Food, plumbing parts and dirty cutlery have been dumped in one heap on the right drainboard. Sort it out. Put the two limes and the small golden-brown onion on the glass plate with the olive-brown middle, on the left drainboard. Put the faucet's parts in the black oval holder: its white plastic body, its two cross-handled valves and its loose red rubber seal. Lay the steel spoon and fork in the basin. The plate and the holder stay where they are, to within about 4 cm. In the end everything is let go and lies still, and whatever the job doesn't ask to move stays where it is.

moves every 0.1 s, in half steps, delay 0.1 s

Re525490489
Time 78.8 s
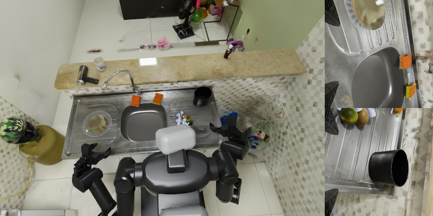C560 R590790392475556579595498531093e585783273 L397795352526558578595499470093e439774245

Re553480478
R505502496e563472473
R508502495e563468473
R508502495e562464474
R508504495e559462475
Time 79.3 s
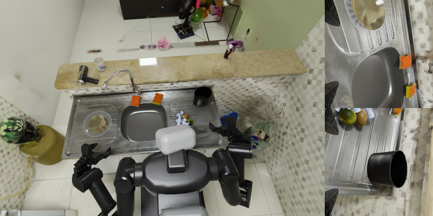C560 R588789393474556579595500532093e597778268 L397795352526558578595499470093e439774245

R516504496e567454475
R523502497499502495500e573446476
R523502497499504495500e574440477
R517502499499504495500e573436479
R507498500e571432482
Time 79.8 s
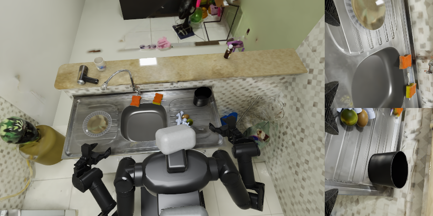C560 R589790393474556579595499532093e609769264 L397795352526558578595499470093e439774245

R505498499e570426484
R504500500e568422488
Re566420491
Re563418496
Re550430498
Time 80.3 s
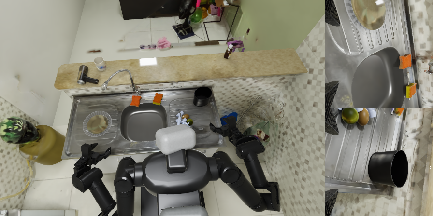C560 R590790393475556579595497532093e621756261 L397795352526558578595499470093e439774245

hold
hold
R498496503
hold
hold
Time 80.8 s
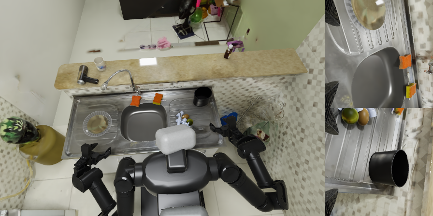C560 R590790392475557578595498532093e626750262 L397795352526558578595499470093e439774245

hold
R474496505493504500490
R445496509485506498490
R402484520479502497475
R387480525477504495479
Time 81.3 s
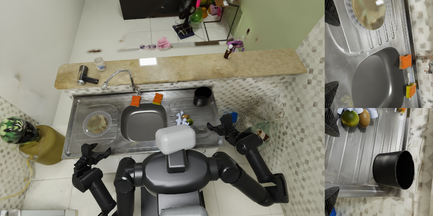C560 R584791393479564574596500527084e629750271 L397795352526558578595499470093e439774245

R424482522486500496485
R421488518483500497477e526456628
R446496512486504496481
R437498511484502495486
R445498509483504497494
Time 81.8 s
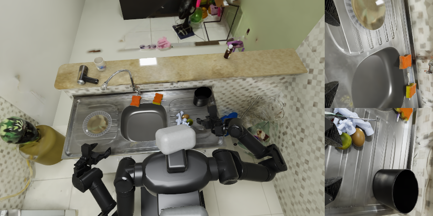C560 R565789397484575564597501523052e634746303 L397795352526558578595499470093e439774245

R418494516478504494480
R392494524471508494481
R376500523474504496480
R389506524480504495489e439452624
R418516516485502493494
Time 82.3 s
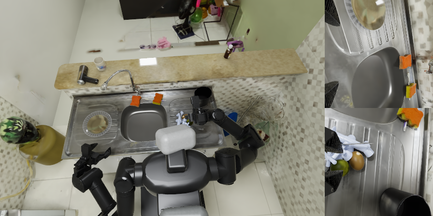C560 R542789400490588546599502516029e619751333 L397795352526558578595499470093e439774245

R435518515490502494500
R465514504493502496500e476478537
R490506501
hold
hold
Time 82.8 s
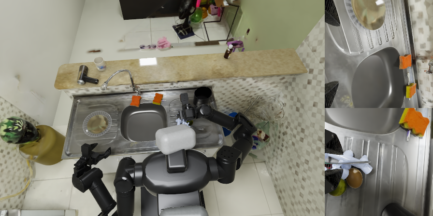C560 R531792402494591541599500515025e612744346 L397795352526558578595499470093e439774245

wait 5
R500526507
R500552516
R502564515
R499560513e501496503
R499552513e500490507
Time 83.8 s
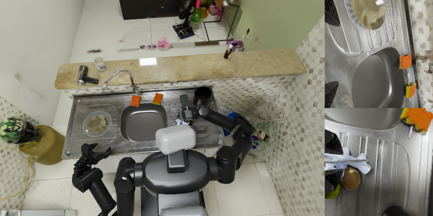C560 R531801406493591541599501514025e611745346 L397795352526558578595499470093e439774245

R502542515
R501522510500500500475
R499508502500500500475
R499502497500498500483
hold
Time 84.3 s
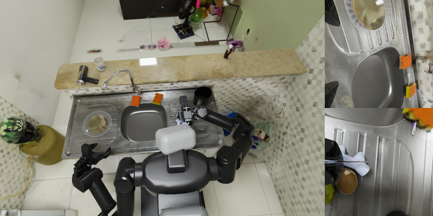C560 R531808408494591541599501514002e611744347 L397795352526558578595499470093e439774245

hold
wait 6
R497468501
R496436502
R467418508498508508499
R442422507493516512499
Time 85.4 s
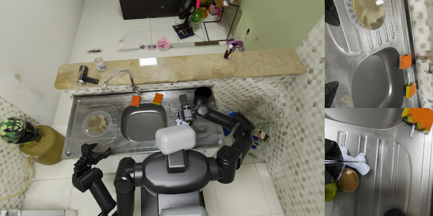C560 R530801407494592539599501514002e609743348 L397795352526558578595499470093e439774245

R403464502484526523499e446490540
R383500504480536530499e434506535
R376528500478536529499
R368536495477536530499
R369544493474538531499
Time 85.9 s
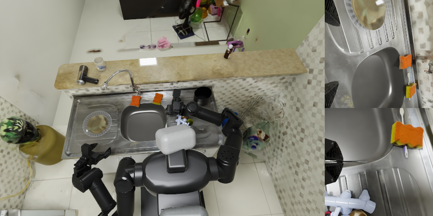C560 R503797408482594528596523484002e594745356 L397795352526558578595499470093e439774245

R369544496473538533499e411536505
R391558499476534528499e427530498
R411574500479528523499
R442594500488516512499
R462604501495506501499
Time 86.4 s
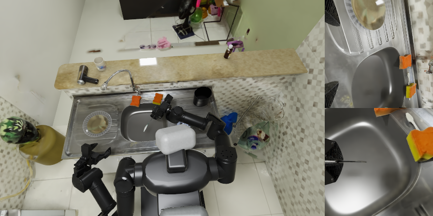C560 R475811408464592519579540453002e575755355 L397795352526558578595499470093e439774245

R481610505
R490612505
R500602504
R499588502
R499566502
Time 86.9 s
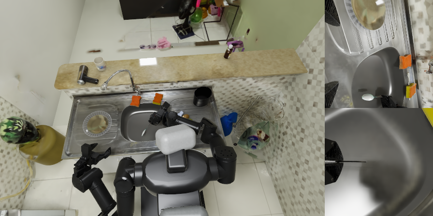C560 R470836410464592518578540451002e565760352 L397795352526558578595499470093e439774245

R502552501
R503528502
R503510499
hold
hold
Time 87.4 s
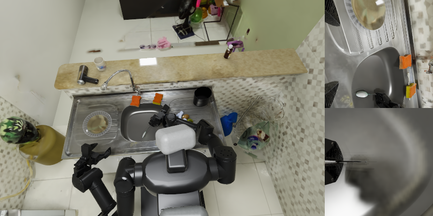C560 R470844410465592517578539451002e562761350 L397795352526558578595499470093e439774245

R500500500500500500523
R500500500500500500523
R500500500500500500519
R500500500500500500508
hold
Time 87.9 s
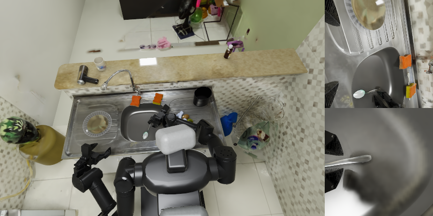C560 R470844410465592517578539451023e562761350 L397795352526558578595499470093e439774245

hold
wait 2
R503468499
R504438498
R503400499
R504382498
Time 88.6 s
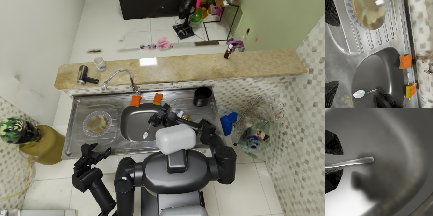C560 R471837409466592517578538451024e565760351 L397795352526558578595499470093e439774245

R511374497
R516376496
R544388496498498499500
R568394496495496497500
R599416499491496495500
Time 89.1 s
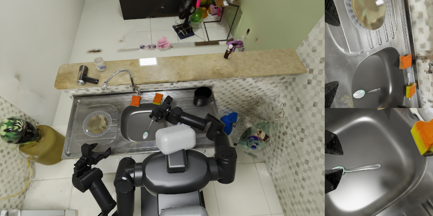C560 R479809406467593514579536451024e577754355 L397795352526558578595499470093e439774245

R613434498488496493500
R626448497487496490500e590448503
R625450498489496491500e589440500
R629454499490496489500
R629460496487496490500
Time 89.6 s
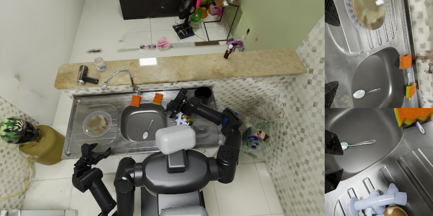C560 R508794404474596502584524451024e597744355 L397795352526558578595499470093e439774245

R621476496489496491500
R615492499491498492500
R599510499492498493500
R583518499494500494500
R546512497
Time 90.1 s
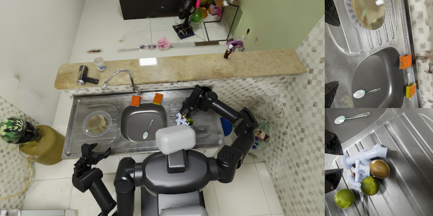C560 R536792402480598493587514453024e612736350 L397795352526558578595499470093e439774245

R517506499
hold
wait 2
R495528497
R490554494
R490566489
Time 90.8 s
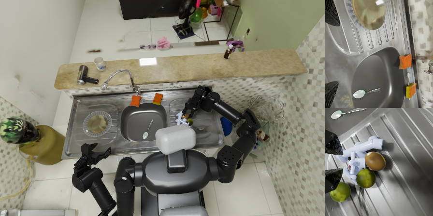C560 R539796402481598492587513452024e614736348 L397795352526558578595499470093e439774245

R491560492
R492552493
R492546493e496504502
R498526496500500500476e498496503
R502508501500500500476
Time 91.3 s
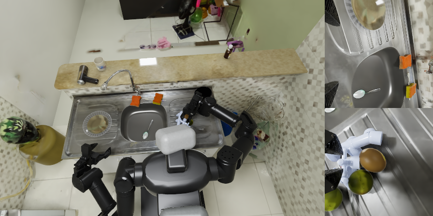C560 R537809400481598491587513452021e612740348 L397795352526558578595499470093e439774245

R502498504500500500484
R501498503500500500490
R499498502500500500490
R499500502500500500490
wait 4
R500468500
R500436500
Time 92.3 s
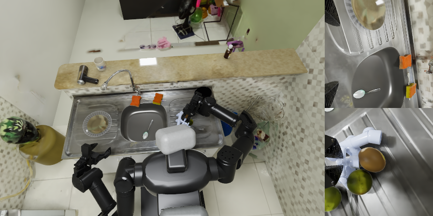C560 R537809400481598490587512452011e613738348 L397795352526558578595499470093e439774245

R506396513513486498490
R514378523523472497490
R525380536531460495490
R533394546533456492490
R546420556523456488490e493420524
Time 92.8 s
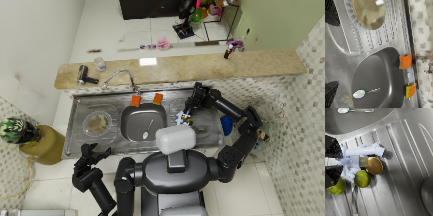C560 R541784404485599502596515476011e614729351 L397795352526558578595499470093e439774245

R553438563512454484490
R565460574505454477490
R566472580500454477490
R577484586499454474490
R582490585509462470490
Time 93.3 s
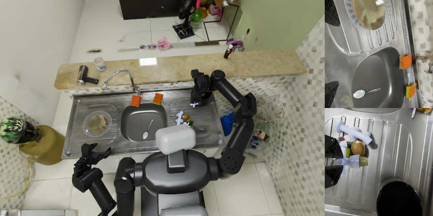C560 R555773420499600505597500523011e602711360 L397795352526558578595499470093e439774245

R554494558501476482490e371352513
R516492524492490498490e395360500
R548486548490472489490e374376496
R600476586494456475490e372398495
R632464617495438466490e377428498
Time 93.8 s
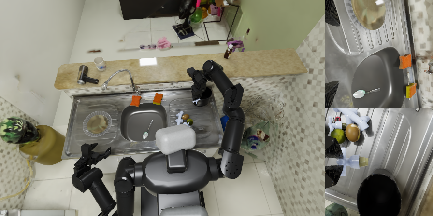C560 R559777428507600507592491539011e584699366 L397795352526558578595499470093e439774245

R657448642493420458490e390454501
R668442651491406453490e409478504
R674436645486392445490e429500506
R651454610481402446490e444522508
R625482564474418450490e457540509
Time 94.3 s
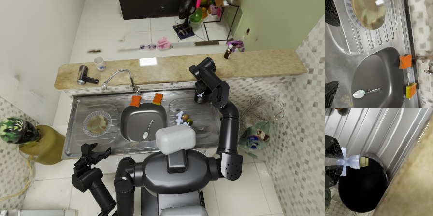C560 R571782448513598518581480554011e574696367 L397795352526558578595499470093e439774245

R592530525472440457490e469562512
R561586499476466469490e478582513
R500500500500500500490
R500500500500500500490
R489468522505496503490
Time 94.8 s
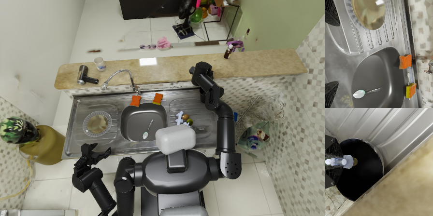C560 R583782454525596516561472574012e570702368 L397795352526558578595499470093e439774245

R501506503
R501508498
hold
hold
hold
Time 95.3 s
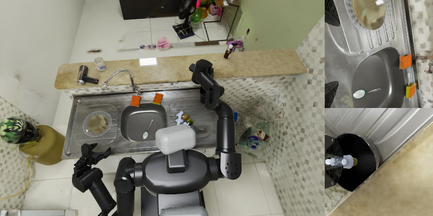C560 R583780456524595517561471574011e570701368 L397795352526558578595499470093e439774245

hold
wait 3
R502504501497478501490
R502510501494456499490
R508510498492450498490
R505510499493448500490
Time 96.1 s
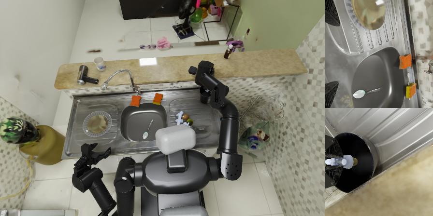C560 R582782457521596519544473586011e577697366 L397795352526558578595499470093e439774245

R508510498493450500490
R508510498492452498490
R505516499494460499490
R509522501496472500490e528518496
R512540503498488499490e515534502
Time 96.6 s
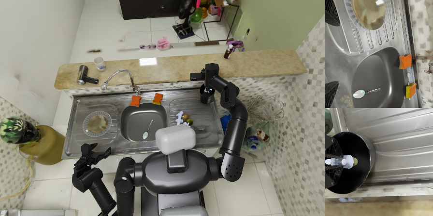C560 R584785457513597521504478598011e588695364 L397795352526558578595499470093e439774245

R503558507
R503564507
R506562509
R506558509
R505554508
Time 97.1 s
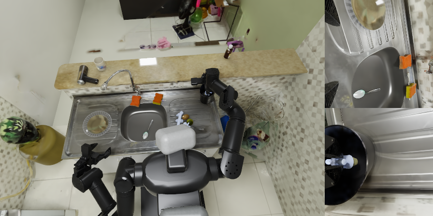C560 R586799459513597521501479598011e588705366 L397795352526558578595499470093e439774245

R503544507
R503538507
R500522504
R499508502
hold
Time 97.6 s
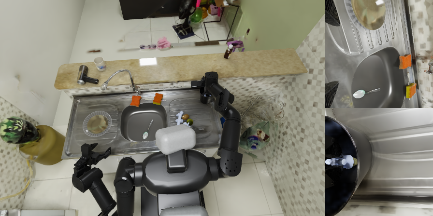C560 R587808460513597520501479598011e585713367 L397795352526558578595499470093e439774245

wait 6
R500500500500500500514
R500500500500500500513
R500500500500500500511
hold
hold
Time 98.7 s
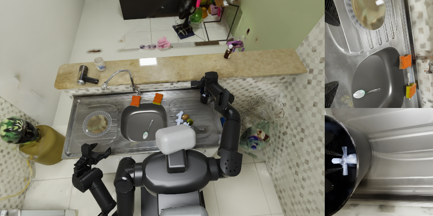C560 R587808460513597521501479598022e585713367 L397795352526558578595499470093e439774245

hold
hold
R498472496
R495444492
R494422491
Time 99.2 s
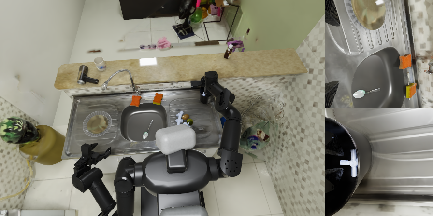C560 R586805459513597521501479598023e586710366 L397795352526558578595499470093e439774245

R492418486
R493418481
R494420480
R499450462488484497507
R503480445475470494507e522488490
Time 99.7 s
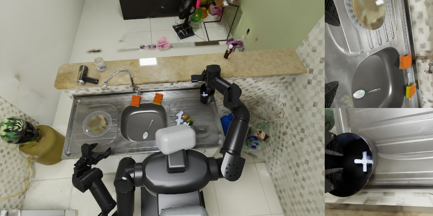C560 R584786455512597520498480598023e592696363 L397795352526558578595499470093e439774245

R514506438470466491512e520504494
R507516439471468494509
R506514464483482497506
R509506489
R507502497
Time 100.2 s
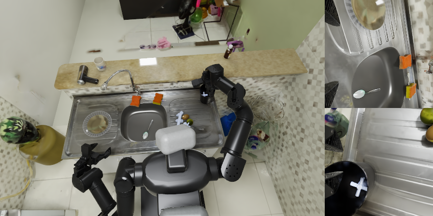C560 R585786443514599504475500597036e595695362 L397795352526558578595499470093e439774245

R504502498
R504502498
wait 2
R503520499
R507540500
R507550500
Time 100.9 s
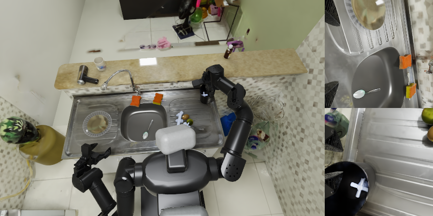C560 R586788443514599504475500597036e595696362 L397795352526558578595499470093e439774245

R507548500
R506540501
R506536501
R503520502500500500464
R500508500500500500464
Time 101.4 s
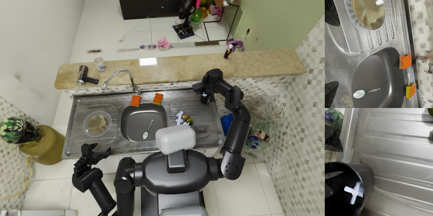C560 R588798443514599503475501597031e594701363 L397795352526558578595499470093e439774245

R499498502500500500474
R499498502500500500493
R499498502500500500495
R499498502502500501495
R499500502502500501495
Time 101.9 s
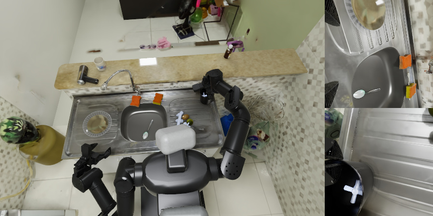C560 R588799443514599503475501597006e594702363 L397795352526558578595499470093e439774245

hold
hold
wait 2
R486496496501512503495
R471492490501526505495
R455494489501532510495
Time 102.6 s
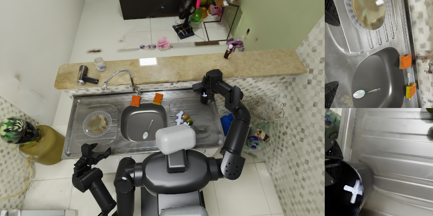C560 R587799443514599503482500598006e594701363 L397795352526558578595499470093e439774245

R449496492501534510495
R450498493501536510495
R449502492501534510495
R450502493501536510495
R450502493500536512495
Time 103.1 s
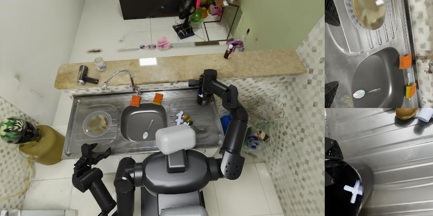C560 R576798440506600500515499599006e590701365 L397795352526558578595499470093e439774245

R460506497499528509495
R469510500500522507495
R481508500501512503495
R493502500
Re505506499
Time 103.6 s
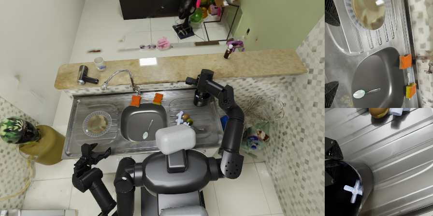C560 R569800439501600500534500594006e586703366 L397795352526558578595499470093e439774245

hold
R496500500
R496500500
hold
hold
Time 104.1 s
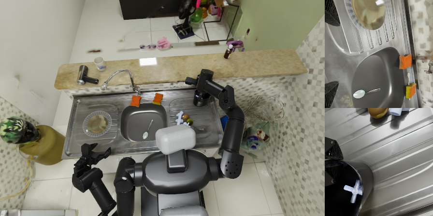C560 R568800440501600500535500594006e586704366 L397795352526558578595499470093e439774245

hold
hold
hold
hold
R501500498500500500527
R501500498500500500527
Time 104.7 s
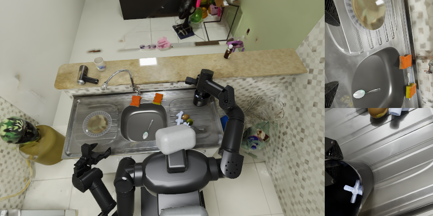C560 R568800440501600500535500594007e586704366 L397795352526558578595499470093e439774245

R500500500500500500523
R498500499500500500509
hold
hold
hold
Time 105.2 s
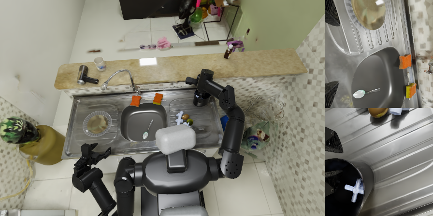C560 R569800440501600500535500594031e587703366 L397795352526558578595499470093e439774245

hold
R500470500
R500438500
R494412494500498500500
R490404485501496498500
R462446447500484488500
R436490412498474480500
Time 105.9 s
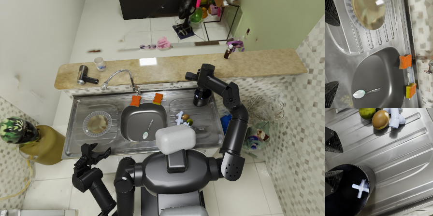C560 R566783437502600500533499594031e588694364 L397795352526558578595499470093e439774245

R417520387495468478496
R419518390496470479500e480492502
R419522390496470479494e466504510
R415532390497468482500
R424542398495472485500
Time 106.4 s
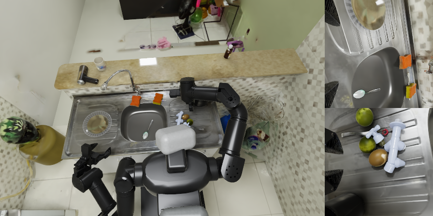C560 R548787411522598501509497600027e583689363 L397795352526558578595499470093e439774245

R434550411494480487500
R449554430495486490500
R455554440495488492500
R477532465498494496500e467516504
R489512484e484496500
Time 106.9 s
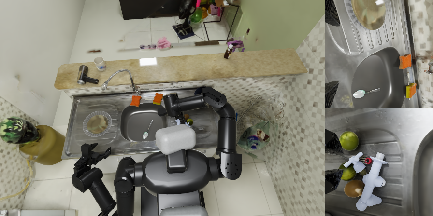C560 R535798392531595502494500600025e570697367 L397795352526558578595499470093e439774245

R503498507
R502500504
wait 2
R508526502
R516550505
R522560499
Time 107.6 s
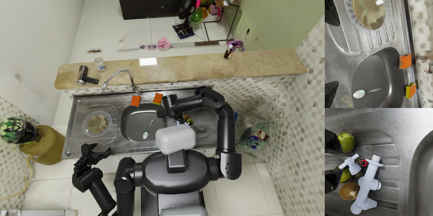C560 R535801393531595503493499600025e569698367 L397795352526558578595499470093e439774245

R519556500
R516548500e499516502
R515544498e497510501
R513522498498502499475
R504508498498502499475
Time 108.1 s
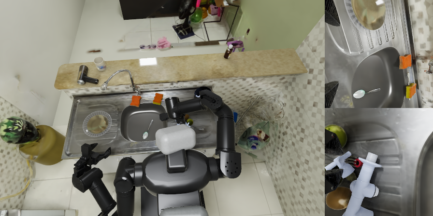C560 R539813393531595502494500600021e570703368 L397795352526558578595499470093e439774245

R499502497500500500483
R501500498500500500490
R500500496500500500490
R500500496498500499490
hold
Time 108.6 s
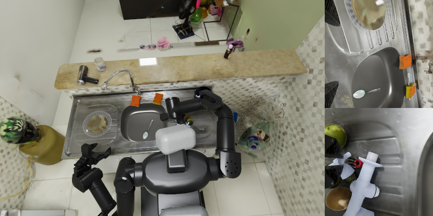C560 R539814393531595502494500600011e569704368 L397795352526558578595499470093e439774245

hold
hold
hold
R494470499
R489438496
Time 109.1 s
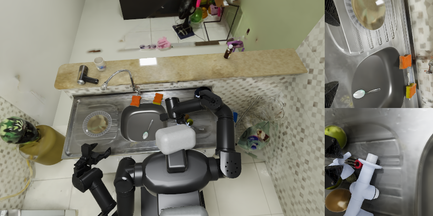C560 R539813392531595501494501600011e570702368 L397795352526558578595499470093e439774245

R491396504504502505490
R497372510506506509490
R507360523508508510490
R508360528508508510490e534392455
R530386555508508510490e534408455
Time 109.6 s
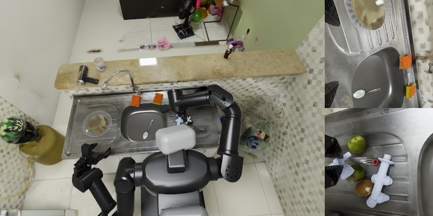C560 R538786394526596502499498600011e576686363 L397795352526558578595499470093e439774245

R552410576508508507490
R575452589505508503490
R574478594503506502490
R580496592502508501490
R576498595503508502490
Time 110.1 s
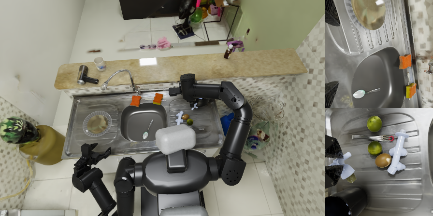C560 R551771414521598505503494600011e584675357 L397795352526558578595499470093e439774245

R577500593502506504490
R578502591502506504490e518542516
R578502591502508501490
R572506590501506503490
R570510589502506504490
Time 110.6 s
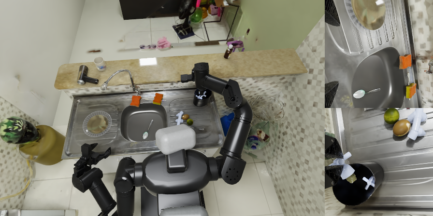C560 R569771438518598506506492600011e587683360 L397795352526558578595499470093e439774245

R572514586502508504490
R549534558
R530552532
R508568510
R502570501
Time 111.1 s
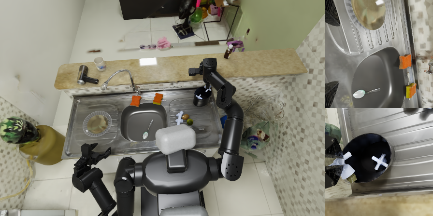C560 R581778453516598507510491599011e582697366 L397795352526558578595499470093e439774245

R498580496
R498586496e500558507
R496592495e496566507
R494594494
R496576495
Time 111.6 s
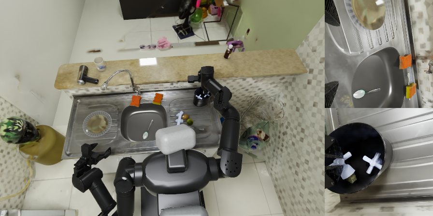C560 R582798454516598507510491599011e581710367 L397795352526558578595499470093e439774245

R498558496
R498544499
R499542497
R498526499
R498510499
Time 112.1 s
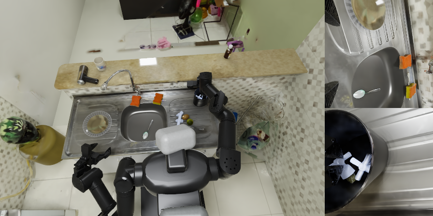C560 R581811453516598507510491599011e578719368 L397795352526558578595499470093e439774245

hold
hold
hold
R500500500500500500514
R500500500500500500513
R500500500500500500511
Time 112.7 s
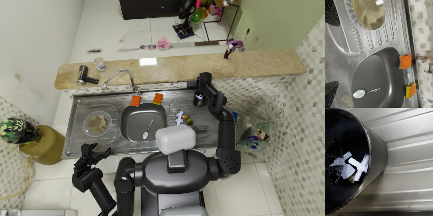C560 R581811453516598507510491599016e577720368 L397795352526558578595499470093e439774245

hold
hold
hold
hold
R499472497
R499444497
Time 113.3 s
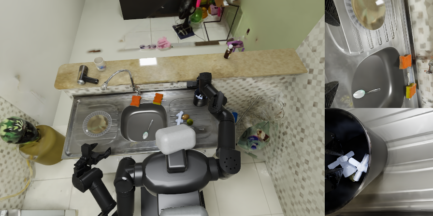C560 R581811453516598507510492599023e577719368 L397795352526558578595499470093e439774245

R496412502
R495402501
R493396500
R494396499
R485420467501502503500
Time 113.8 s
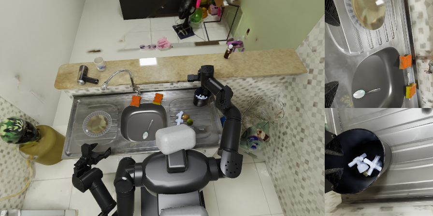C560 R580790452516598506510492599023e584705366 L397795352526558578595499470093e439774245

R478446435499506506500e569442471
R466484402497506510500e582460465
R455508389498508511500
R452520378497506510500
R456520380497506510500
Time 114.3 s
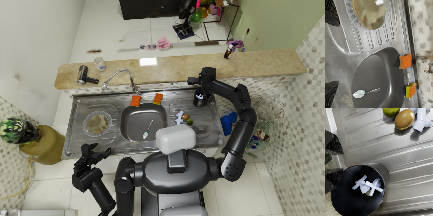C560 R575783432511599504519494598023e600694359 L397795352526558578595499470093e439774245

R456522383496508511500
R456526383496508511500
R462542393497506510500e544548482
R466552405498504508500e535560488
R470566419496502507500
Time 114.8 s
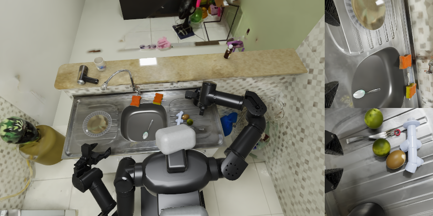C560 R566791404504600502528497596023e612699353 L397795352526558578595499470093e439774245

R472572430497502505500
R480570441
R482564449495502504500
R490536470e503508499
R498512487e500488500
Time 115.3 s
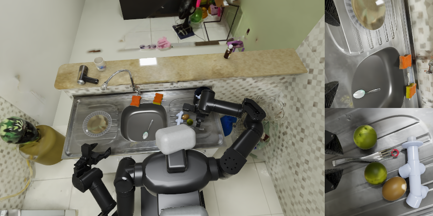C560 R561807390500600500530500595023e615713353 L397795352526558578595499470093e439774245

R504498505
hold
hold
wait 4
R499520502500496500500
R499542502500492500500
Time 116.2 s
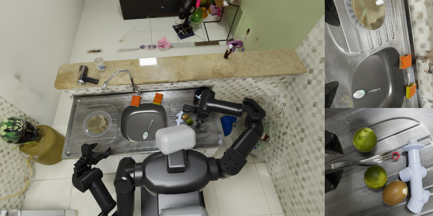C560 R561808389500600500529500596023e615712353 L397795352526558578595499470093e439774245

R502554497498490499500
R501556494498492499500
R502544497
R503534495e491500506
R501528498e491496506
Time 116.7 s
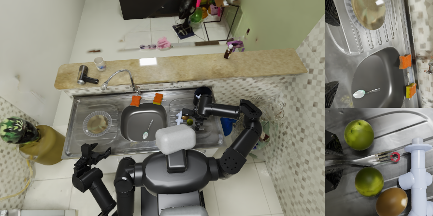C560 R560819390499600500524500597023e614715353 L397795352526558578595499470093e439774245

R505526499
R503516499500500500477
R502508497500500500477
R501506494498500499484
R503506495498500499493
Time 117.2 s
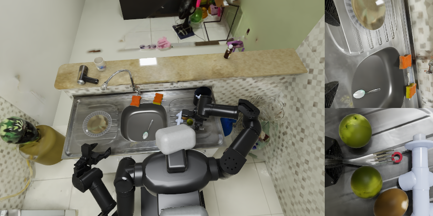C560 R560823390499600501524499597008e613715354 L397795352526558578595499470093e439774245

R503506495498500499493
R504506493498500499493
R504506493
R503506495
R503506495
R504506493
R504506493
R503506495
R503506495
R504506493
R504506493
R503506495
R503506495
R504506493
R504506493
R506488487
R507470481
R502432489
R492404502
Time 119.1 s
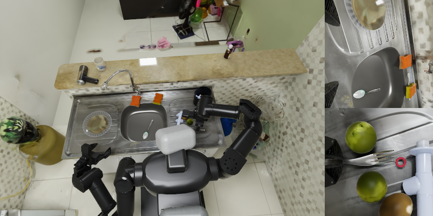C560 R561819387501600499524501597008e613713354 L397795352526558578595499470093e439774245

R452414510510484503493
R418438511516470505493
R385472505519460504493
R368494509520456505493e426484544
R359506501519452504493e416490543
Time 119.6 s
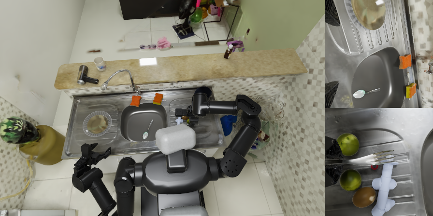C560 R543804390497599509504491599008e607706357 L397795352526558578595499470093e439774245

R370508503520452502493
R365508503520452505493
R368510498519454504493
R367514499520454502493
R369516505521454503493
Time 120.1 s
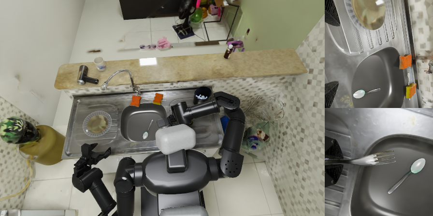C560 R508806391485596524464472589008e586705366 L397795352526558578595499470093e439774245

R389538506517460503493
R411560507515466502493e438548507
R448590506508482498493e453576504
R469608498
R485614498
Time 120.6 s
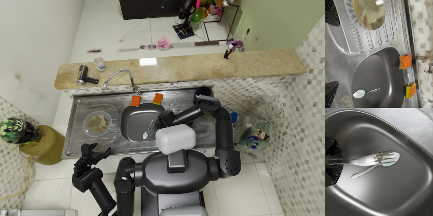C560 R484819394475592531442460571008e568714368 L397795352526558578595499470093e439774245

R492612502
R497600501e490584485
R500586500e497580482
R500568493
R499554495
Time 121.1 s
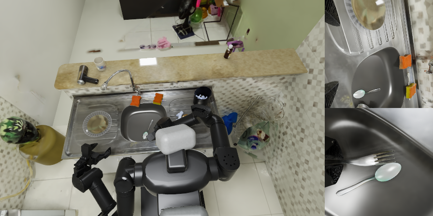C560 R482842395476592531442461571008e563732366 L397795352526558578595499470093e439774245

R499528497
R503510499e506516494
Re507510497
hold
R499502495
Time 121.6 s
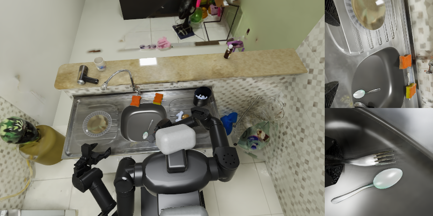C560 R482847395476592531442461571008e563737364 L397795352526558578595499470093e439774245

R498502496
R499500497
R499500497
hold
hold
hold
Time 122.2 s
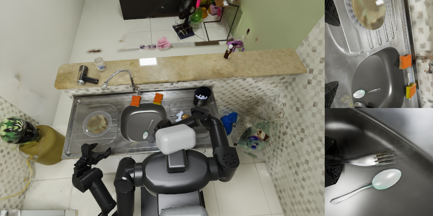C560 R482847394476592530442461571008e563737364 L397795352526558578595499470093e439774245

R500500500500500500517
R500500500500500500517
R500500500500500500515
R500500500500500500506
hold
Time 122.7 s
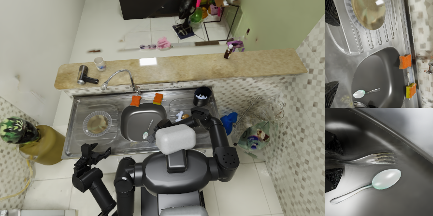C560 R482847394476592530442461571023e563737364 L397795352526558578595499470093e439774245

hold
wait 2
R503472499
R504444498
R500408500
R503392499e536452515
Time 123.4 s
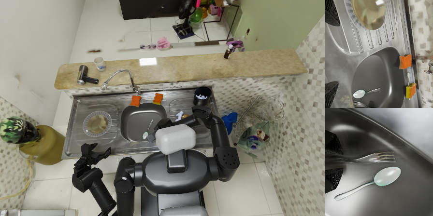C560 R483841393476592530442462572023e565733365 L397795352526558578595499470093e439774245

R505382499e539452512
R507384497
R520396498499502502500
R537410501498506503500
R553434502490524505500
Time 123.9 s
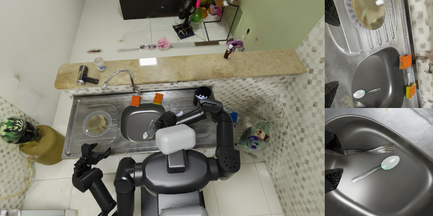C560 R487814392476593529443462573023e574721368 L397795352526558578595499470093e439774245

R557452502481538507500
R564470499478544510500
R573478500476546509500
R580486499476546509505
R581486502478546510505
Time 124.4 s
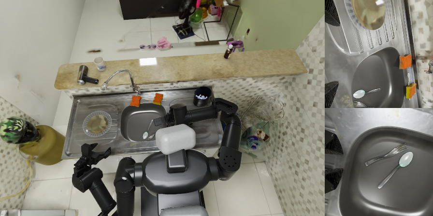C560 R505805393480596521475474593024e589723365 L397795352526558578595499470093e439774245

R582494500476546509505
R578496503476546509500
R580504504480542506500
R580510504482538506500e553506471
R572518501484530504500e549492473
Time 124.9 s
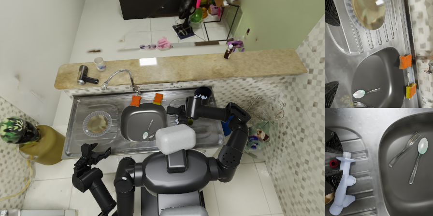C560 R526805392480598509514493599029e603731358 L397795352526558578595499470093e439774245

R569518509487526502500
R536512506495514501500
R512506500
hold
hold
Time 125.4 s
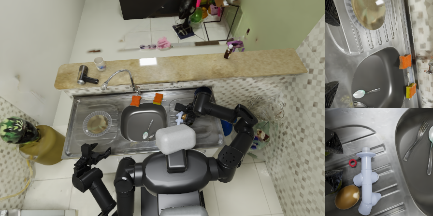C560 R537808393480598505528500596029e610731353 L397795352526558578595499470093e439774245

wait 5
R495526504
R491550506
R495564501
R495558501
R495550501e489498507
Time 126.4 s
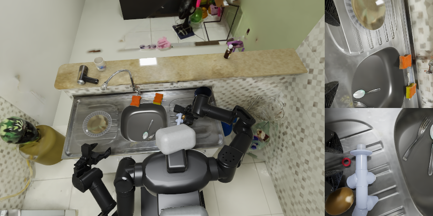C560 R535816394479598506527500596029e609734353 L397795352526558578595499470093e439774245

R495546501e490494508
R502524504499500497471
R503508502499500497471
R503502499501500498480
R503504499501500498485
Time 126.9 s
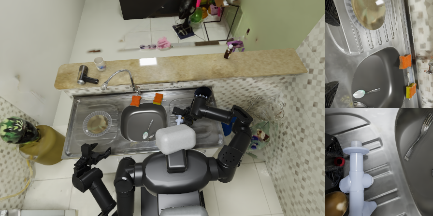C560 R533822395480598506527500596015e607734354 L397795352526558578595499470093e439774245

R504504498498500499486
R504502498498500499486
R503502499
R503502499
R503502499
R503502499
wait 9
R508470498
R515440495
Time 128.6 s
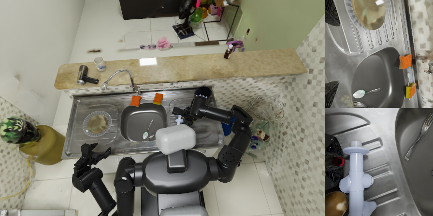C560 R534822394481598505527501596015e607732355 L397795352526558578595499470093e439774245

R509392508504500498490
R504362516504500493490
R495348527505498491490e476386532
R496348530506498490490e469344528
R522362556508500484490
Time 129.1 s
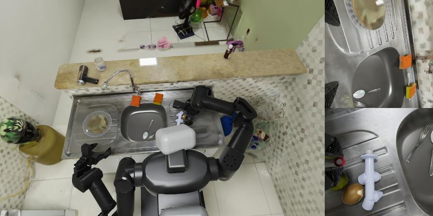C560 R538796393488599502528501596015e605717358 L397795352526558578595499470093e439774245

R538376572507500481490
R552418585505502484490
R560452594504500489490
R575480597503502490490e486442489
R574490598503500490490e481464496
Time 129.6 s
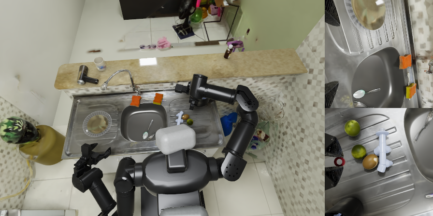C560 R549776412500600504527496596015e599691359 L397795352526558578595499470093e439774245

R576492599502502489490
R570496596501502491490
R569496598502500492490
R570498596502500492490
R568504592501502491490
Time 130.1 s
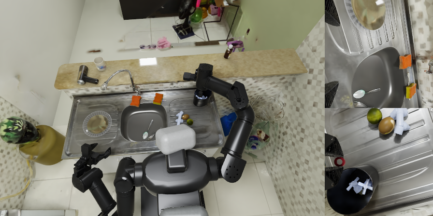C560 R568775436508600505527493596015e592690361 L397795352526558578595499470093e439774245

R565508590501502491490
R543532564
R525554536
R505568510
R498572503
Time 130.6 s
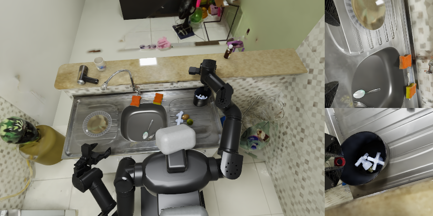C560 R580782452513599506528491596015e581702367 L397795352526558578595499470093e439774245

R491578499
R489586498
R488588497e486564503
R488586497e481568500
R484568495
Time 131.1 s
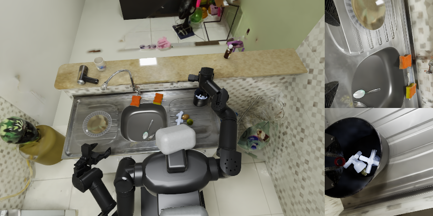C560 R581801453514599506527490596015e578714368 L397795352526558578595499470093e439774245

R488548497
R492534502
R492534502
R488528497
R481518493
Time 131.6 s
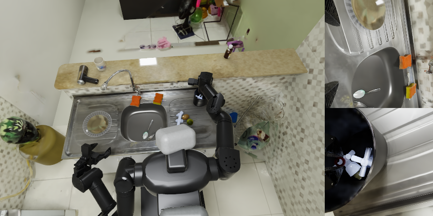C560 R582811454514599507528489595015e573723368 L397795352526558578595499470093e439774245

R480514490496496502490
R480512490496496502490
R480512490497496505490
R480512490497496505490
R477512491495498504490e494508499
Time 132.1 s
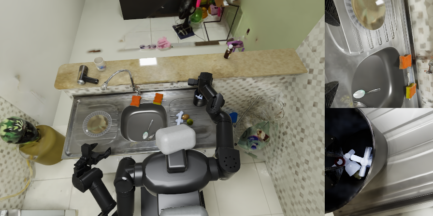C560 R582811454515599507528489595015e573724368 L397795352526558578595499470093e439774245

R477512491e489510498
R481512493e500502500
R485510493e507496500
R487510494e506496501
R487510494e507496500
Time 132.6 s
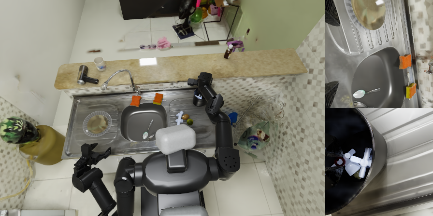C560 R581812453514599506528490595015e571725367 L397795352526558578595499470093e439774245

R488510493e511494502
R485510493e512492500
R487510494e509494501
R487510494e507494500
R485510493e511492502
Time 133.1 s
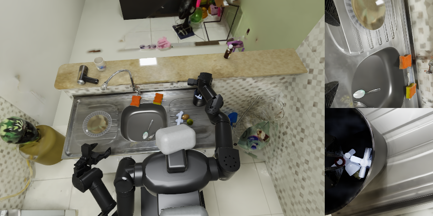C560 R581812453514599506528490595015e571726367 L397795352526558578595499470093e439774245

R486510492e513490501
R488510493e513490501
R487508494
R485508493e504498500
R487510494e509496501
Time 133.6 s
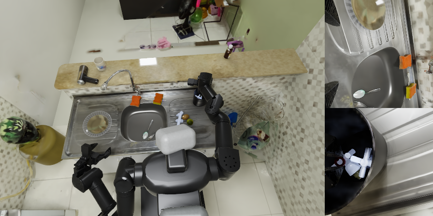C560 R581812453514599506528490595015e571725367 L397795352526558578595499470093e439774245

R485510493e509494501
R486510492e512492500
R488510493e512492500
R487508494
R485508493e504498500
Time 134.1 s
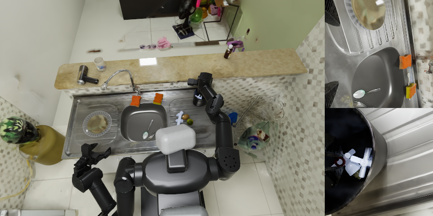C560 R581812453514599506528490595015e572725367 L397795352526558578595499470093e439774245

R486510492e509494501
R485510493e509494501
R487508494
R485510493e507496500
R488508493e511494502
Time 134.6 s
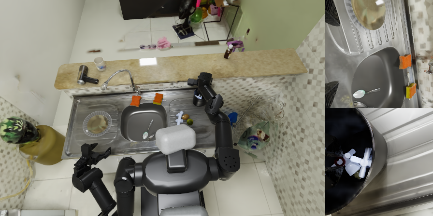C560 R581812453514599506528490595015e571725367 L397795352526558578595499470093e439774245

R485508493e512492500
R487508494
R487508494e506496501
R488510493e509494501
R485510493e512492500
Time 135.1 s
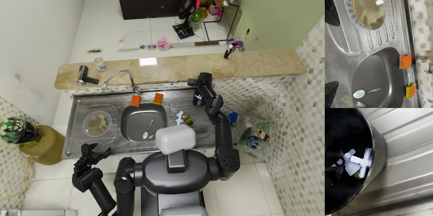C560 R581812453514599506528490595015e571726367 L397795352526558578595499470093e439774245

R488508493e509494501
R488508493e509494501
R487508494
R487508494
R488508493e509496501
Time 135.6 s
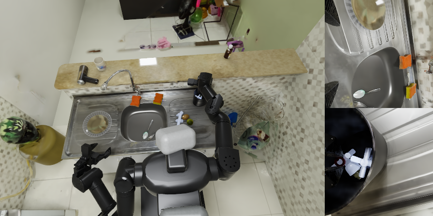C560 R581812453514599506528490595015e571725367 L397795352526558578595499470093e439774245

R488508493e512494500
R488508493
R488508493
R488508493
R488508493499498502514
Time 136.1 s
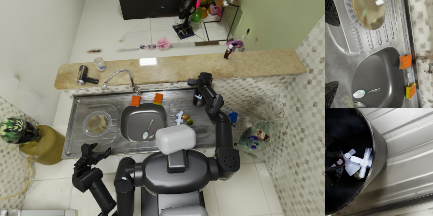C560 R581812453514599506528490595015e572725367 L397795352526558578595499470093e439774245

R488508493498498503509
R487508494496496502507e496506500
R491502499
R496498502e500498500
hold
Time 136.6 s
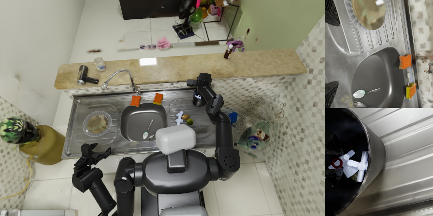C560 R580813452513599505527492596023e572725367 L397795352526558578595499470093e439774245

R501496503
R499466502
R500438500
R498408503
R496398502
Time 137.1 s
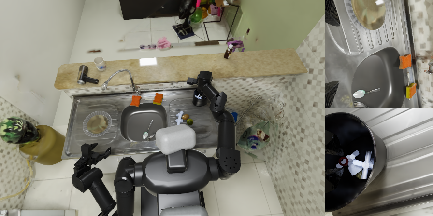C560 R580805452513599505527492596023e577719368 L397795352526558578595499470093e439774245

R496394502
R499394502
R489414491500490500500
R477436479500480500500
R462472458497464501500
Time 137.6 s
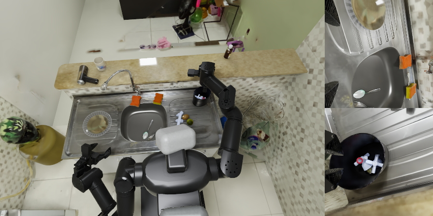C560 R577782450512599505523492597023e585704366 L397795352526558578595499470093e439774245

R452494448496450500500
R445510441495444501506
R443512440495444501506e552498480
R446512439495446501507e544504482
R438514437493446503500
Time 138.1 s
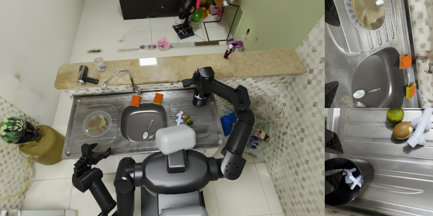C560 R565782437509599506479496598028e598698361 L397795352526558578595499470093e439774245

R442514437493446503505
R443512440495446501500
R447514440495446501505
R446514439495446501500
R448516443495448501505
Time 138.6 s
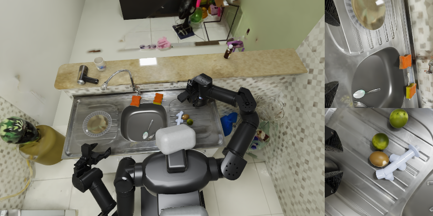C560 R549785421504600503435500576034e603699359 L397795352526558578595499470093e439774245

R446520442495446501500
R448530443496448500500e495524509
R448538443496452500500e491530511
R443550440496458502500
R443560440498464503500
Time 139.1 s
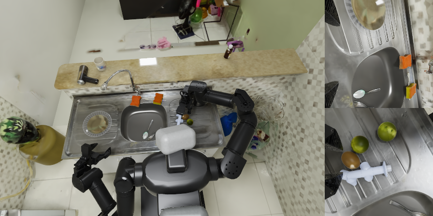C560 R535792407502600501408501539038e602702360 L397795352526558578595499470093e439774245

R454562444496470502500
R463560452497474501500
R482534475498486499500
R494514487498494499500
hold
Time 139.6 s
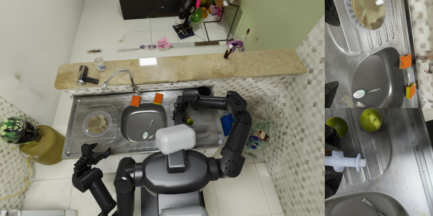C560 R526803397500600500402500519038e598707363 L397795352526558578595499470093e439774245

hold
R501528503
R501554503500502500500
R503564499
R503558499
R502550501
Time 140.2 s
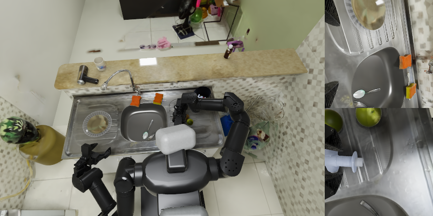C560 R526812397499600500402499520038e596711363 L397795352526558578595499470093e439774245

R503546499
R503526499498502499462
R503510499498502499462e501514498
R501502503500502500471e503510499
R499502502500500500478
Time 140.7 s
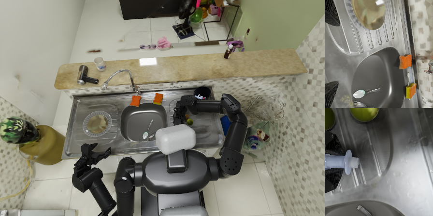C560 R526819397500600499402500520023e594715364 L397795352526558578595499470093e439774245

R502502501500500500478
R502502501500500500478
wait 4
R499470497
R497438493
R493394500509520512490
R494372506516538524490
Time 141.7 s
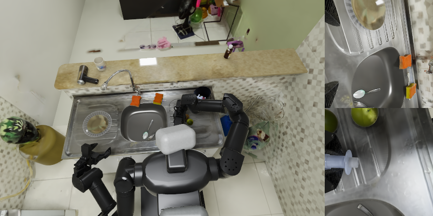C560 R526812396499600500403499524023e598713362 L397795352526558578595499470093e439774245

R500378507517540526490
R500392507515534525490e573490453
R504418509506534529490e568510453
R503440511498536538490
R510452515496540542490
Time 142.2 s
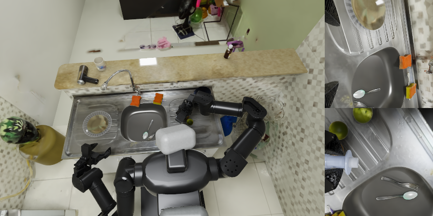C560 R527787399477597513420474555023e617708351 L397795352526558578595499470093e439774245

R515452518497540540490
R515452518497538540490
R515454521496538542490
R517454522494540541490
R519454523495540539490
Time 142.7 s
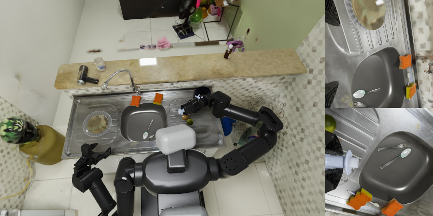C560 R531776405449583523459454579023e630712336 L397795352526558578595499470093e439774245

R517454522495538539490
R517458522495540539490
R521460524497540540490
R522462522497538540490
R524468526494538541490
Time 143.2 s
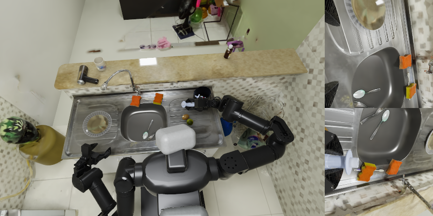C560 R536765412434563542509451587023e638713323 L397795352526558578595499470093e439774245

R521470527495536539490
R535470540493524535490
R545468553490512532490
R567476575491514530490
R571482583490514532490
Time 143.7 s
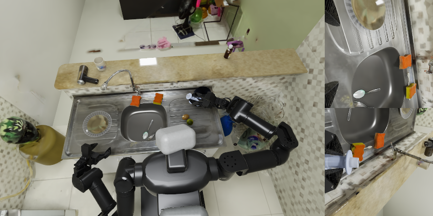C560 R545757422428543554542466584023e640715317 L397795352526558578595499470093e439774245

R573492584488512532490
R572492586489512533490e486532531
R570492585489512533490e483536536
R569488586490512536490
R560500574492510528490
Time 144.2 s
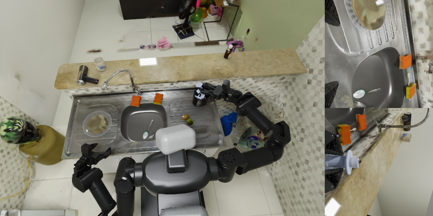C560 R562754443423526558557489581023e637720324 L397795352526558578595499470093e439774245

R550514561495510523490
R526538534496504514490
R509556512
R499572502
R498582499
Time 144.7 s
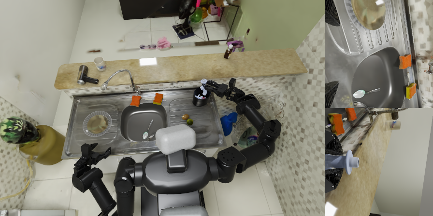C560 R571762453422517561562500579023e632728331 L397795352526558578595499470093e439774245

R497590498
R498590499
R498574499e476548509
R498558499e479542504
R501536503
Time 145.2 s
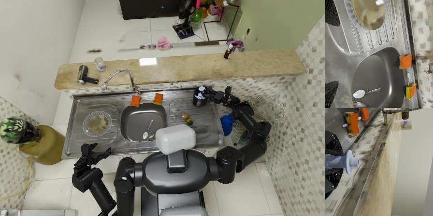C560 R570783452422519560561500579023e626738335 L397795352526558578595499470093e439774245

R501534503
R499518502
R499504502
hold
hold
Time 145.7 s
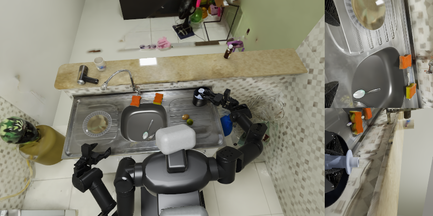C560 R570788453422518560561500579023e623742336 L397795352526558578595499470093e439774245

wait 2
R497498501500500500533 L527500517499508502500
R497498501500500500533 L555498533498514503500
R515486486502500501530 L588496555498524503500
R535474472502500501514 L607496567495530504500e440490515
R553468462 L617494573497532505500e424490529
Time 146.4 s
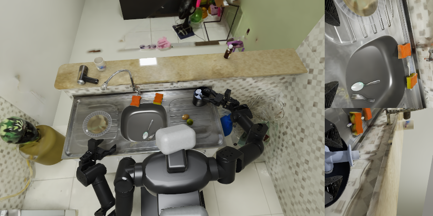C560 R572787451422518560561500579053e625741334 L409794360532560573591500460093e434774247

R554464458 L620496568496534507500
R562458448 L623496567495534504500
R570454442 L624494566497534505500
R566458449 L626496558497534505500
R554466458 L631498551496536507500
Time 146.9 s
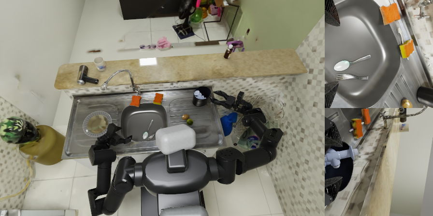C560 R589778439423517561562500579055e635732323 L438794376548564560577501436093e417774262

R526480476 L632500540496534507500
R507492492 L633504531497530505500
R494496499 L637506520498528503495
R498496499 L637508513498526503495
L637508501497524505492
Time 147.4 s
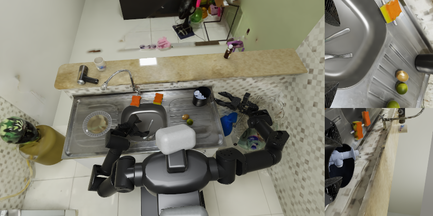C560 R594775435423518561562500579055e638729318 L471795385558568544559502419091e411774287

L638510492497524505494
L640510484498524503493
L637512482496522502495
L638512481496524502493
L637512482498524503495
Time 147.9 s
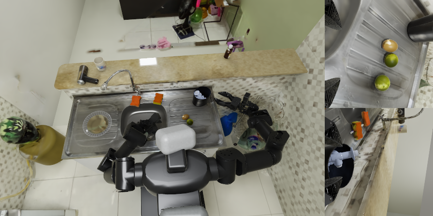C560 R594774435422517561562500579055e638729318 L504798382563572530542501409082e421776308

L635512481498522503493
L636512479498522503495
L613510484498518503495
L590508487498516503500
L545504495499508502500
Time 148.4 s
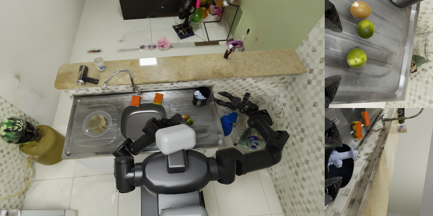C560 R594774435422517561562500579055e638728318 L535801378565574517526500403074e438776324

L517500499
hold
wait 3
L512520503
L523540505
L531560500
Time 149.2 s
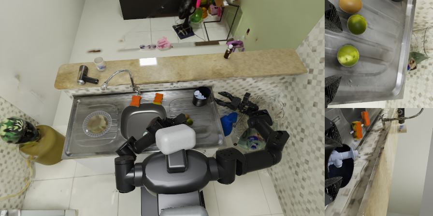C560 R594774435422517561562500579055e638728318 L540803379565574517524501403073e442776325

L532564501
L529556499
L526544499
L525534501
L523532500
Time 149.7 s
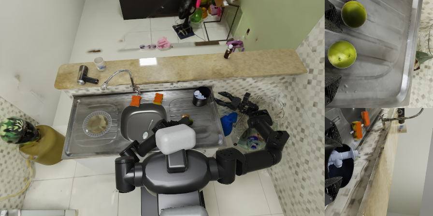C560 R594774435422517561562500579055e638728318 L547816380565574516524500403073e447779322

L514520499500500500460
L504508498500500500460e498498503
L501502498500500500460e494496506
L497502501499500502460
L497502501499500502460
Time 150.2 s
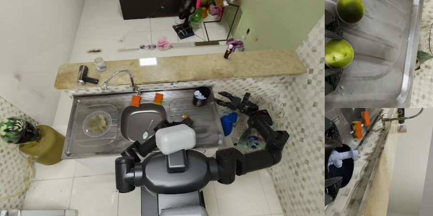C560 R594774435422517561562500579055e638728318 L550819380565574516524500403047e448779321

L497502501500500500460
L498502499500500500460
hold
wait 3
L488470500
L479442499
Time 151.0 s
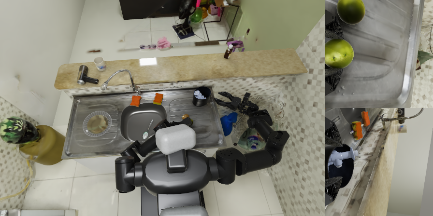C560 R594774435422517561562500579055e638728318 L549819380565575515524500403047e447779322

L456408506
L435392507
L405408518503492499490
L388428519502486501490
L373462517503488499490
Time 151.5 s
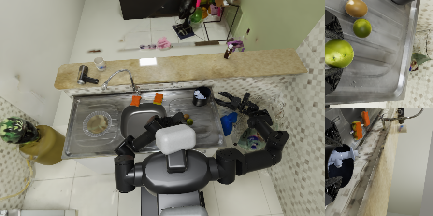C560 R594774435422517561562500579055e638728318 L533800380564575516526499403047e438774327

L420482512500488504490
L419492510499488506490e415454505
L395490507497486505490e398446495
L342480529500480507490e377440468
L328476537503478507490e381446445
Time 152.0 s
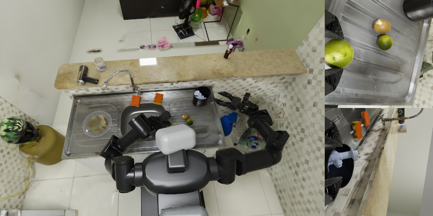C560 R594774435422517561562500579055e638728318 L509797381561577520534497406047e419767323

L349486526501482505490
L364492516499484502490
L363494518500484504490
L360496518500484504490
L362496519498484503490
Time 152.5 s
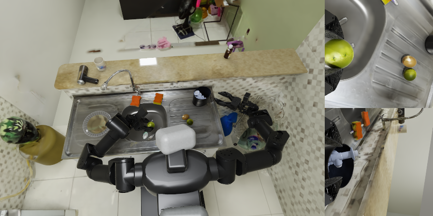C560 R594774435422517561562500579055e638728318 L473794386555579528547498412047e396755308

L360498518497484505490
L361498521500484504490
L362498524500484504490
L360500523497484505490
L362500527498486503490
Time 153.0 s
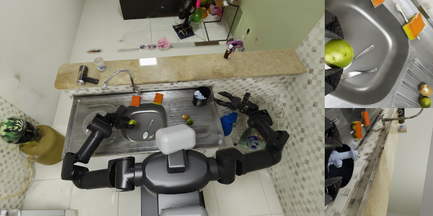C560 R594774435422517561562500579055e638728318 L439794391548581533558499419047e385742294

L364500528498486503490
L363502529498484503490
L365500530498484503490
L365502530498484503490
L365500533500486504490
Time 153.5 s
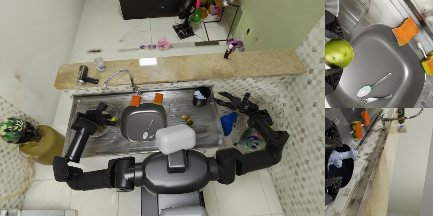C560 R594774435422517561562500579055e638728318 L405794398542583537568499426047e382734292

L372510535500486504490
L377518533498484503490
L415542528498490499490
L445558525
L474568517
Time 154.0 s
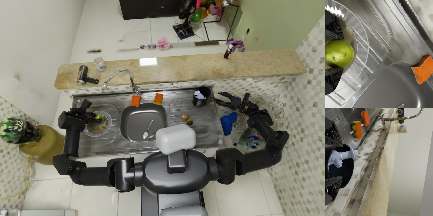C560 R594774435422517561562500579055e638728318 L376800405535585540575500434047e384736300

L486566515
L498556511
L504548505
L502524504
L503508502e507514500
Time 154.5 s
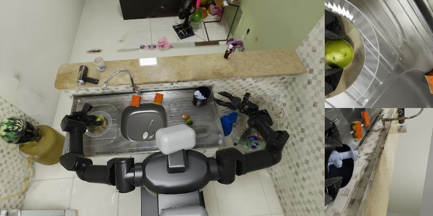C560 R594774435422517561562500579055e638728318 L373814407535585539575499434047e388743306

L502498504e505510499
L505498503
L503500502
hold
hold
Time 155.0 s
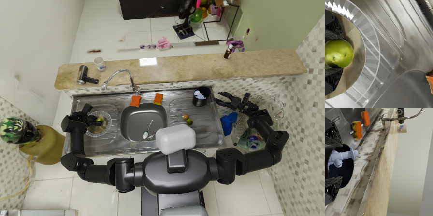C560 R594774435422517561562500579055e638728318 L373814407536585540575499434047e389744306

hold
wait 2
L500498500502500501514
L500498500502500501513
L499500497499500502511
L498500499499500502505
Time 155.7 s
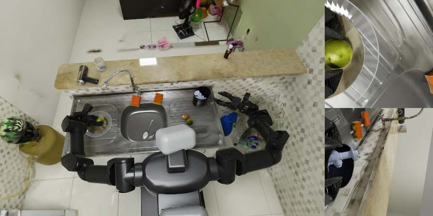C560 R594774435422517561562500579055e638728318 L374814407536584540575500434056e389745306

hold
hold
hold
L496472495
L492444490
L488414486
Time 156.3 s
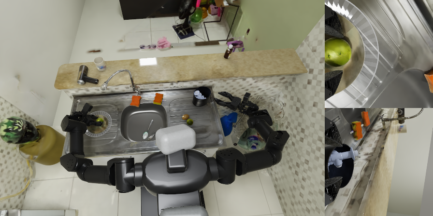C560 R594774435422517561562500579055e638728318 L374811407535585539575500434059e388743304

L491404483
L531416479501508498500
L571434475503518495500
L604470471501524494500
L617494473500526496500e499512474
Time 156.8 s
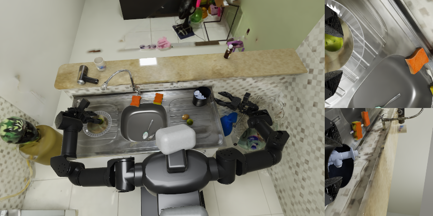C560 R594774435422517561562500579055e638728318 L382791402541583538569499428059e383734297

L629508473501528494500e506528483
L634506476502526492500
L631504476502526492500
L634504476502528492500
L633508477501526491500
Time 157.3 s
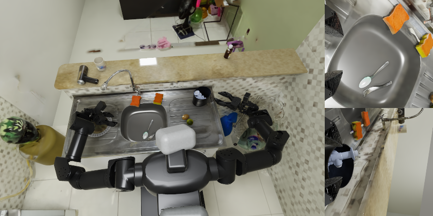C560 R594774435422517561562500579055e638728318 L414792396553580528551497414059e384738294

L633506480501526491500
L636504488502528492500
L635506493502528492500e532552543
L637508501502528492500e542558554
L640508508503528490500
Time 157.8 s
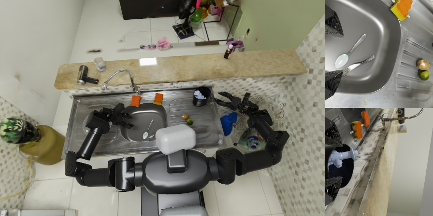C560 R594774435422517561562500579055e638728318 L446794392563576516529496404059e389747300

L638508515503528490500
L635510521501526491500
L632512529501526491506
L633512536502526492506
L630514541501524494507
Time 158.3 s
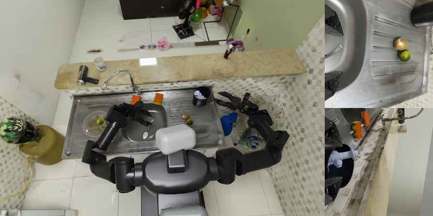C560 R594774435422517561562500579055e638728318 L479797397570571502506496400061e404758318

L627514544501524494500
L626514546502524492505e607514579
L625516545500524493500e615504576
L626516543500524493505
L624514547501522494500
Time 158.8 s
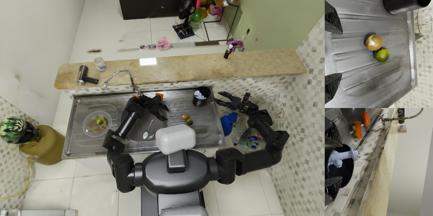C560 R594774435422517561562500579055e638728318 L510801408573567487484499401068e428760338

L603512539500518496500
L582510531499516497500
L541506518499508497500
L513502506
hold
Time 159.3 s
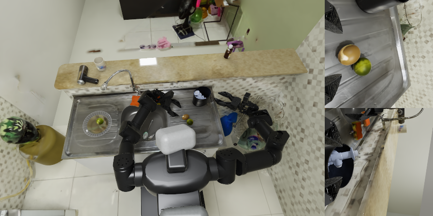C560 R594774435422517561562500579055e638728318 L530803416574564478471500404071e450753350

hold
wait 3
L515518495
L528536489
L539552482
L541558478
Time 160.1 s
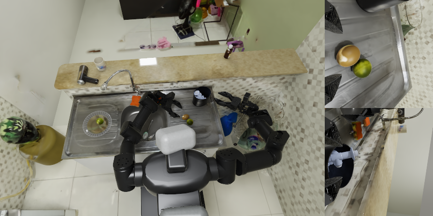C560 R594774435422517561562500579055e638728318 L533807415574564479472501404071e452753349

L537550481
L531540484e521496503
L528530489e517490506
L522530490
L516516493501502503460
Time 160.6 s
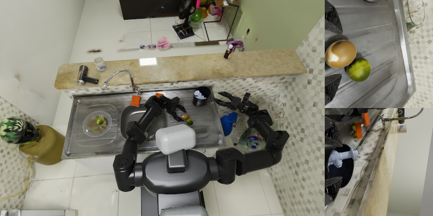C560 R594774435422517561562500579055e638728318 L541817412574563479472500404071e458754349

L507504497499500502460
L500500500500500500460
L500500500500500500460
L500500500500500500460
L500500500500500500460
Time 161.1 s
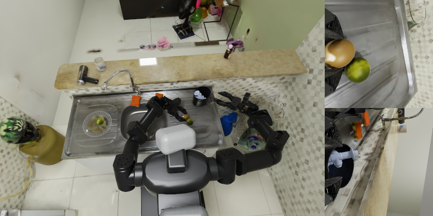C560 R594774435422517561562500579055e638728318 L543819411574564478472500404049e459753349

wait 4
L489472498
L478442498
L454412495
L435400488
L406416485502488504490
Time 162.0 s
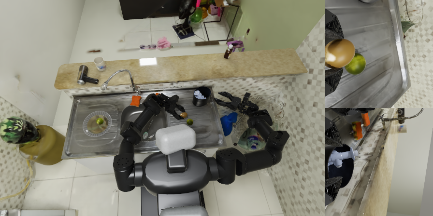C560 R594774435422517561562500579055e638728318 L536806410574564478472499404049e448755348

L389436479500476507490
L376466469499474509490
L373482467500474507490
L371494466499474506490
L370496468499474506490
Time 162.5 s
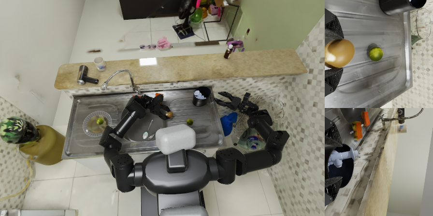C560 R594774435422517561562500579055e638728318 L507795404573568492492497400049e419757335

L370494468499472509490
L368494467499472509490
L370494468499474509490
L366496470498474508490e440482414
L366496475498472508490e447478414
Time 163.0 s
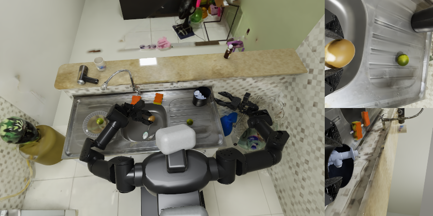C560 R594774435422517561562500579055e638728318 L475794396568573508517495401049e398753315

L365498477498472508490
L364496478499472509490
L363498483499472509490
L364498486498474508490
L360500488498476508490e481474442
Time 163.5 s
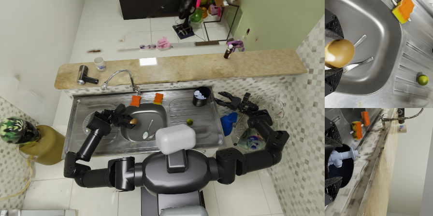C560 R594774435422517561562500579055e638728318 L442794391560577522540495408049e386744296

L360500492498476508490e490484452
L363502494498474508490
L361500498498474508490
L363500499498476508490
L362502501499476506490
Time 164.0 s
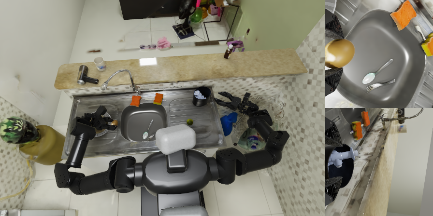C560 R594774435422517561562500579055e638728318 L408794389549581532558497419049e384739286

L363502502499476506490
L367510504498474508490
L373518505498474508490
L407540507500484504490
L435560510499494502490
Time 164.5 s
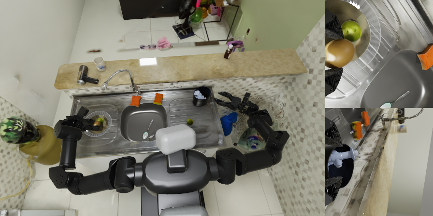C560 R594774435422517561562500579055e638728318 L376797390536584539574500432049e383737286

L465570507
L479566508e513532524
L494556506e514536515
L502548504
L501524503
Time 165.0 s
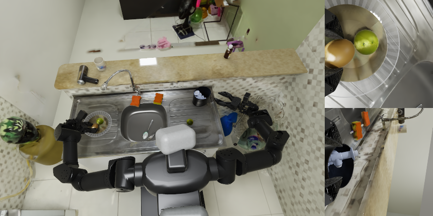C560 R594774435422517561562500579055e638728318 L368812392535585539575500433049e385742291

L500508500
hold
hold
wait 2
L500500500502500501514
L500500500500500500513
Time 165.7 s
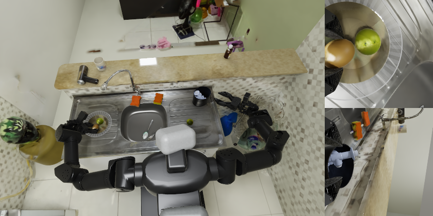C560 R594774435422517561562500579055e638728318 L368814392535585540575500434050e385743292

L502500501500500500511
L499500502500498500505
hold
hold
hold
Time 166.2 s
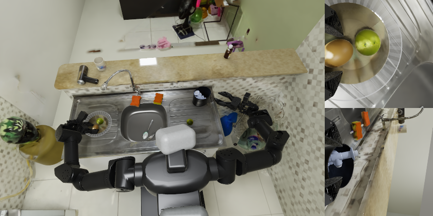C560 R594774435422517561562500579055e638728318 L368814392535585540575500434061e385743291

L497470493
L493438489
L488406488
L493396484
L539416489502508501500
L584438492503512499500
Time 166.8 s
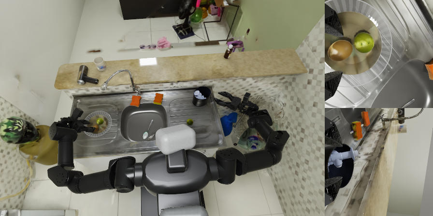C560 R594774435422517561562500579055e638728318 L369797389536585539575499434061e383737287

L620472495502516497500
L634492499504516498500
L641504499502516497500
L643504500503516495500
L640502500502516497500
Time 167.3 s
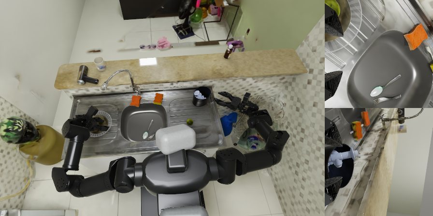C560 R594774435422517561562500579055e638728318 L399792388542583536566499425061e384740283

L641502499502516497500
L642502501502516497500e513530529
L642504501503516495500e517534538
L644502505505516496500
L642502504502516497500
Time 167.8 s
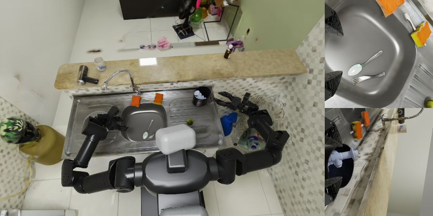C560 R594774435422517561562500579055e638728318 L433793389549581533557499418061e387746290

L644504505502518497500
L644504510503518495500
L644506510503516495500
L643506511502514497500
L644508512502516497505
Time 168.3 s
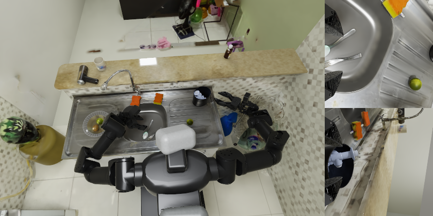C560 R594774435422517561562500579055e638728318 L468795391555579527546498411061e396756306

L645508515503516495505
L641512515502514497506
L641512515502514497500
L641512515502514497505
L640514517502514497500
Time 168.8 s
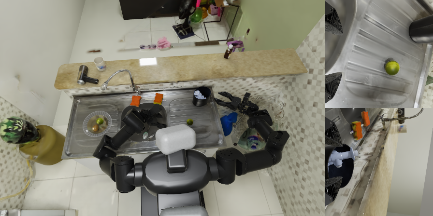C560 R594774435422517561562500579055e638728318 L503798395561576522535499406067e416764325

L638514515501514498500
L637514517501514498500
L616510514501512498500
L592510511501510498500
L547506507
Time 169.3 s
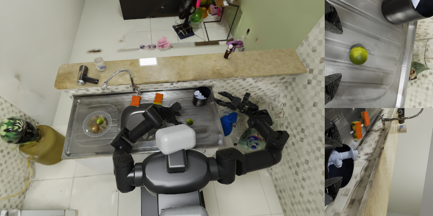C560 R594774435422517561562500579055e638728318 L535801398565574516525500403069e436765337

L514504504
L498500503
hold
hold
L511520504
L524540507
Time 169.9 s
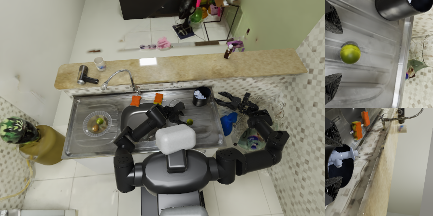C560 R594774435422517561562500579055e638728318 L539802399565574516523500403069e441765338

L532558501
L534564502
L532556501
L526546499
L524536503
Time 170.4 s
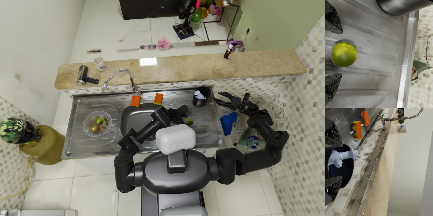C560 R594774435422517561562500579055e638728318 L546814401565574516523501403069e446768337

L524532503e515496507
L514520499498500499460e505494508
L502506501500500500460
L497502501500500500460
L497504501499500502460
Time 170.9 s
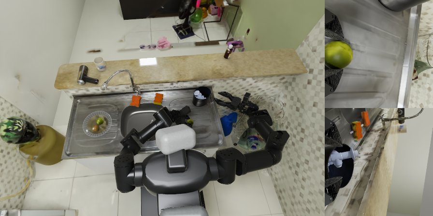C560 R594774435422517561562500579055e638728318 L550819402566574516523500403050e449768338

L497504501499500502460
L497502501499500502460
hold
hold
hold
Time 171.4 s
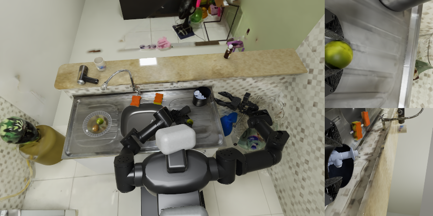C560 R594774435422517561562500579055e638728318 L550819402565574515523500403050e448767338

hold
L489472498
L478442498
L452406502
L432390501
L402408499503494502490
L385430496501490505490
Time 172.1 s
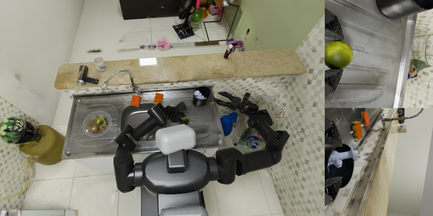C560 R594774435422517561562500579055e638728318 L538803400564575515524498403050e439763340

L373460489499490506490
L368474490501490505490
L363490487499490506490
L365492484499490506490
L364492486498488508490
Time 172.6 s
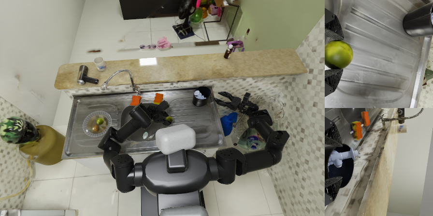C560 R594774435422517561562500579055e638728318 L506796396558579518532498405050e418759333

L362492485498488508490
L363492487499490506490
L363492487499490506490
L362494489498490508490
L361494491498490508490e432438431
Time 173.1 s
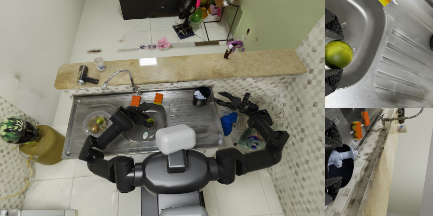C560 R594774435422517561562500579055e638728318 L472795392552583520541497409050e397750317

L359496497498488508490
L356496502498488511490
L358498503497490510490
L359498506498490508490
L358500510498490508490
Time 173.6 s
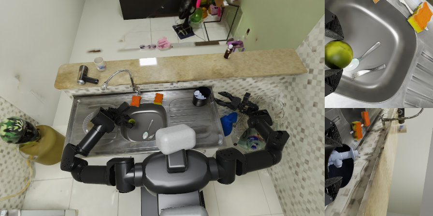C560 R594774435422517561562500579055e638728318 L438794392544587522548498412050e384736303

L359500513496490507490
L360500518497490505490e494484487
L361500521499490506490e499500497
L366502524499490506490
L370502526497492505490
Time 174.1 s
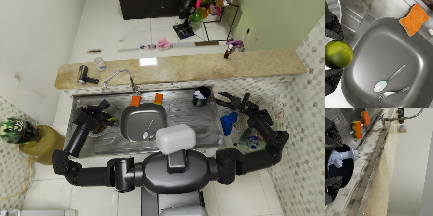C560 R594774435422517561562500579055e638728318 L402794396537590523555499416050e382729298

L370500526498492503490
L370498529500490504490
L373506528500490504490
L381514531498492503490
L413538527499494502490
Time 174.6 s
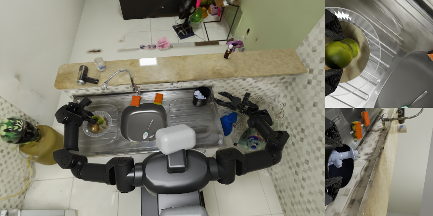C560 R594774435422517561562500579055e638728318 L368796401530593523560500420050e386733309

L444554527
L470566519
L486564515
L498554511
L503542507
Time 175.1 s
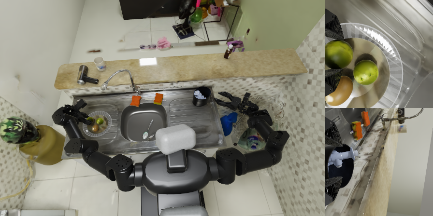C560 R594774435422517561562500579055e638728318 L356810406529593523562501421050e396734328

L502522504
L502506501
L501498505
L501498505
L502500504
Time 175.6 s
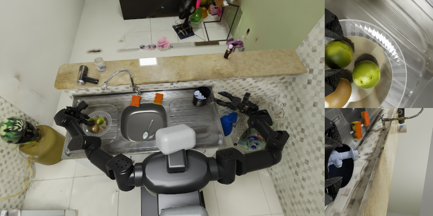C560 R594774435422517561562500579055e638728318 L357814406528593524563501422050e399733333

hold
hold
hold
hold
hold
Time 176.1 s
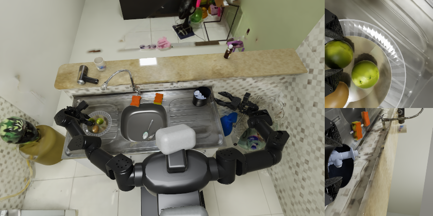C560 R594774435422517561562500579055e638728318 L357814406528593524562501422050e399733333

hold
hold
hold
L500500500500500500514
L500500500500500500511
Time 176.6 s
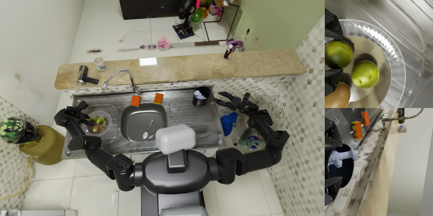C560 R594774435422517561562500579055e638728318 L357814406529593524562501422050e399733333

L500500500500500500509
hold
hold
hold
hold
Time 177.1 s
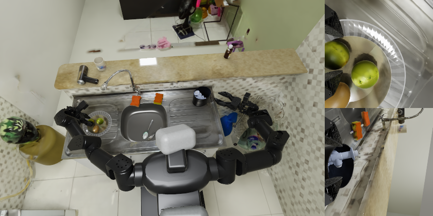C560 R594774435422517561562500579055e638728318 L357814406529593524562501422059e398733332

L498480496
L494458494
L489438496
L488438488e462502442
L490434489
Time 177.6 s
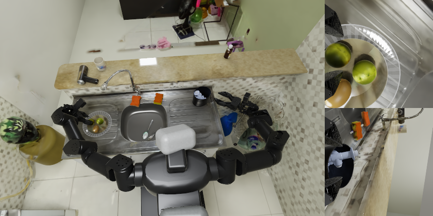C560 R594774435422517561562500579055e638728318 L356806405529593524563500422059e394734325

L489428491
L486418492
L485410493
L487420494
L489432496
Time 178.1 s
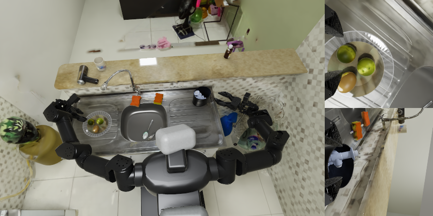C560 R594774435422517561562500579055e638728318 L354787403529593523562500422059e389729320

L492462498
L496486500
hold
hold
hold
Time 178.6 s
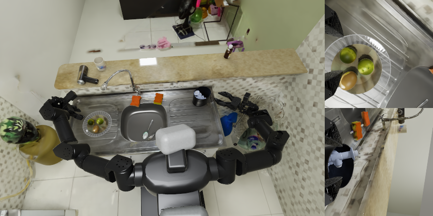C560 R594774435422517561562500579055e638728318 L353780403529593524562501422059e388726319

hold
hold
hold
hold
hold
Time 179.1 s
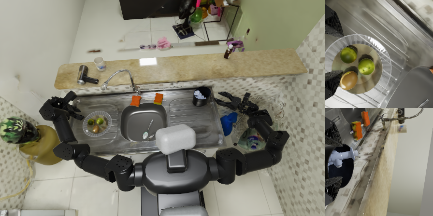C560 R594774435422517561562500579055e638728318 L353781402529593524562501422059e388726319

hold
hold
hold
hold
hold
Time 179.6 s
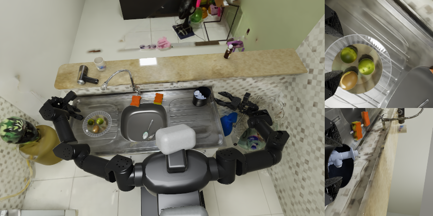C560 R594774435422517561562500579055e638728318 L353781402529593524562501422059e388726319

done
